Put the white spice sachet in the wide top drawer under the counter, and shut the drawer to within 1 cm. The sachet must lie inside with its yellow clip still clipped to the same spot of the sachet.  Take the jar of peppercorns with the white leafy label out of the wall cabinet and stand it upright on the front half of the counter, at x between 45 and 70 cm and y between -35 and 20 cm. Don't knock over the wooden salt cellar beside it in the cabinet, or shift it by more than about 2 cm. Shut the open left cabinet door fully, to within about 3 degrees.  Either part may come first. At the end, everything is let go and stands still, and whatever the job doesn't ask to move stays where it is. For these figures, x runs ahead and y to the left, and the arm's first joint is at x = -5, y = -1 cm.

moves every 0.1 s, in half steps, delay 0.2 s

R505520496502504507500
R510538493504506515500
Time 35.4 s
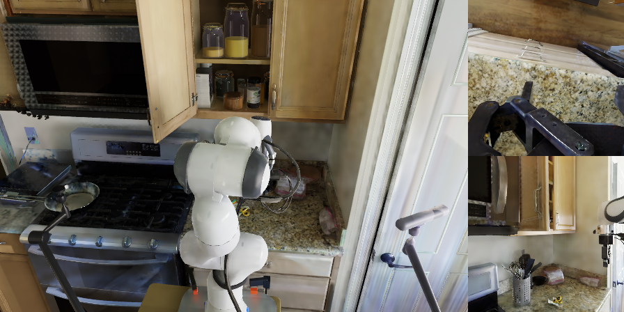C529 R515700518493600497400492494088e491597409

R519560491508508523500
R519564494508510526500
R518566493508510526500
R516566492508510526500
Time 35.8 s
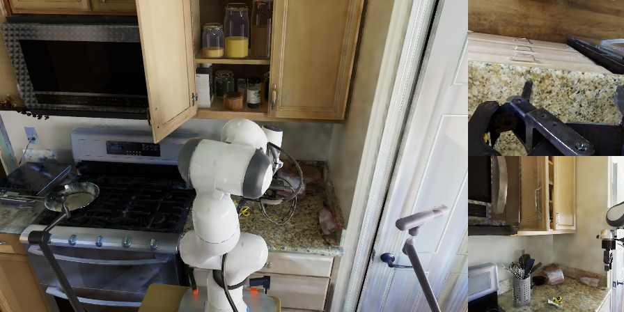C529 R518710515478598502402478500088e494597412

R516564492508510526500
R518566493508510526500
R518564496508510526500
R518566496508510526500
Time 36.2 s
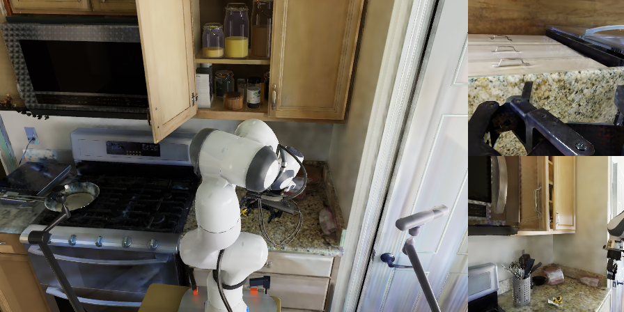C529 R522724513461591509409460507088e498596422

R518564496509510524500
R518564496510510527500
R520564497510510527500
R521564498508510526500
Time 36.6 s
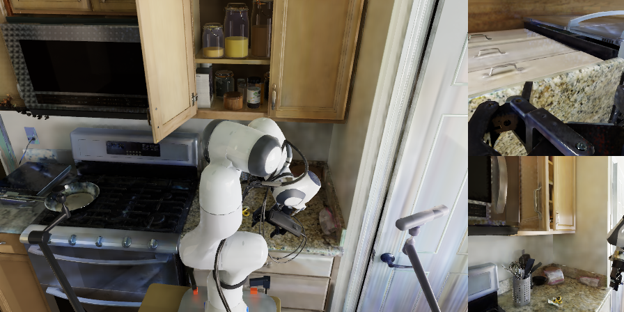C529 R525738510445582518419443511088e503598441

R520564500508510526500
R517562500510510527500
R519566501510510527460
R518566503510510527460
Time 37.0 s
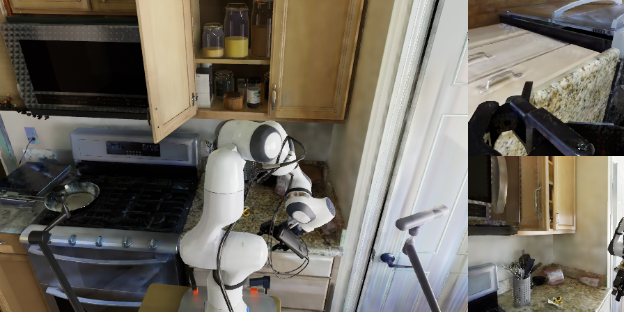C529 R529752509432569527432428514088e510608465

R518566506508510526460
R520564507508510526464
R520564507510510527473
R518564509510512527482
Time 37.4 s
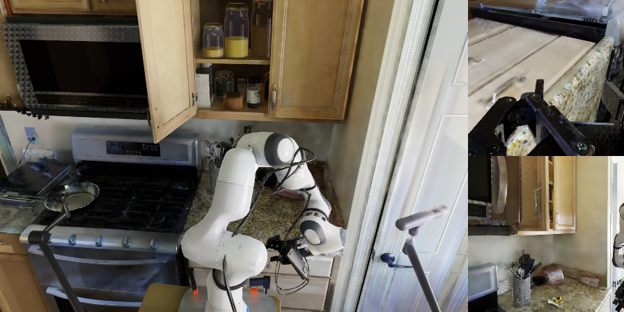C529 R532766509423553535449415514057e524627481

R517566510510512527492
R517566515510510527500
R517566517510510527500
R517566517507512528500
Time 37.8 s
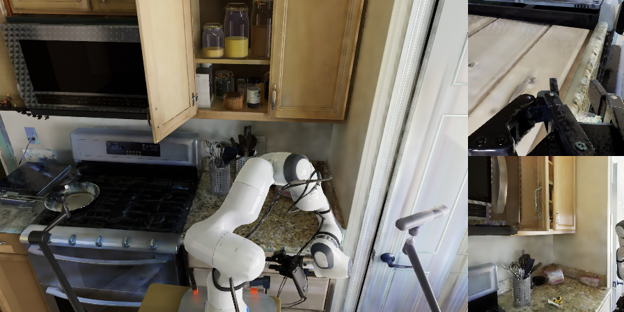C529 R535779510418534545468406512039e539648484

R515558516507510525500
R514548515507508520500
R512538514505506516500
R507520508503504510500
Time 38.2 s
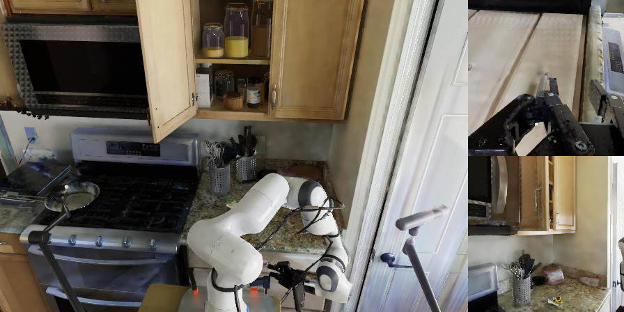C529 R537792512417516553486401509039e550668481

R508516506502504507500
R507514508501504508500
R505520506503504510500
R505520504504502508500
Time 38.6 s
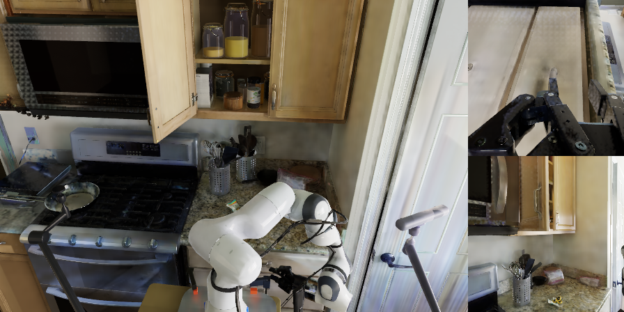C529 R538796514417510556493401508039e554678478

R506512505502502507500
R507510508502502507500
R504512505504502505500
R505514504504504505500
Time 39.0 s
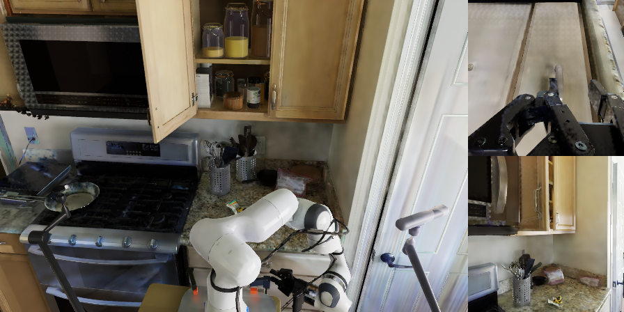C529 R539800514418505557498400506039e555684475

R505508504
R503502502
hold
hold
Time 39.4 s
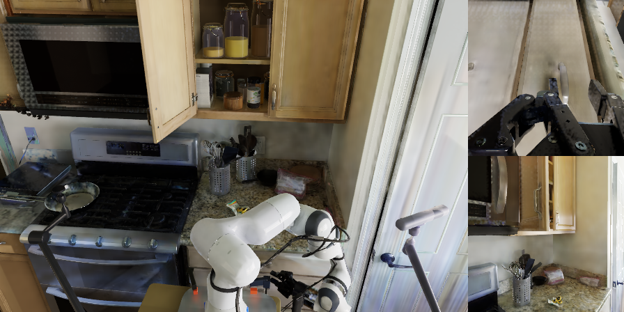C529 R539802514419502559501400505039e556688474

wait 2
R491498516
R479500529
R467502545
R462504549
R466502547
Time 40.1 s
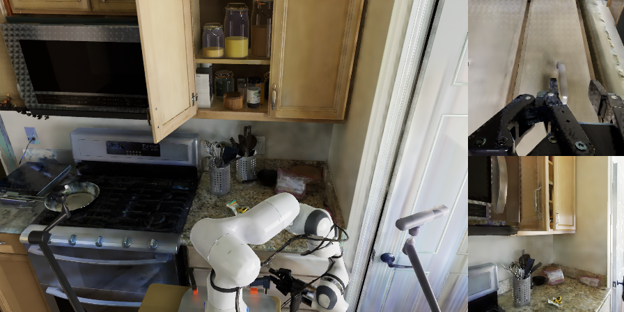C529 R536802520419502558501400504039e555687476

R468502543
R476502532
R483502523
R493502510498500499460
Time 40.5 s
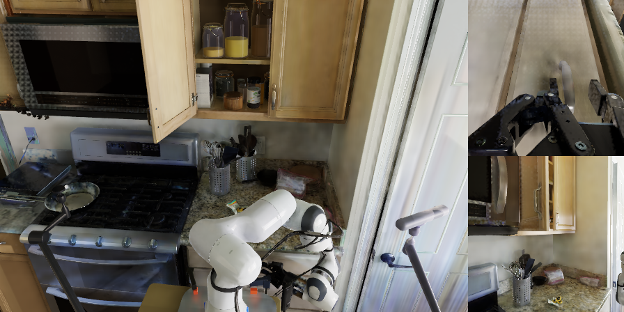C529 R529802529419502558501400504039e552686480

R496500505498500499460
R499500502500500500463
R499500502500500500472e508498493
R499502482500500500482
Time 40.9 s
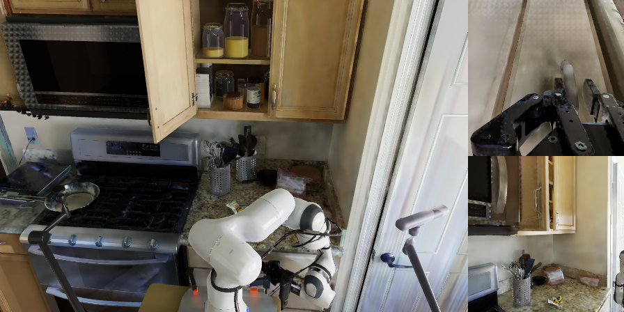C529 R528802530419502558501400505018e551686480

R497502463500500500485
R494502441500498500485
R493502428500498500485
R493502428
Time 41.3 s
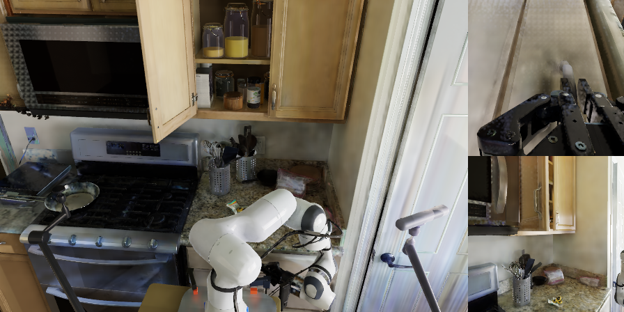C529 R527802525418502558501400505014e552685479

R493502432500496500490
R493502435
R494502434
R494502431e518498476
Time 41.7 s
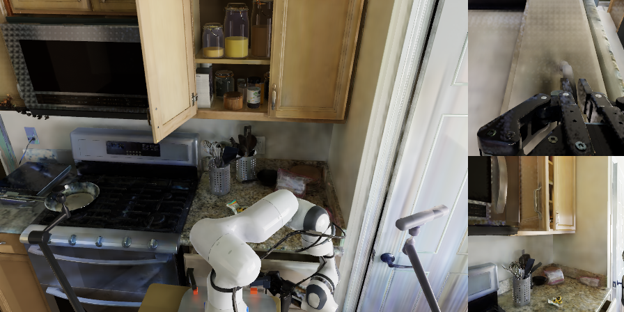C529 R526802513418502557501400504015e555684476

R492502430500496500490e520500473
R493502435
R494502448
R495502459
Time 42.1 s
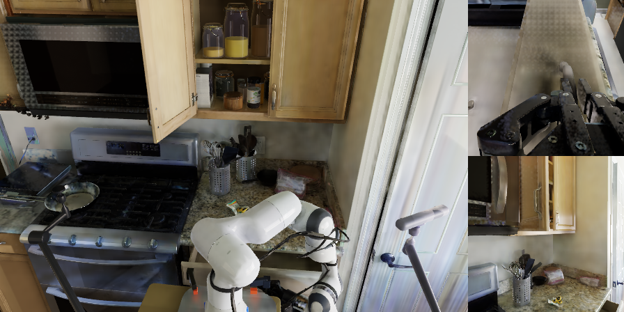C529 R525802500417501556501400504015e557684473

R498502476
R497502478502496501490
R497502478
R497502473
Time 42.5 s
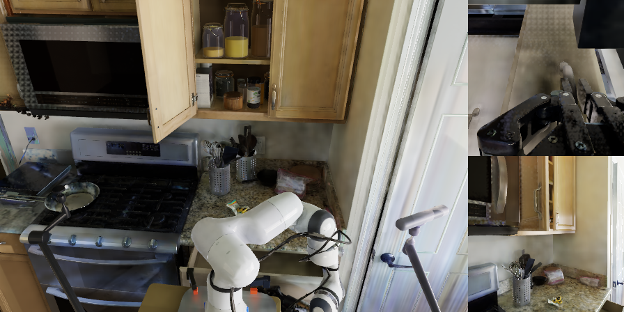C529 R524802495417502555501400504014e558684471

R497502473e510498483
R498502476e510496483
R498502479
R497502480
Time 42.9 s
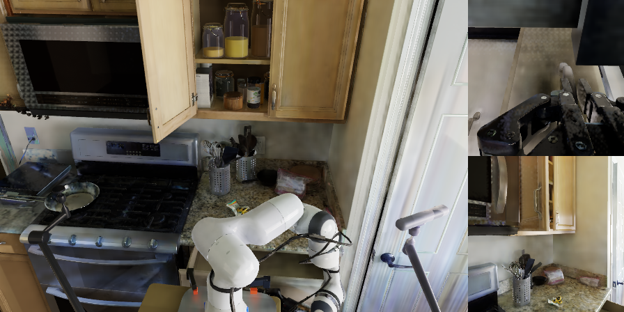C529 R524802491416501554501400503015e559685470

R498502486
R498502489
R499502492
R499502492
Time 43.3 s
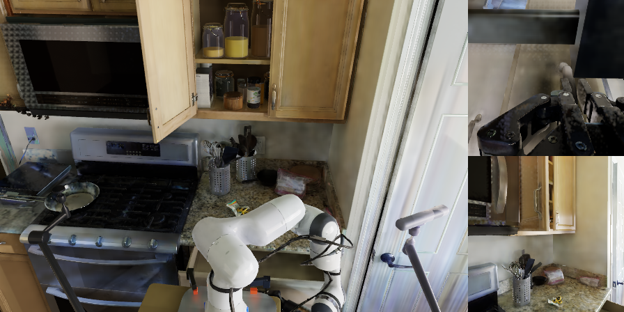C529 R524802489416501554501400503015e560685468

R498502493
R498502496
hold
hold
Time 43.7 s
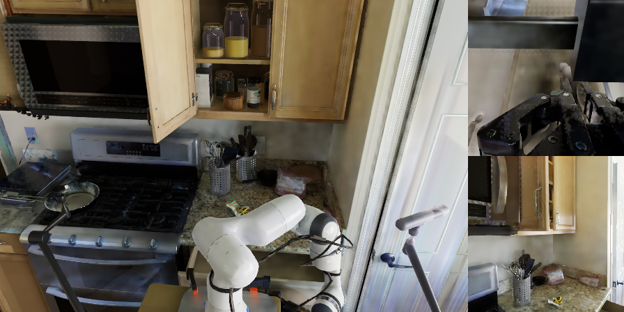C529 R523802488416501554501400503015e560685468

hold
R503502500500498500518
R506502499500498500518
R527502497498500499518
R544498500500502500511
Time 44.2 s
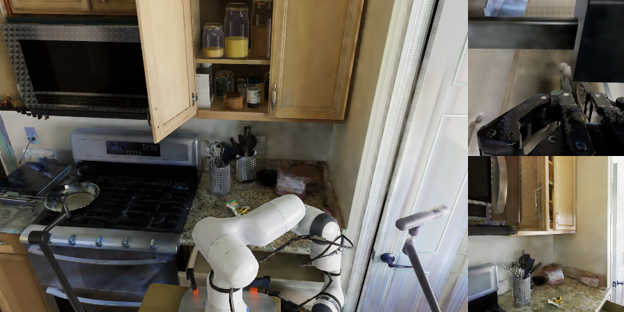C529 R524802487415501553501400504022e561685467

R564482500501502498500
R568472498500502497500
R543476502e511476481
R522442504494500491500e500418503
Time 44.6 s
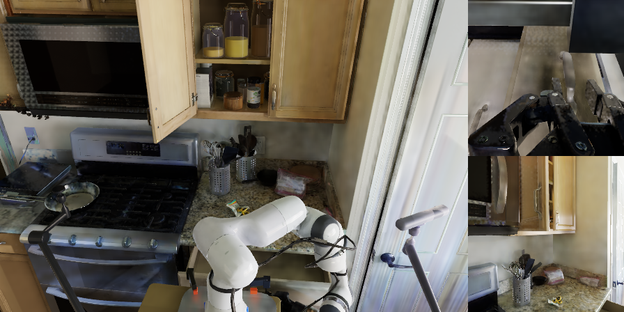C529 R535801486416504554499400505033e562682466

R510408503490500483500
R509380514484500471500
R501386526479500467500
R485416534478500466500
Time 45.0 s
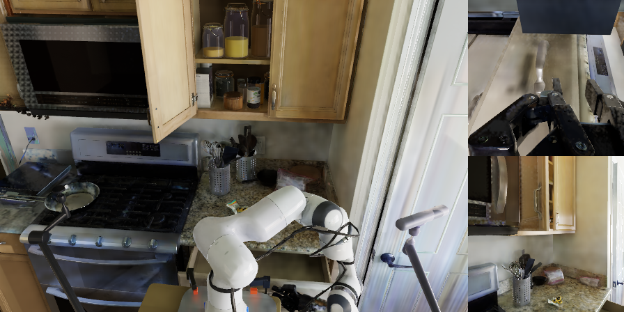C529 R540784486417517553487402511033e558663467

R484430535479502467500
R488434541480502466500
R486438542482502467500
R483444547479504467500
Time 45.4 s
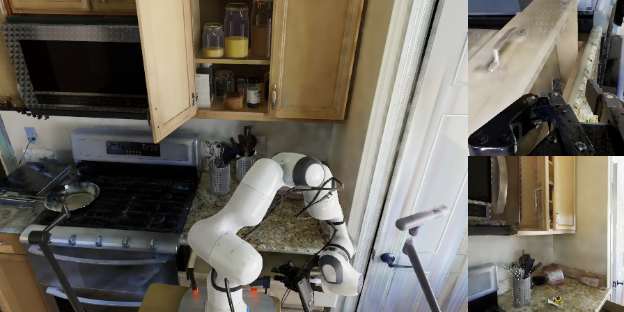C529 R538769493424545547463411526033e539631471

R482448549478506469500
R481452553476508472500
R479456556476512475500
R479464559477514478540
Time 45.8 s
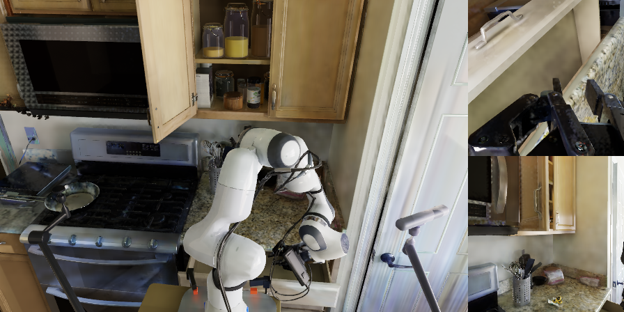C529 R536758502439569539445427541033e518611464

R475468558477516481540
R475476561476516482540
R477480562477518483540
R475484564478522486535
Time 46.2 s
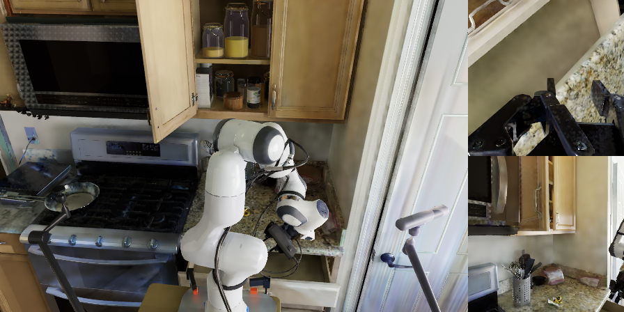C529 R532752515455583531440445558053e505602456

R477486565479522487526
R477488565478524489517
R476490567480526490508
R477494565480528493500
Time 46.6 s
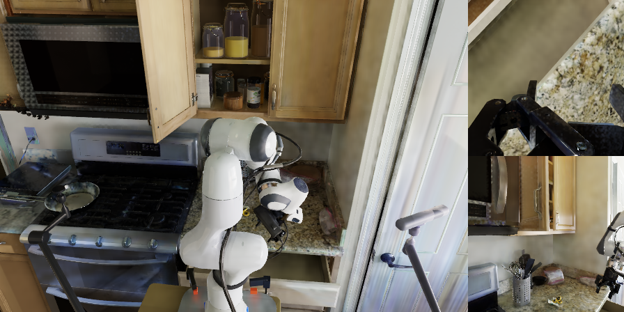C529 R528749528468592524446462575088e499601456

R477498565481530496500
R477498565482530497500
R476500567484532498500
R477500565486536499500
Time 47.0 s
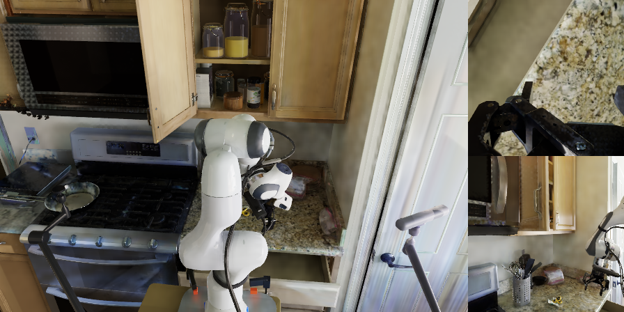C529 R523749542477596517463475589088e495603462

R478502563484536501500
R477502562488536503500
R477504562489538504500
R479506559491538506500
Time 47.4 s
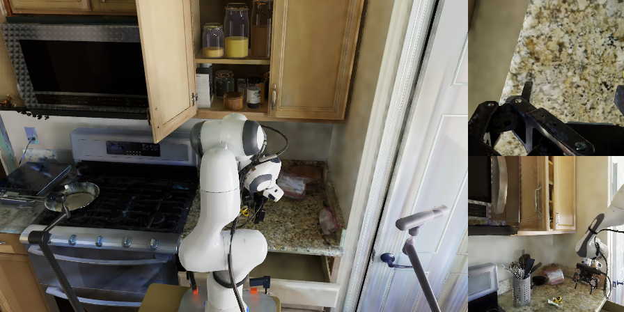C529 R519749556481597513488485598088e491608470

R477506558492538507500
R479506556494538508500
R478508553494538508500
R477508555494538508500
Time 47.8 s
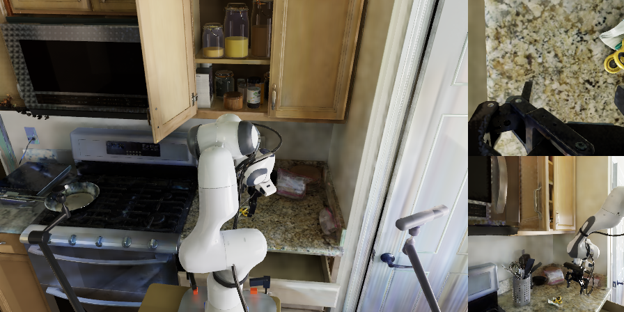C529 R515751567481597513516490598088e488613477

R477506558494538508500
R483502533496522505500
R487502528498518503500
R487502528498524506500
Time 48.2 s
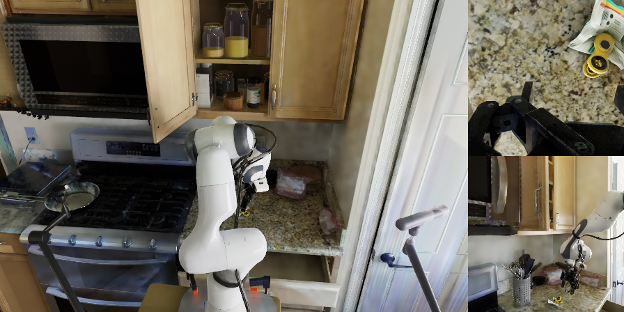C529 R511753578481597514539494592088e485618483

R483504537498524506500e500516517
R487506521498514503500
R492500514498510503500
R494498515499512504500
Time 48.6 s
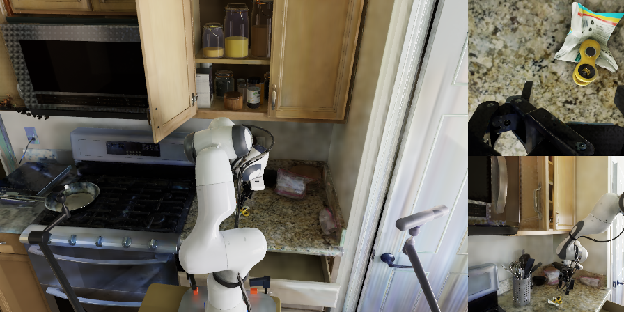C529 R509754583481597515552497586088e484621486

R489500519499512504500
R490504517499512504500
R489502514498510503500
R489500514498510503500
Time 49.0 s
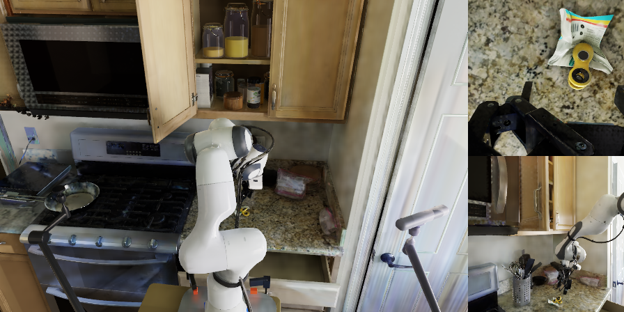C529 R509754586481597516559498581088e484622487

R489500514498510503500
R493500510499506502500
R495498504
R496498499
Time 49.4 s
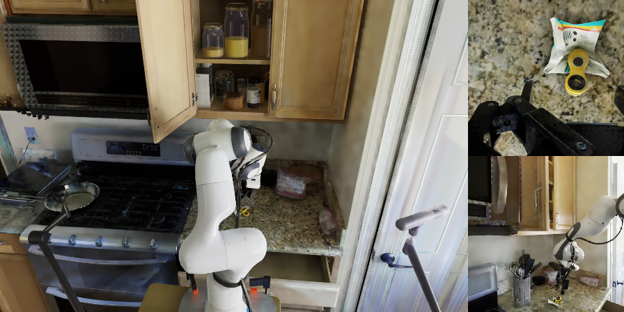C529 R508754588481597516563500578088e483624488

R496496499
R496496499
R496498499
R496498499
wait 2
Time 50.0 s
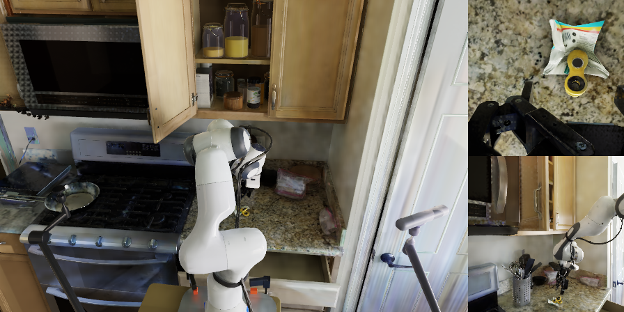C529 R507754588481597516563500577088e483624489

hold
R495516506
R492530514502502501500
R489548524502504501500
R490554530
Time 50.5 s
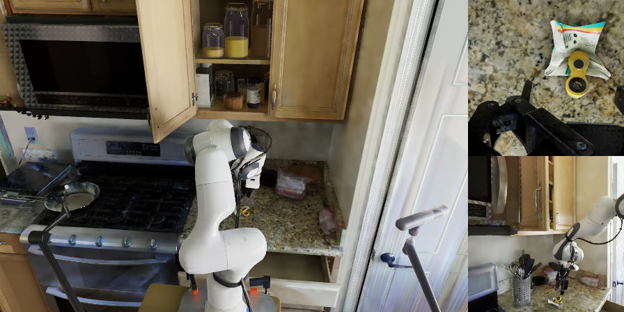C529 R506756589480597516564500577088e483626490

R485552534
R478548536500502500500
R471542536
R467538535
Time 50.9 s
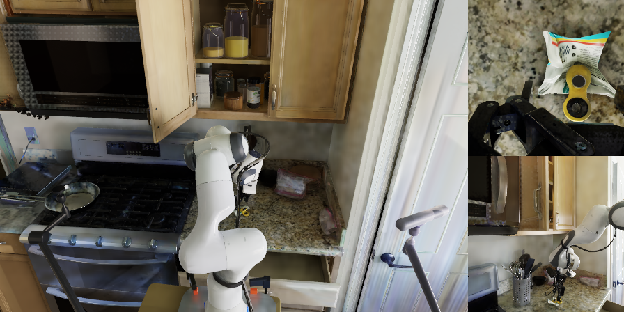C529 R503767595480597516565501576088e482634496

R475528527
R485520521
R494510511500500500460
R497506508500500500460
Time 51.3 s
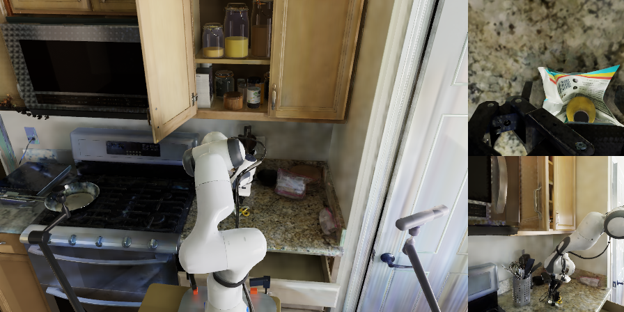C529 R498773600480597516565500576088e480640499

R498504503500500500460
R500502503500500500460
R500504500500500500460
R500504500500500500460
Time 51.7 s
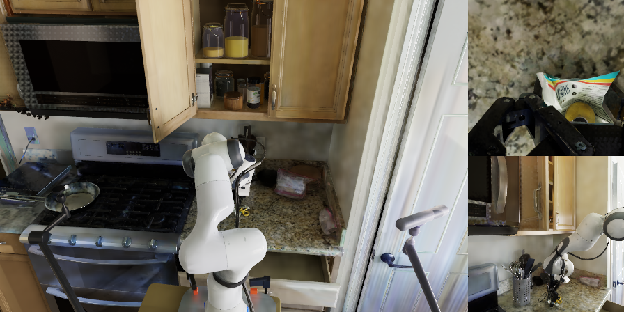C529 R497773600480597517565500576067e480641500

R504494491500500500460
R509484482500500500460
R513466465
R511454458
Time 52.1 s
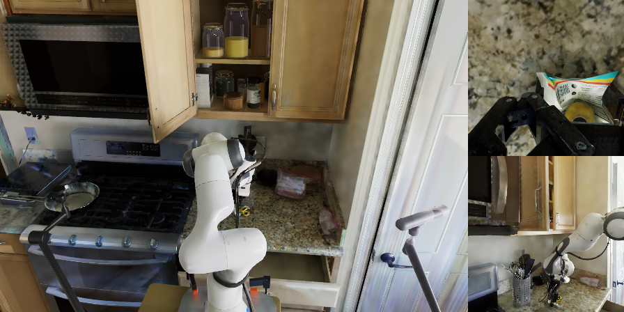C529 R498773599480597516565501576065e480639498

R508450452
R507454450
R504474471
R503492490
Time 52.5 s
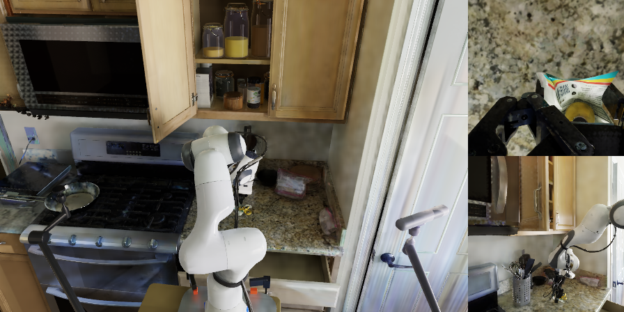C529 R500763590480597517565501576065e480630493

R502506504
R502504504
hold
hold
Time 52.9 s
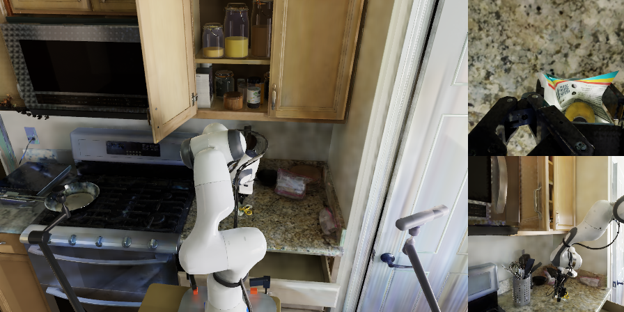C529 R500762588480597516565501576065e480627491

hold
hold
R511500486501490498490
R520498470502478497490
R529496454502470497490
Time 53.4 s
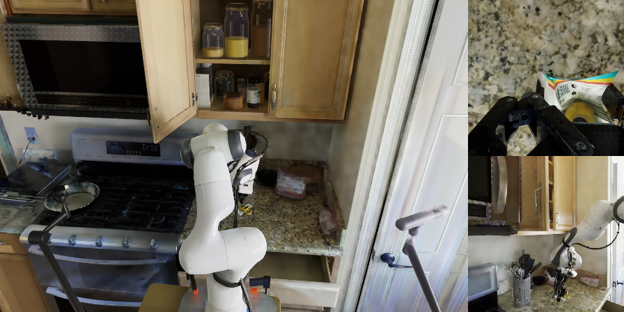C529 R500762588481597516563500578065e481627490

R530494450504466495490
R530496450502464494490
R531498448502464494490
R530496450502464494490
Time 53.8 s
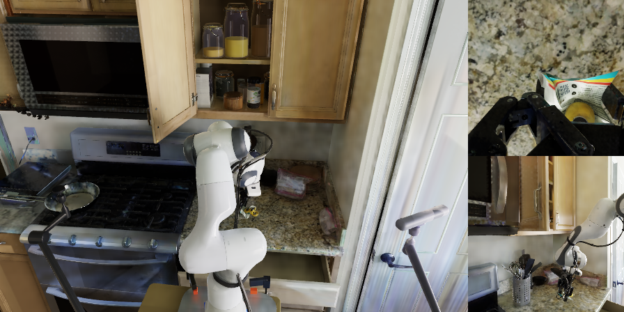C529 R507761578481597513542496591065e484623487

R531496448504464495490
R530496450504464495490
R530496450504464495490
R531496448502464494490
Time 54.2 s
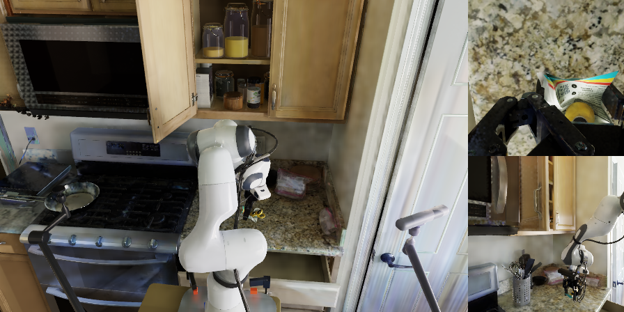C529 R514761568482598510515493599065e488618484

R530496450502464494490
R530496450502464494490
R532496449504464495490
R532496449504464495490
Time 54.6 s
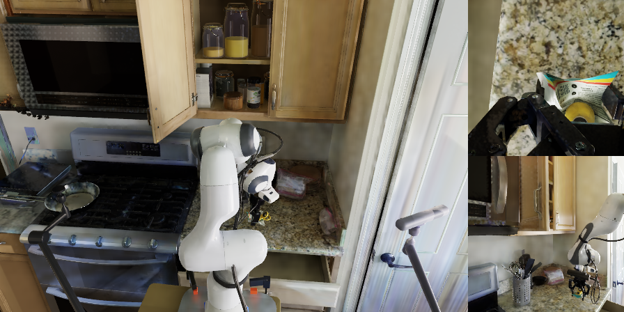C529 R520760557484599506487492599065e491614479

R532496449502464494490
R530498450502464494490
R530496450502464494490
R534496448504464495490
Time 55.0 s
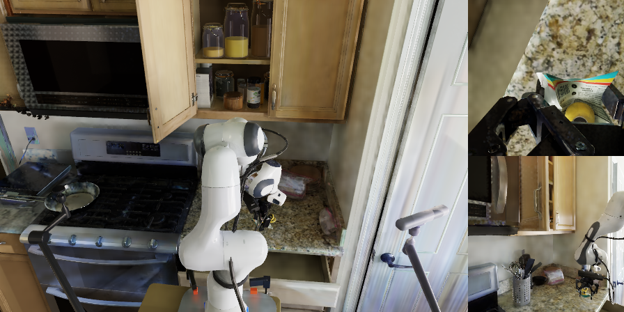C529 R527760547487599504461491592065e494611475

R532494449504464495490
R531496448502464494490
R530498450502464494490
R531498451502464494490
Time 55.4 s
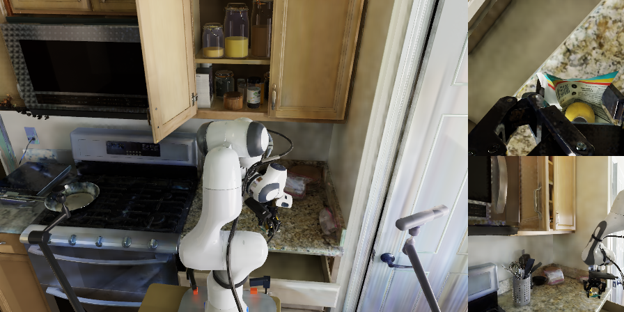C529 R534759536490599502437492577065e497608470

R535496449504464495490
R534496448504464495490
R531498448504464495490
R532502449502464494490
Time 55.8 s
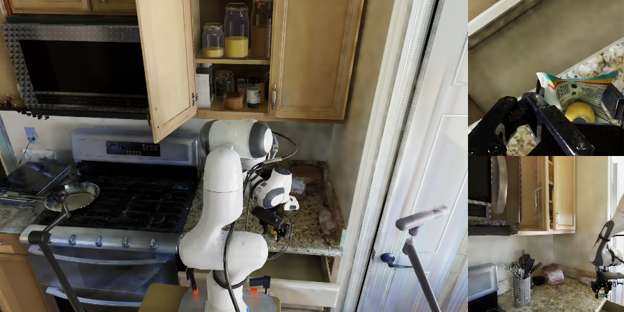C529 R541758526493600502418493557065e499606466

R532506449502464494490
R535514449502466494490
R535520449502466494490
R528532459502472497490
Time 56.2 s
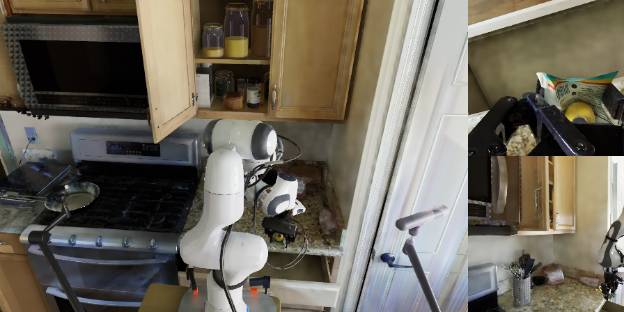C529 R548760515497600502406497533065e503605463

R521536471502482497490
R516534482502486497490
R508518493501492498490
R506514495502496501490
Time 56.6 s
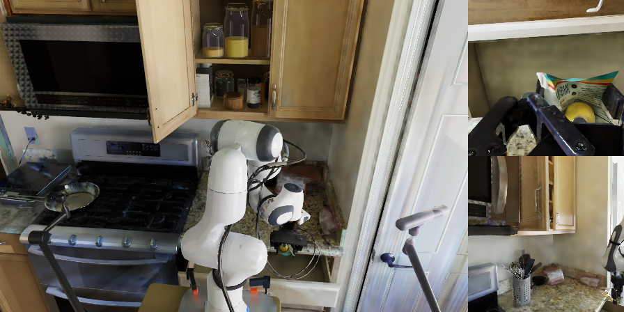C529 R553766508500600502401499517065e507606464

R508514493502494501490
R510520490
R508516493501496498490
R504512498
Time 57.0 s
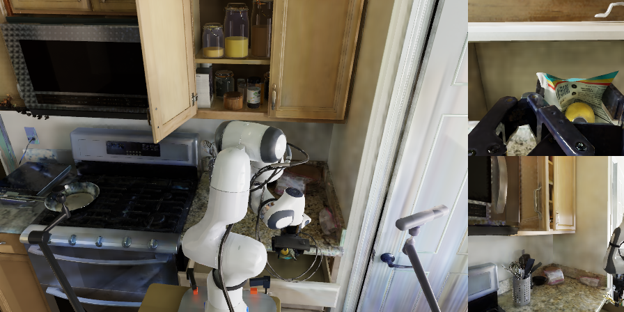C529 R555769506499600503401499514065e510608466

R504512495501496498490
R506514492
R506514495500496500490
R503508500
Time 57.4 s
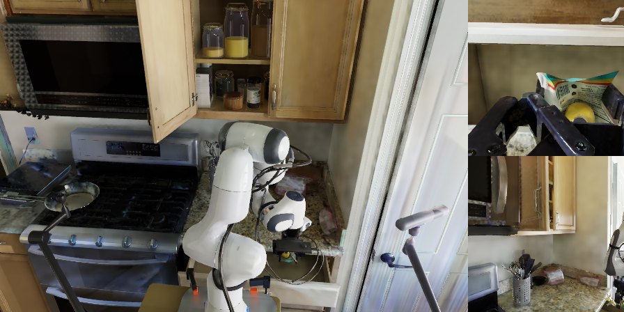C529 R556771505500600503401500511065e512610468

hold
hold
hold
hold
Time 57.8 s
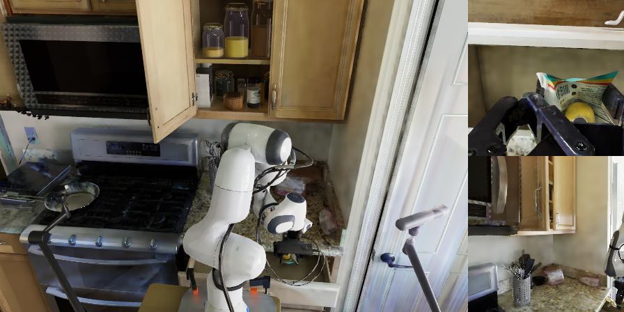C529 R556772505500600503400500509065e513610468

hold
R500520500
R500540500
R503564500
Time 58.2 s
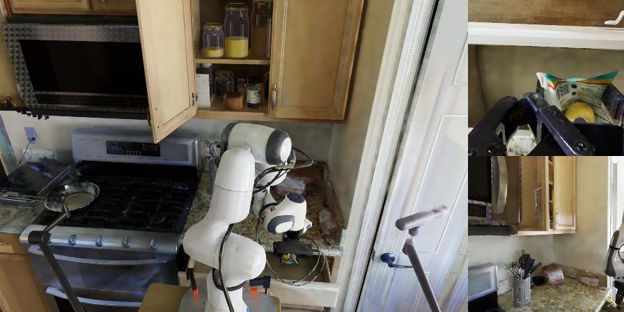C529 R556773505500600503400499509065e515612470

R504572501
R502572507
R503570510
R503566520
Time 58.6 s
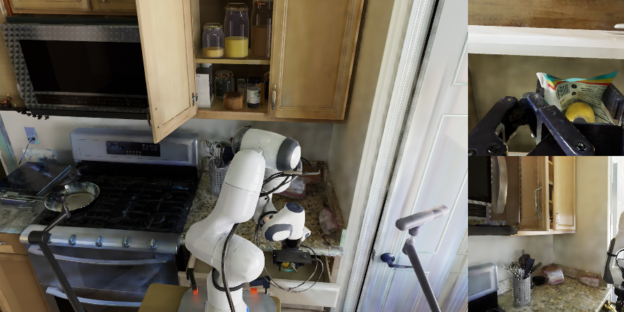C529 R556787504500600503400499509065e524622476

R504562528
R504560538
R506558542
R504562535
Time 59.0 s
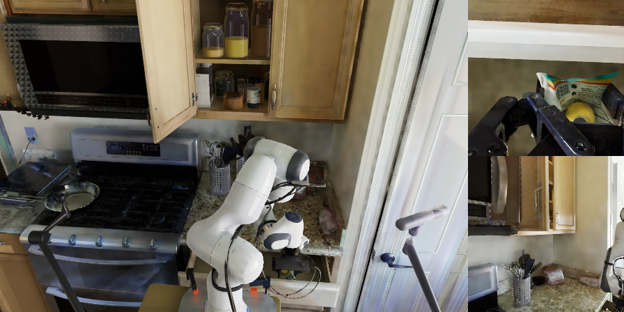C529 R556800509499600503400499509065e532634482

R505564526
R506554512
R506540505
R503518500
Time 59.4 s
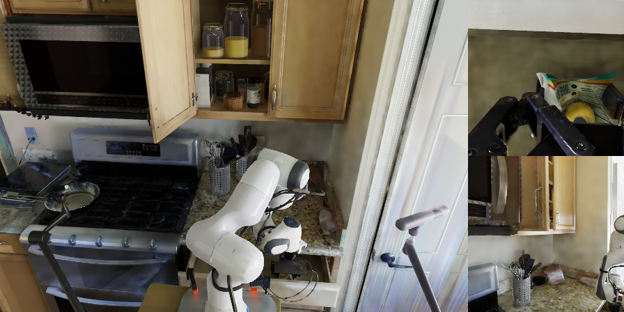C529 R556813515500600503400499509065e534645488

R502508501
R500498503500500500523
R499496502500500500523
R498484499500500500523
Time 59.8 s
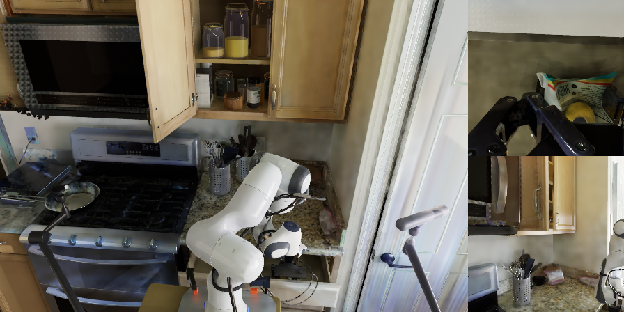C529 R557815515500600503400499510064e535648488

R500472497500500500518
R498438496500500500509
R498412493
R499398487
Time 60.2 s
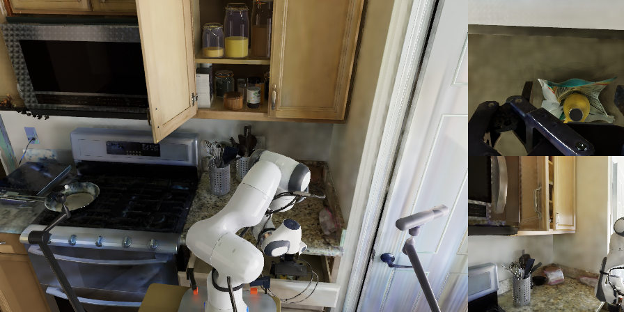C529 R557810515500600504400500510088e533642486

R499402484
R505410474
R508410469
R504446478
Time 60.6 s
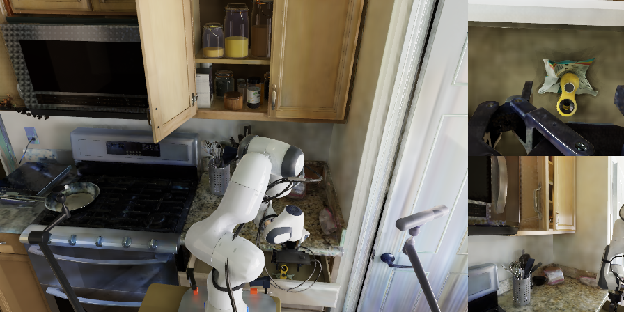C529 R558789513500600504400500510088e525626480

R499484492
R497512500
R502508501
hold
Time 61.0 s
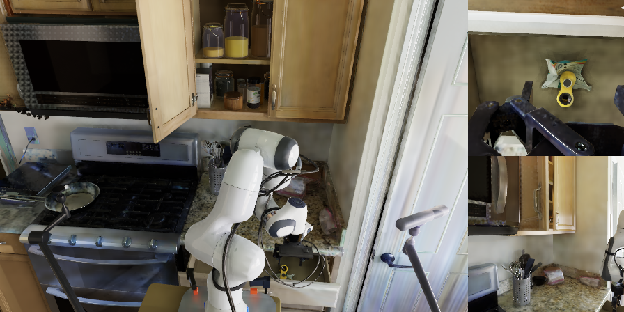C529 R558783510500600504400500509088e521618475

hold
hold
hold
hold
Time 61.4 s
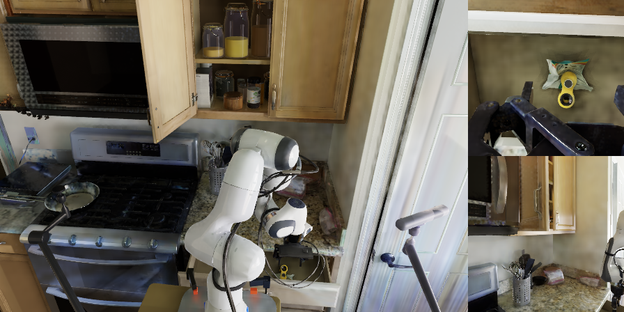C529 R558782510500600504400500510088e521619475

R509500482
R516500465
R525500446
R527500443503500500500
R527500440
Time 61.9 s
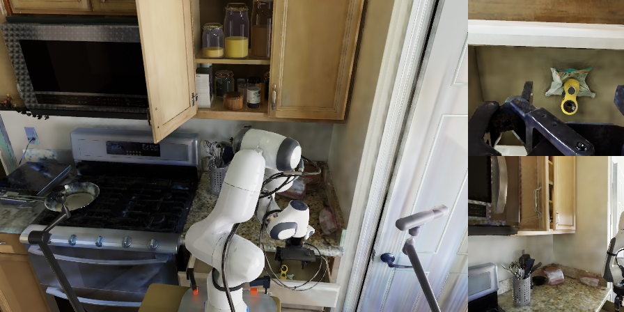C529 R561783504500600503400499510088e524618472

R527498440504500498500
R526502445
R526504445504498501500
R523526455
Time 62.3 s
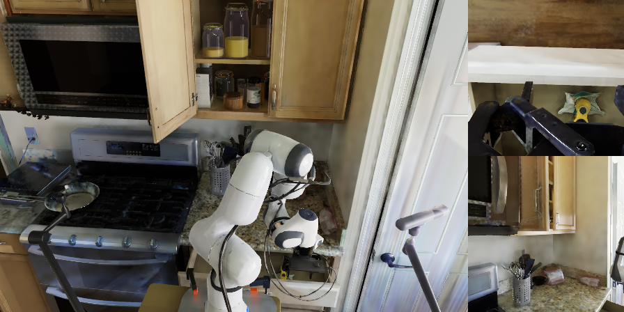C529 R567782491501600505401500510088e533618464

R522546467
R512566494
R505570514
R504558528504500498500
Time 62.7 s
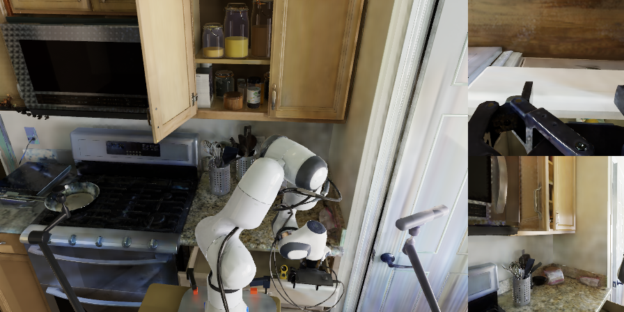C529 R571790483499600506400499510088e543624459

R506550529507500498500
R506528529508500499500
R505512524508500499500
R504500528510500497500
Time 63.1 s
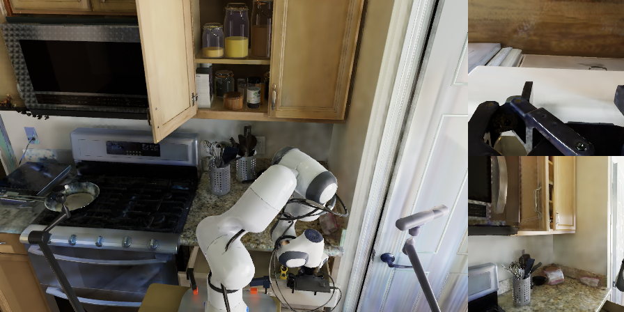C529 R572801488500600509400499509088e551634460

R504502538512502497500
R506504559518502499500
R507506572523500499500
R508506578527500497500
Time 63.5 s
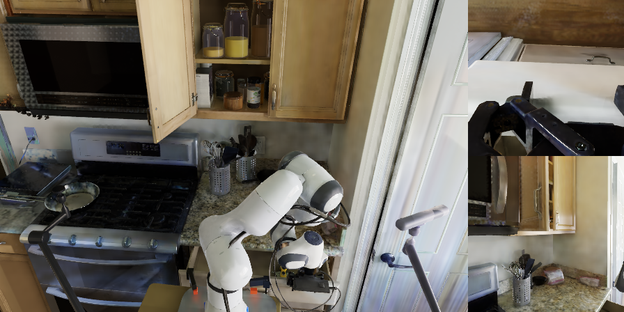C529 R572801494501599517400500509088e556638455

R509506576525502496500
R508506573524502498500
R509504576524500498500
R509502576525500496500
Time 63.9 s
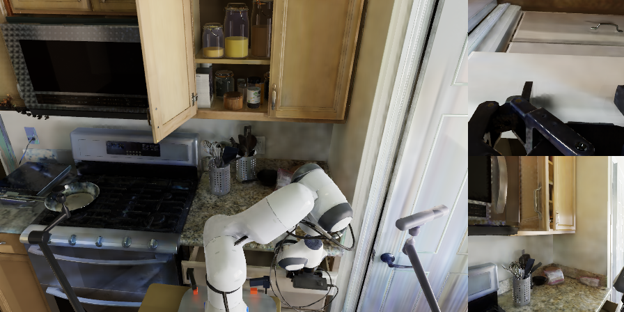C529 R574802509503594533400500509088e563647447

R510502574525502496500
R508502570524502498500
R509502572523500499500
R507502558518500499500
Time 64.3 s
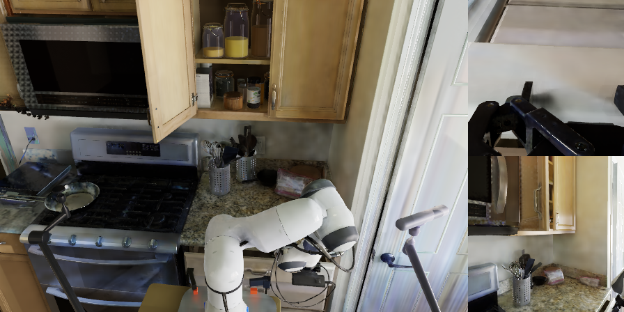C529 R575802523504587549400500509088e568658441

R507500545511502498500
R504500528506502499500
R502498524
R503498517
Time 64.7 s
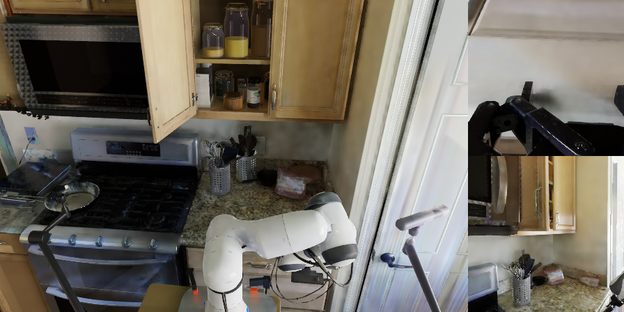C529 R576802531505583556400500509088e570666438

R502500511
R497482483497500500500
R495466459493500500500
R491438438487502501500
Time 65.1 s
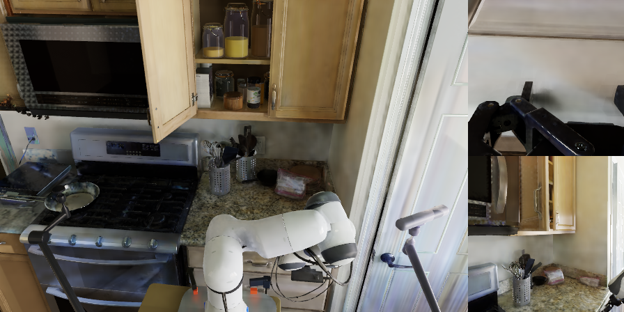C529 R576801533505583556400500509088e569662439

R486426438486502502500
R484414461488500503500
R484406481490500503500
R486404492492500501500
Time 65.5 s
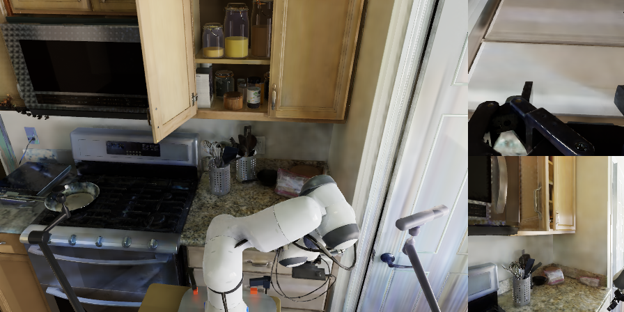C529 R574787521505587549400500510088e563644438

R483404493492500501500
R484404495492502501500
R486404495492502501500
R491444496
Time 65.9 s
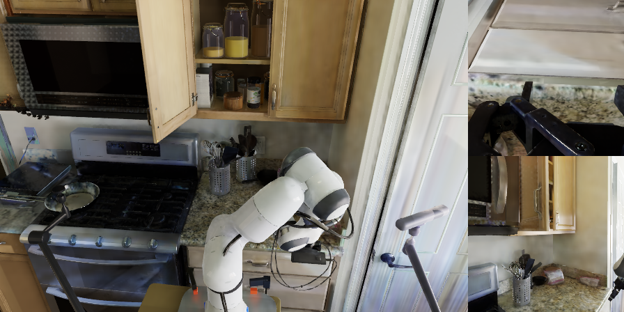C529 R571767521504590544400500510088e550623438

R495484496
R500510500
R503504502
R505498504
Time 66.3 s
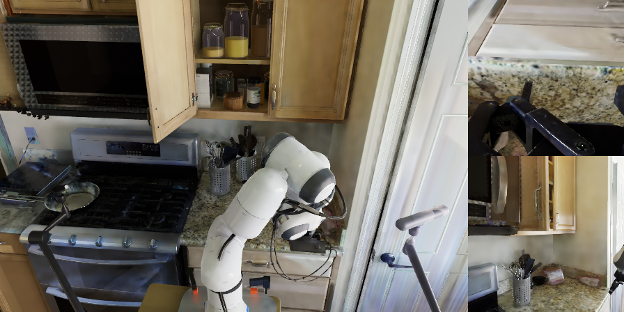C529 R570760520504591541401500510088e540613438

R503498502
hold
hold
R500498503e502502497
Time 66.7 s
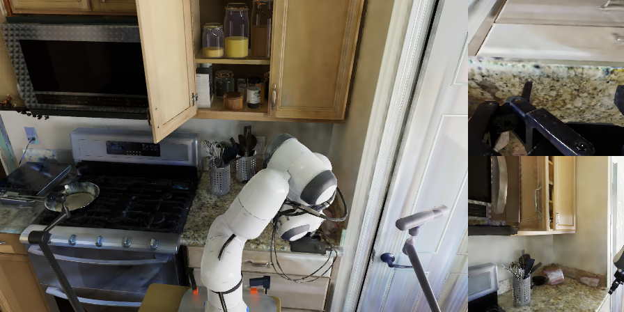C529 R570760520504591542400500510088e541614437

R503494510e500500500
R503488520e495498506
R506482529501500498500e489494512
R506476536e485492517
R504472545502502497500e482490521
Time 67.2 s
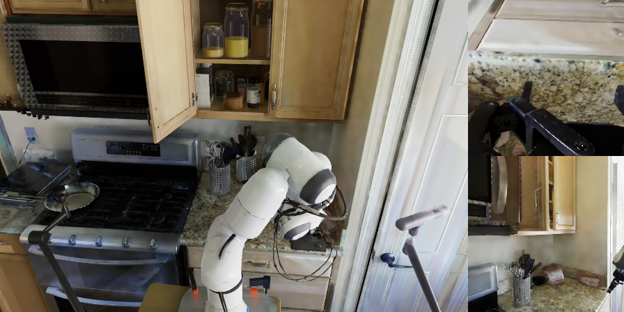C529 R571757524504591542400500510088e539613439

R505464554e475488524
R501458563502502497500e471486526
R501452566501502496500e468484523
R498446570502502494500e465484524
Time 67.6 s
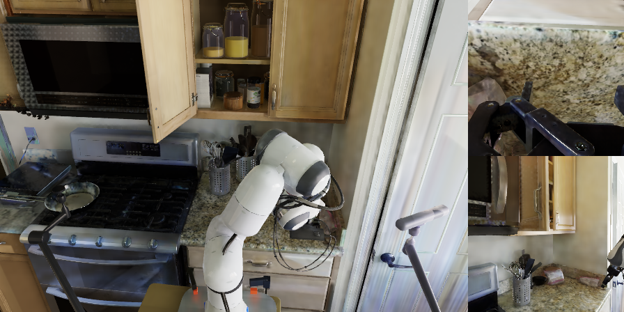C529 R571750535507590544401502511088e535610443

R491440576502504494500e461484523
R488432581505504494500e457482521
R481426583505504494500e453482520
R474418585505504494500e451482516
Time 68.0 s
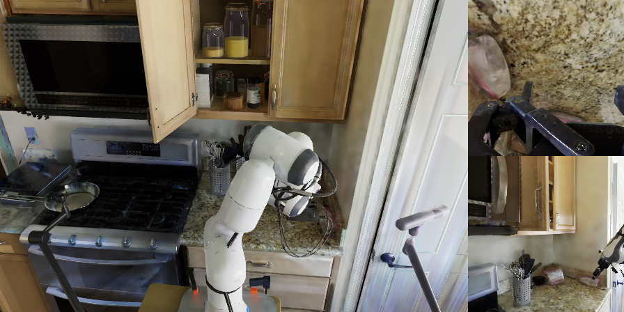C529 R570737552512588546401506513088e527607448

R469412586504504491500e448482514
R463406584507506490500e448484509
R457402582510508490500e448484506
R449394579510506490500e447484501
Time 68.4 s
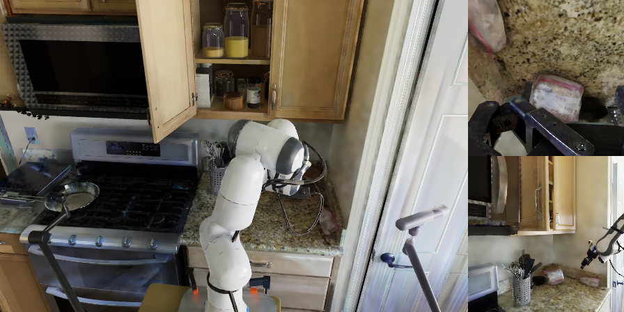C529 R563718570518584550402511516088e516603451

R444386576513508489500e445484497
R439382572514508491500e449486492
R436380567517508490500e451488489
R433376560519510491500e455490487
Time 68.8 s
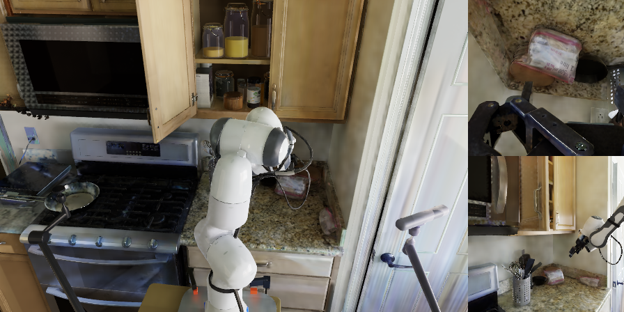C529 R550693587527577558404516522088e505600450

R429372552522510491500e457490481
R426372543523508492500e459490478
R428372537525508493500e465492477
R429372529525508496500e468494476
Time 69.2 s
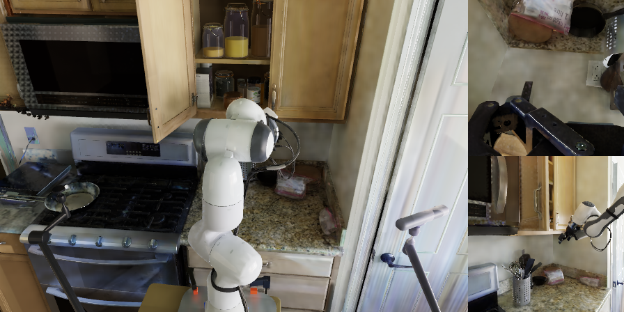C529 R534666599534565567406518531088e495598447

R428374524527508497500e471494476
R429380515526506499500e475496474
R437390508526506499500e481496476
R443396503524504501500e485496477
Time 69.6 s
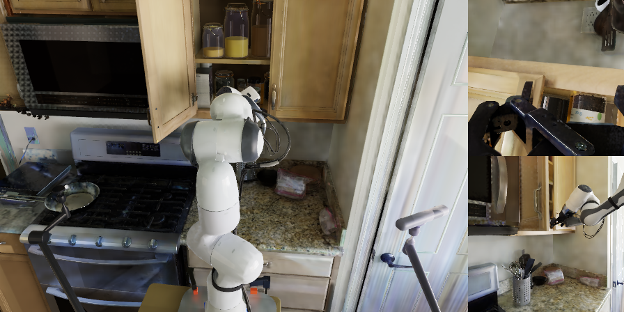C529 R518638604539550577408512538088e489597442

R448406499522504501500e487498478
R455418497519504501500e489498482
R462430494516502502500e492498484
R469446495514502501500e495498486
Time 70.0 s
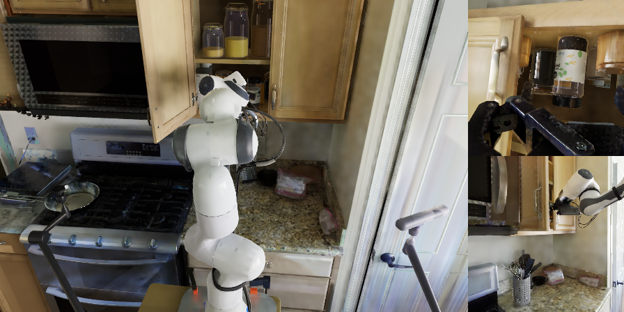C529 R507617604541538583410505542088e485596437

R481462496512500501500e497500490
R488480499506500502500e498500496
R498494499e500500497
hold
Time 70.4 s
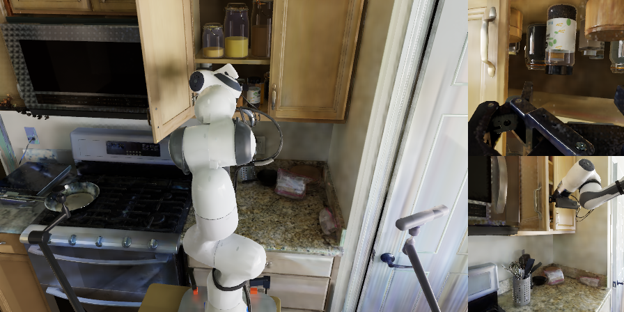C529 R502608603541531586410500543088e484596435

hold
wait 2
R507508518
R517514535
R526518556
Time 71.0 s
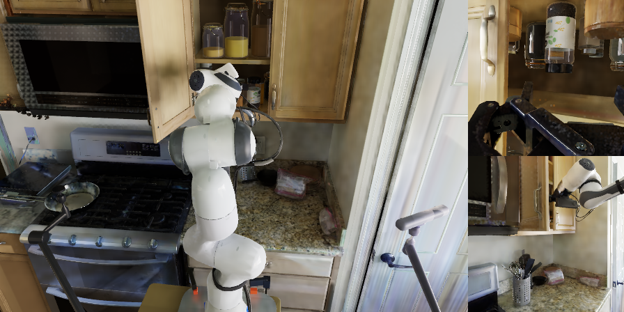C529 R502608604541532586410500543088e485596437

R528518563
R527516562
R528518560
R526516556
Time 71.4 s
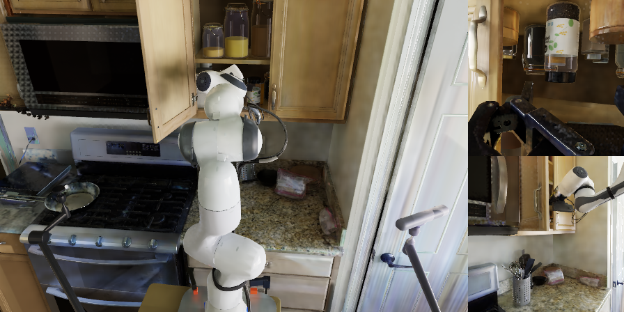C529 R508613615540532586410500543088e490598446

R520512550
R516508539
R509502522
R507504518
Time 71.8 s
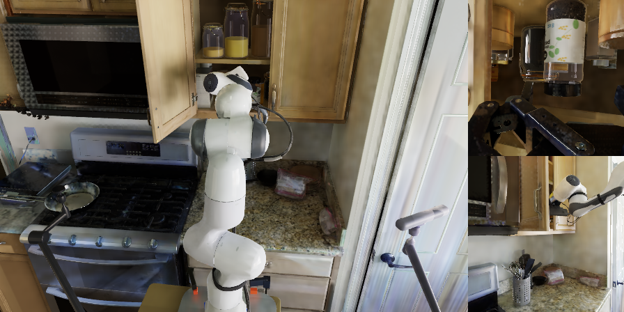C529 R513616625540532586410500543088e495601456

R510504517
R510506520
R509504519
R507500515
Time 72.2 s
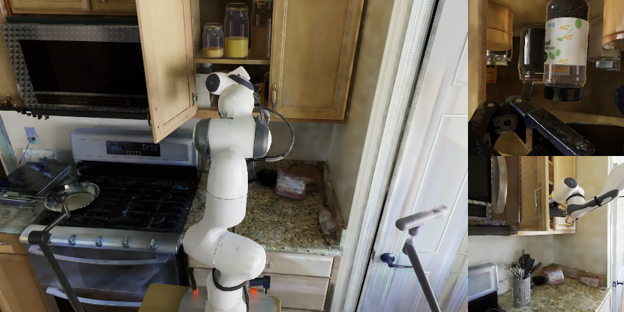C529 R514618628541532586410500543088e497602459

R507502515
R507504515
R507504515
R504500508
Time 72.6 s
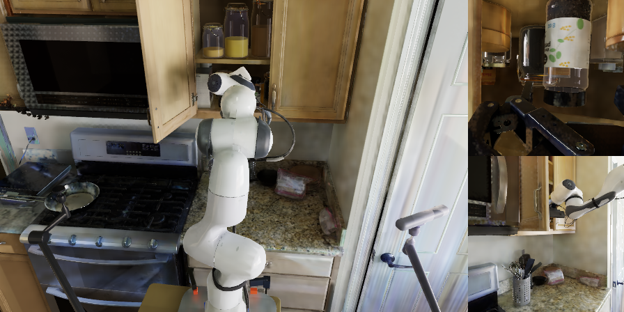C529 R515619631540532586410500543088e498604462

R502498504
hold
hold
hold
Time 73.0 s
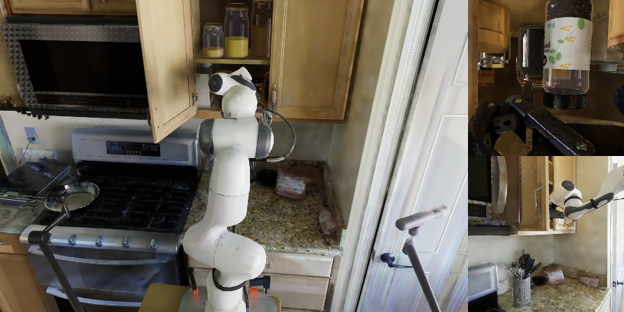C529 R516619632540532586410500543088e499605464

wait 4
R508506516
R515512531
R521518545
R522516551
R523512549
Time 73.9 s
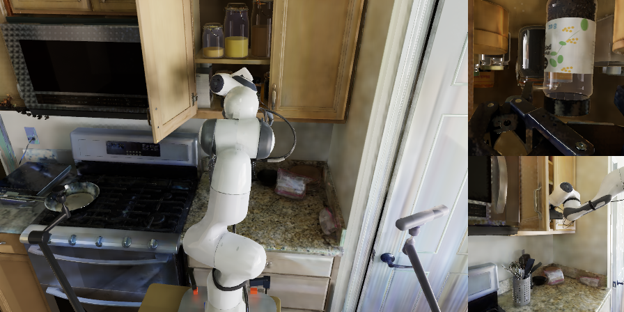C529 R518621637541532586410500543088e501608468

R518512546
R513508529
R509502522
R510502517
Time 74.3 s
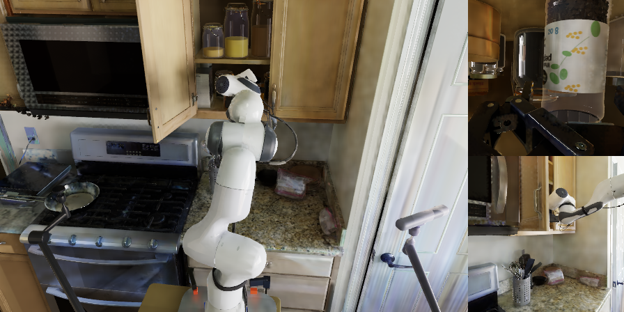C529 R522625646541532586410500543088e504614477

R507504515500500500460
R503504510500500500460
R502496501500500500460
R501496498500500500460
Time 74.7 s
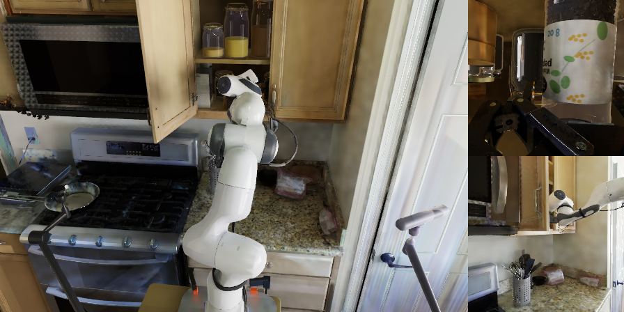C529 R524625649541531586410500543075e505617480

R501500498500500500460
R501500498500500500460
R500492497500500500460
R498482496
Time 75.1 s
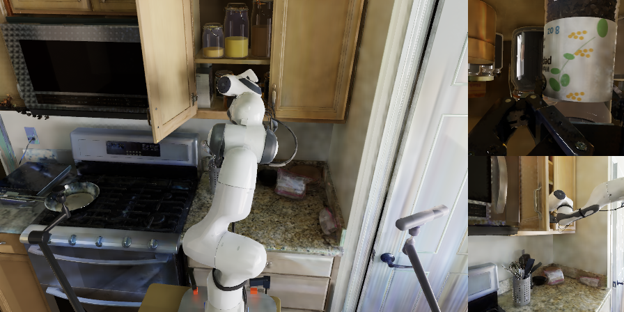C529 R524625649541531586410500543067e505617480

R498470493
R498466493
R499480494
R501494498
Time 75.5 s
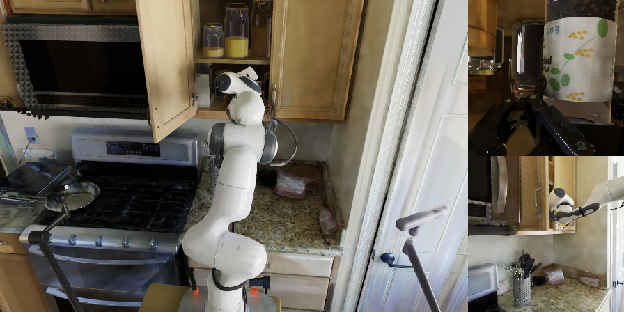C529 R523621648541531586410500543067e504616480

hold
hold
R498496499
R498496499
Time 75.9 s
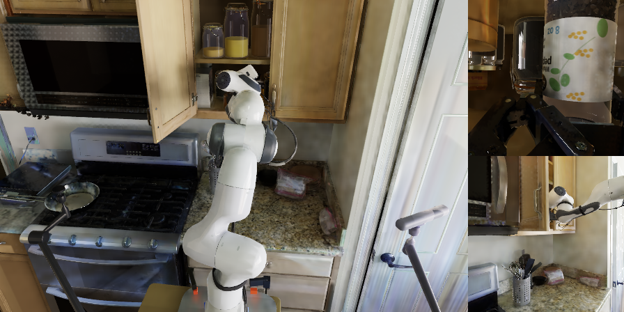C529 R524620648541531586410500543067e504616479

hold
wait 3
R494498481
R488498462
R482498440
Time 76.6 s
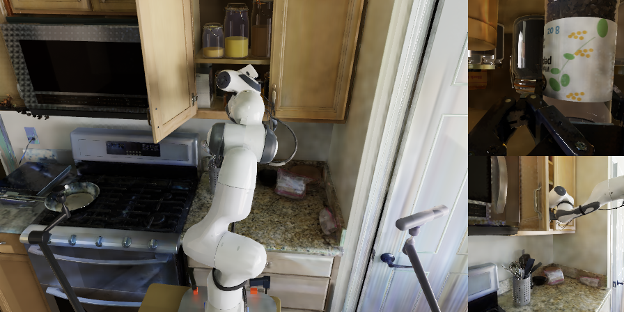C529 R523620647541531586410500543067e504614477

R481500431
R482502430
R484502431
R483500433
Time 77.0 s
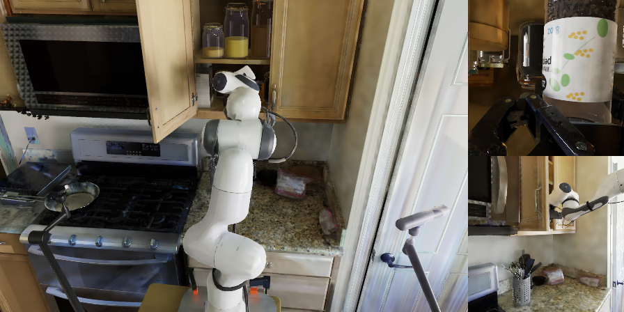C529 R519619634541531586410500543067e500606466

R481502431
R482500430
R484500431
R484508434
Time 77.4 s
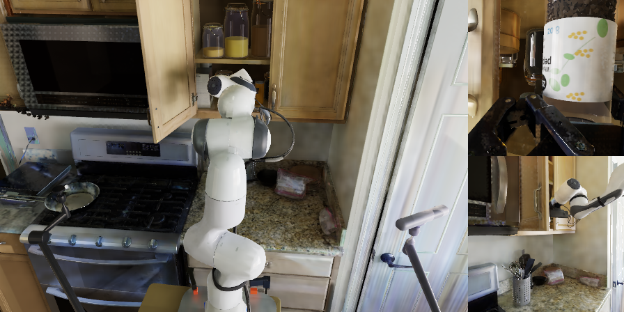C529 R515618620541531586410500543067e494600452

R483518435
R486536445500504500490
R489548454500508500490
R492562474500508500490
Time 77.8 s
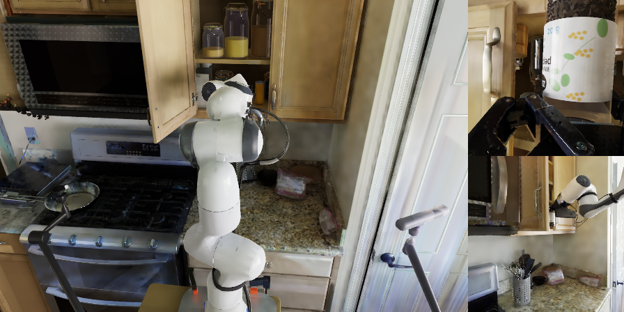C529 R511622607542531585410500544067e488597442

R493564485501508498490
R497564490503508500490
R498564493503508500490
R496564495502508501490
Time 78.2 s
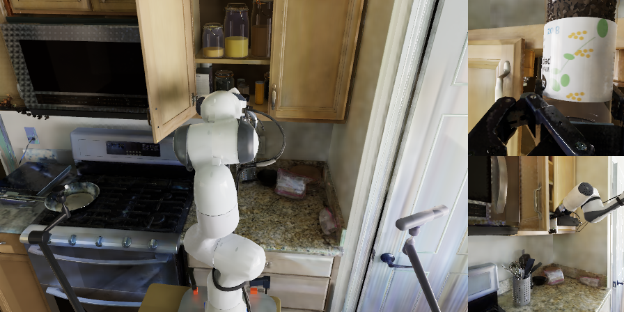C529 R509636603546532583413500549067e486596439

R499564494502508501490
R496564495501506498490
R496562495501506498490
R496564495503508500490
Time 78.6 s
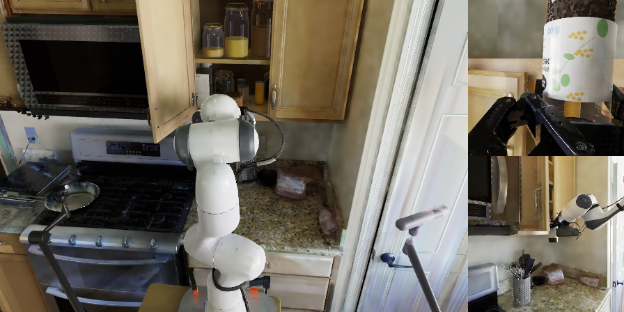C529 R508650601550532580415500553067e486597441

R496564495503508500490
R495566496501508498490
R495564496501506498490
R497562498503506500490
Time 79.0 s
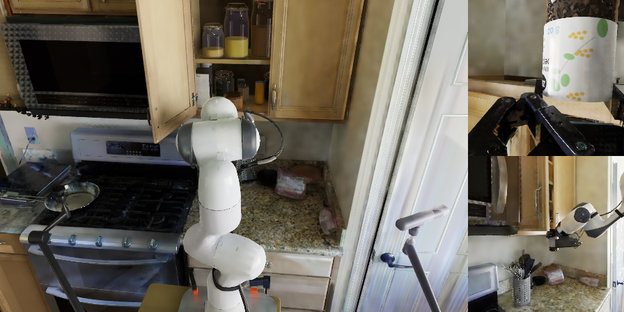C529 R507665600554532577418500557067e488597446

R497564498503506500490
R496564499501506498490
R493564500503506500490
R496564499503506500490
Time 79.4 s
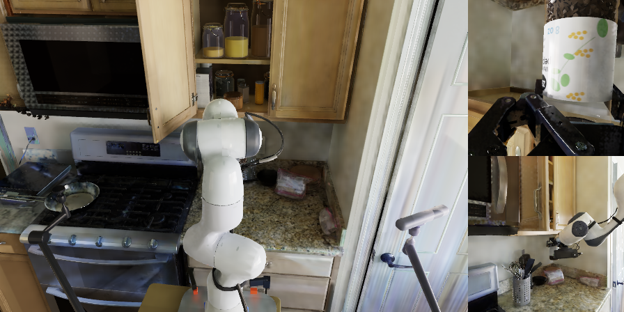C529 R506679599558532575421501561067e490599452

R496562499501506498490
R496564499501506498490
R494564501503506500490
R496564502
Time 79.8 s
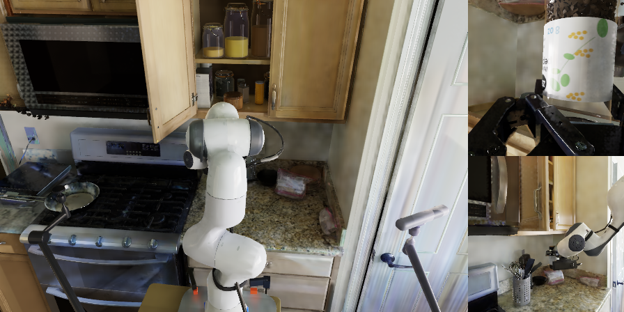C529 R505693598561532572424501564067e492603460

R495564504503504500490
R495562504
R494564505501504498490
R495564506501504498490
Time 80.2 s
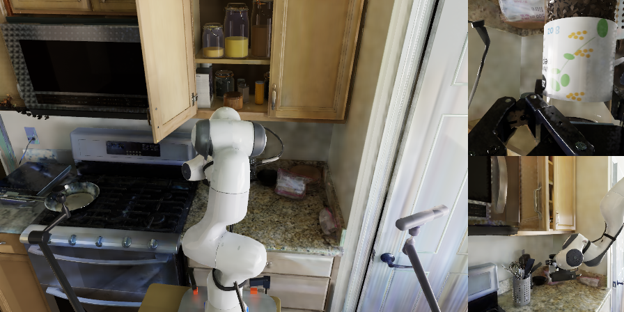C529 R504708597563532570426500567067e495608470

R497564508503504500490
R494564505503504500490
R495564504
R495562506504504498490
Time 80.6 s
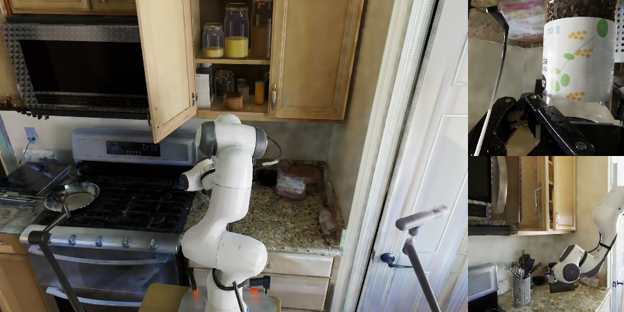C529 R503722597565533568428500569067e496615479

R495564506
R495566506501504498490
R495560506
R498534506
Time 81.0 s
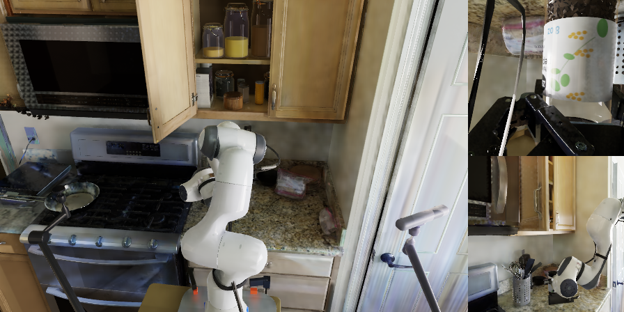C529 R502737597567532567430500571067e497623487

R499528504
R500526503
R499532504
R499526504e510528517
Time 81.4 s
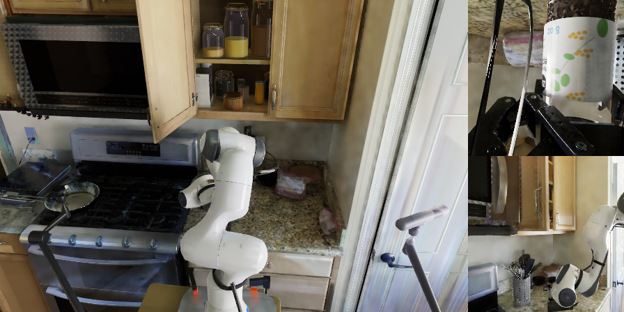C529 R502744598568533566430501571067e497629492

R499514504e512520511
R500512503
R500512503
R498512503
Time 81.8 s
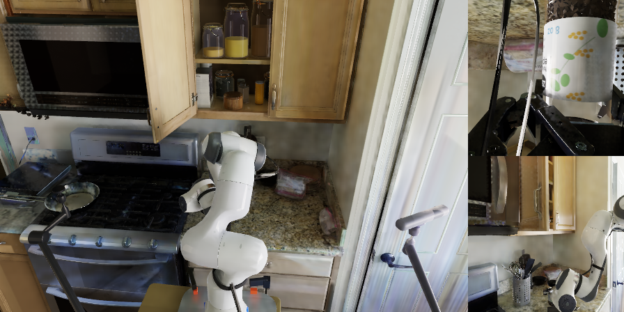C529 R502749598568532566430501572067e498632495

R499512504
R500514503
R500508503
Re511510506
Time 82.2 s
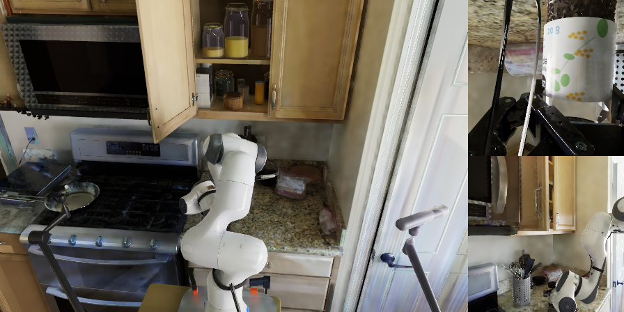C529 R502752598568532566430501572067e499634496

Re510508503
hold
hold
hold
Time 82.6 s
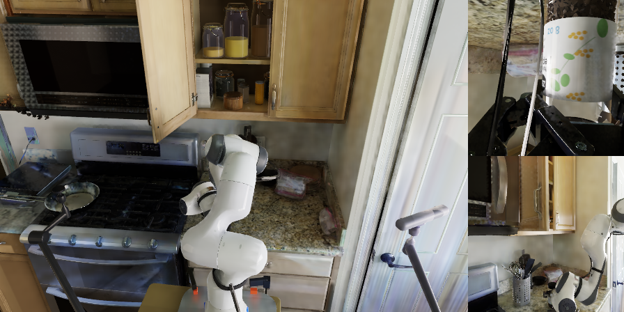C529 R502752598568532566430500572067e500635497

hold
hold
hold
hold
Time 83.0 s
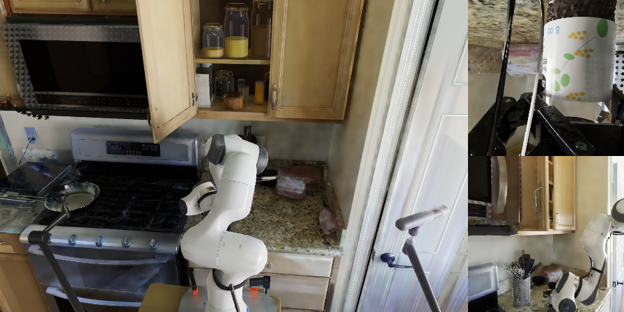C529 R502752598568532566430500571067e500635497

hold
R498500499500500500521
R497500498500500500521
R483492485500500500521
R473484473500500500515
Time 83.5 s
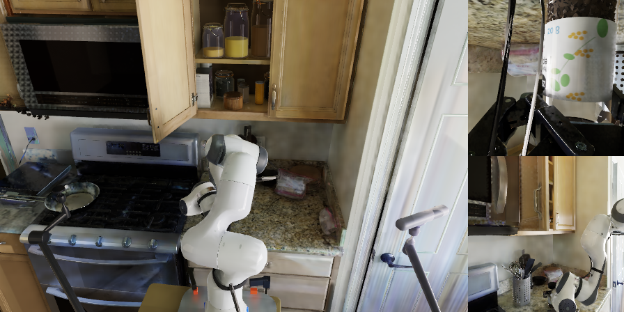C529 R502752598568531566430500571072e499635496

R462472457500502500506
R457466454
R456442452e493452465
R458420452e494438451
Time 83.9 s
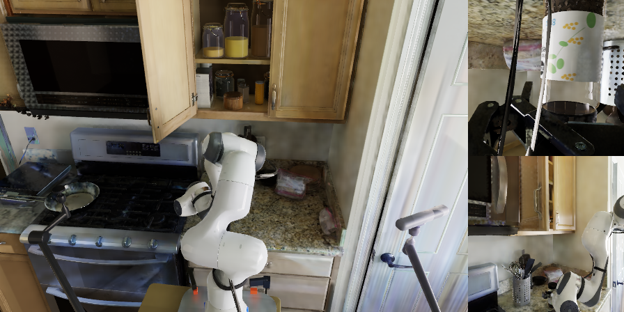C529 R494747592568531567430500571088e497630493

R456406462
R449408472498502499500
R436428483500504497500
R433446486502506497500
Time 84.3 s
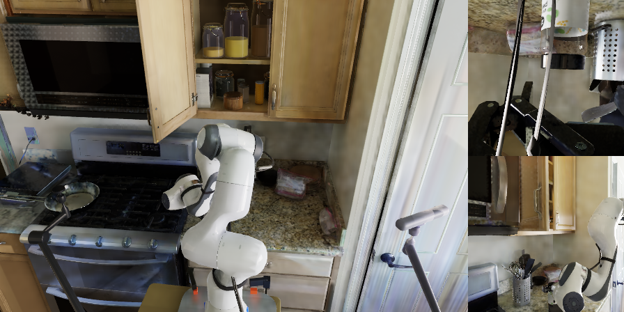C529 R484728585568530567430500571088e493620485

R436462490502506497500
R442466492500506497500
R434458491500506497500
R424448491502506497500
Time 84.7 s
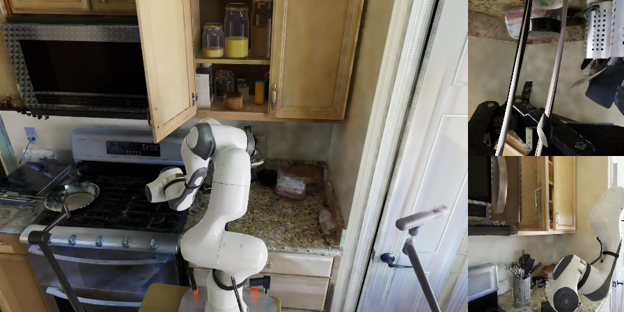C529 R470718582571526565432500574088e486617482

R413436490504508495460
R414436492502508494460
R419432495502508494460
R422430498502508494460
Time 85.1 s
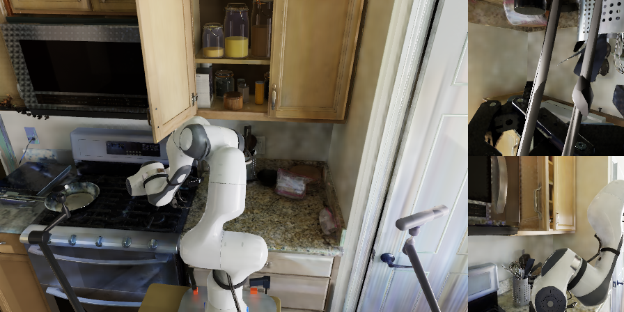C529 R453704581575521563435500576076e479618482

R422426498502510494460
R423426500504510495460
R423424503505510494460
R426424505503508492461
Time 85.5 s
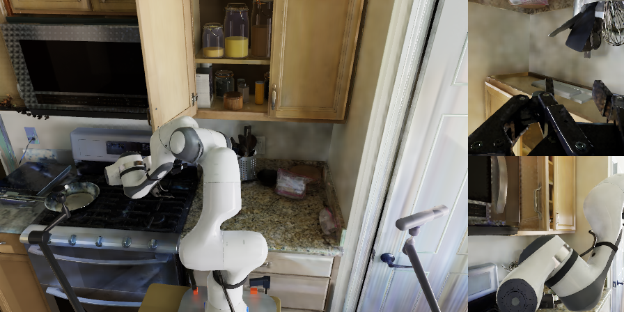C529 R436687580579516559440500580038e469621482

R429420505503508492471e438528497
R432416505502508494480
R448406504504506495490
R465402504502506497500
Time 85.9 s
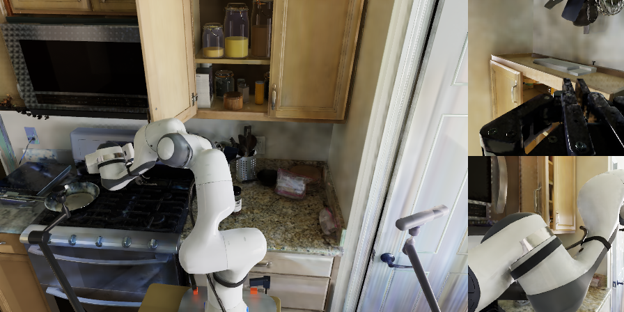C529 R421669580583509555444500583000e459625482

R496398505
R512392504
R530422497
R536460494
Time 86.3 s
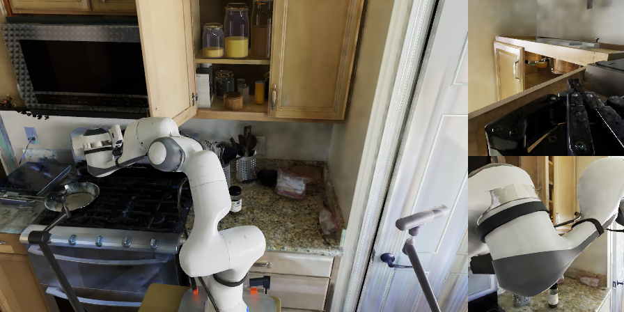C529 R418647580585507553447499585000e455624479

R535496493
R528502493
R526504489499496502500
R532504487498494499500
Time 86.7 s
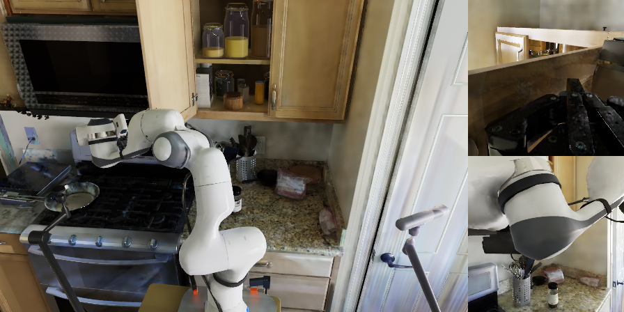C529 R425642579585507553447500585000e461617474

R547504483498490499500
R565504479499488502500
R571504481499486502500
R573504482499486502500
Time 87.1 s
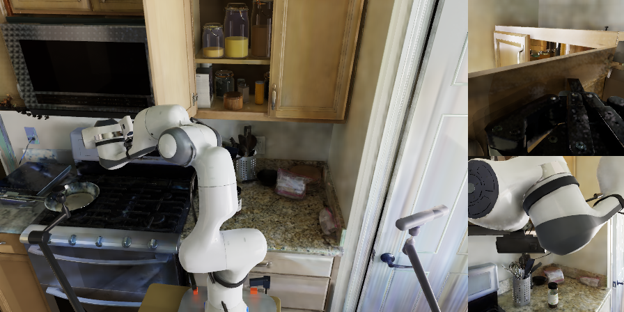C529 R434642575581507558442500582000e468609466

R570506489499486502500
R568504493499486502500
R571504498500486500500
R572504501500488500500
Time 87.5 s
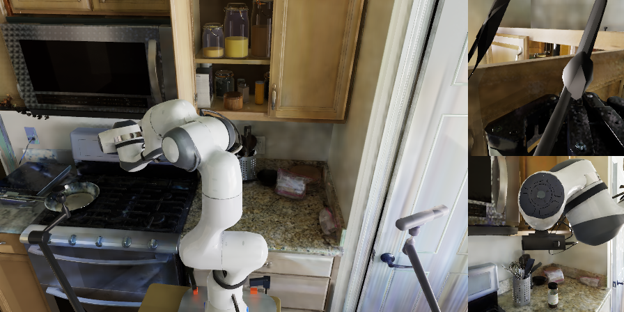C529 R448641573575507565434500575000e475600447

R571506508497486500500
R570506509497486500500
R568504515499486502500
R567504520499488502500
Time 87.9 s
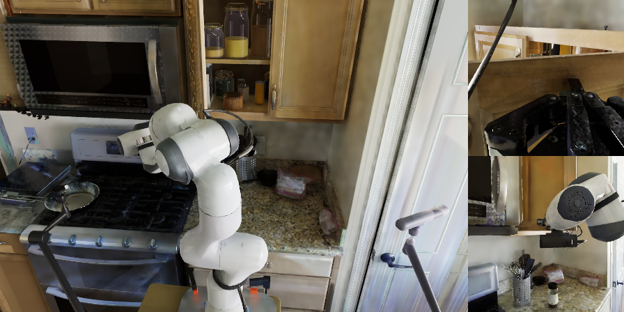C529 R462641574569507572428501569000e476597431

R564502527499486502500
R563502532500486500500
R561502535500486500500
R559502538499486502500
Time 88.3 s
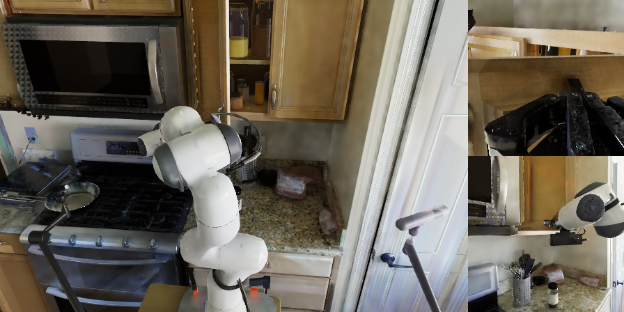C529 R476641579562507578422500562000e477596425

R554502542499486502500
R554502545500486500500
R548504553500486500500
R546504556499486502500
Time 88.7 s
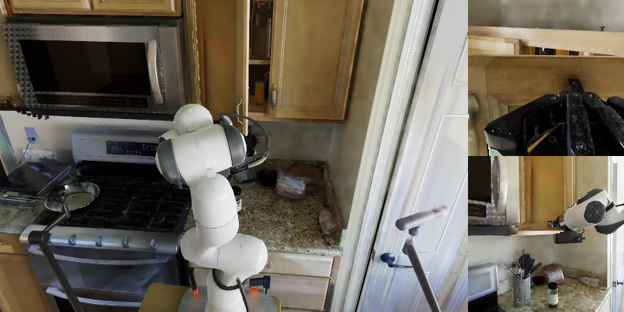C529 R488641587555507583416501555000e479596427

R542502558499486502500
R538500560499486502500
R534500562500486500500
R529502559500488500500
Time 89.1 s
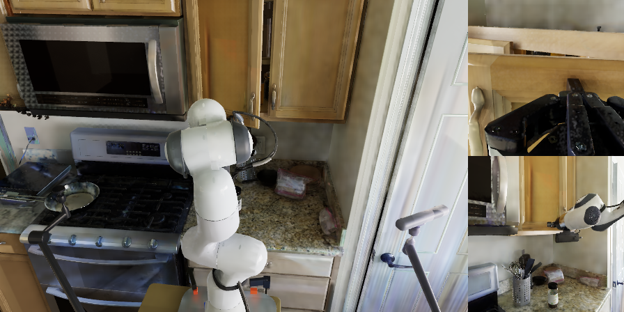C529 R497642598547507588412500547000e483596435

R518502540499492502500
R509502532499492502500
R506498529500492500500
R512502531499494502500
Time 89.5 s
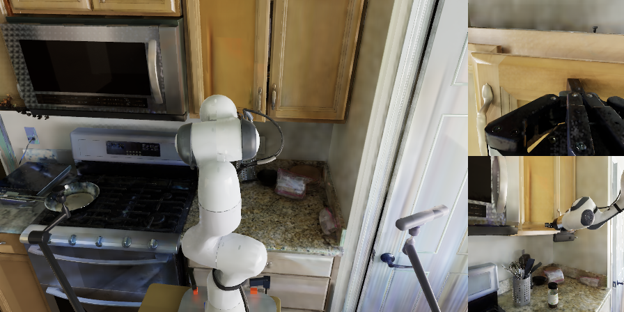C529 R501642607541507591409500541000e488597444

R511504528499496502500
R505500521
R504502515500496500500
R504502515
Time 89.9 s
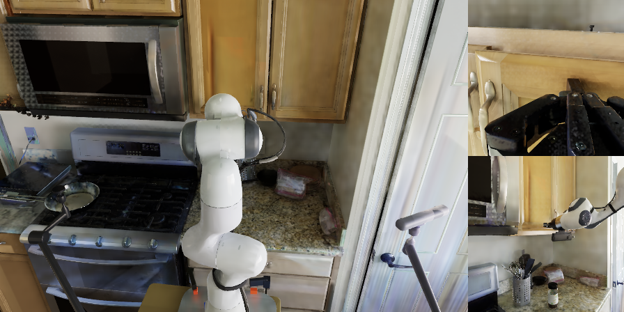C529 R503642613538507592408500538000e490598448

R504502515499494502500
R504502515
R504502515
R503502510
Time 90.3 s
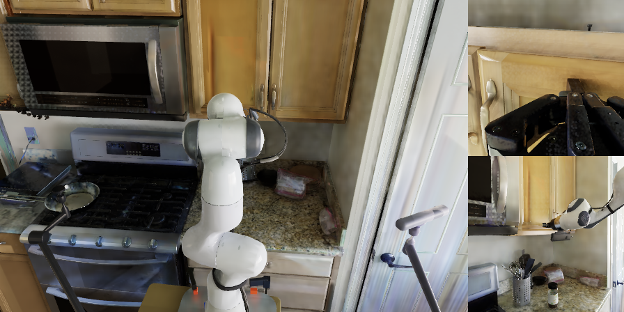C529 R504642616536507593407500536000e491599450

R499502504
R499502502
R499502502
R499502502
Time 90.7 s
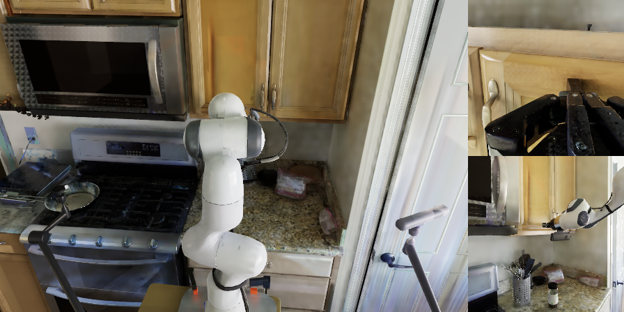C529 R504642616536507593407500536000e491599450

R499502502
R499502502
R499502502
R496502485
R492502467
R488502449500498500540
R487500451500498500540
R490504460499500502540
R495504479499500502540
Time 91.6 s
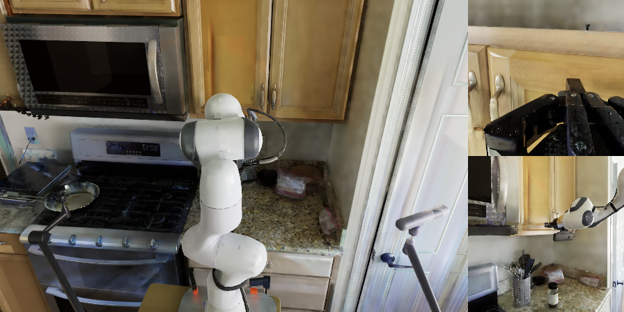C529 R502641609535506593406500535011e489597445

R496504482499500502540
R496502482500500500540
R494502478498500499540
R495500479500500500540
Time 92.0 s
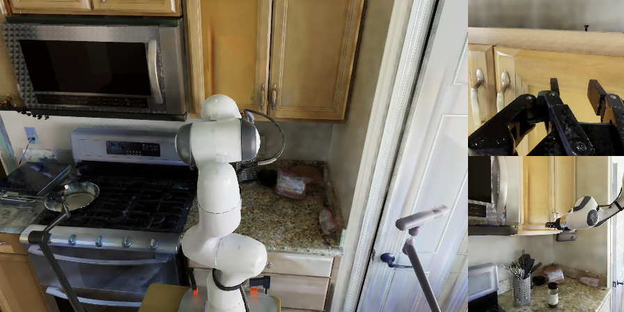C529 R502642605535507593406500535046e487596440

R496502482499500502532
R497502483499500502524
R495502484499500502515
R497502488499500502506
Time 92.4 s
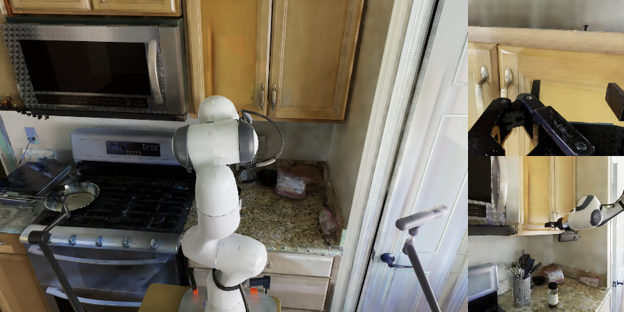C529 R501642601535507593406500535082e485596437

R498504493
hold
hold
hold
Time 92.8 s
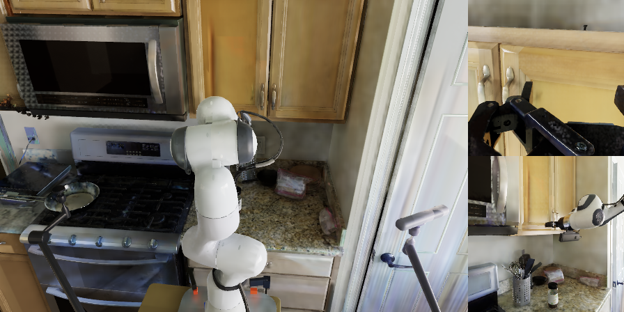C529 R500642600535507593406500535088e485596436

hold
hold
hold
hold
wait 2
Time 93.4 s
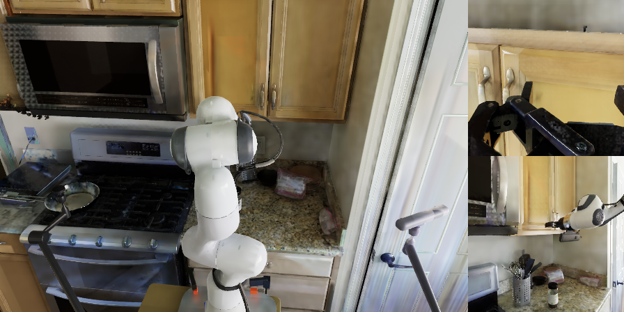C529 R500642600535507593406500535088e485596436

hold
hold
hold
hold
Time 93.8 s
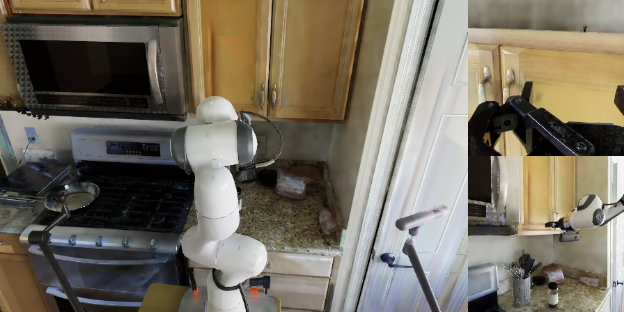C529 R500642600535507593406500535088e485596435

done
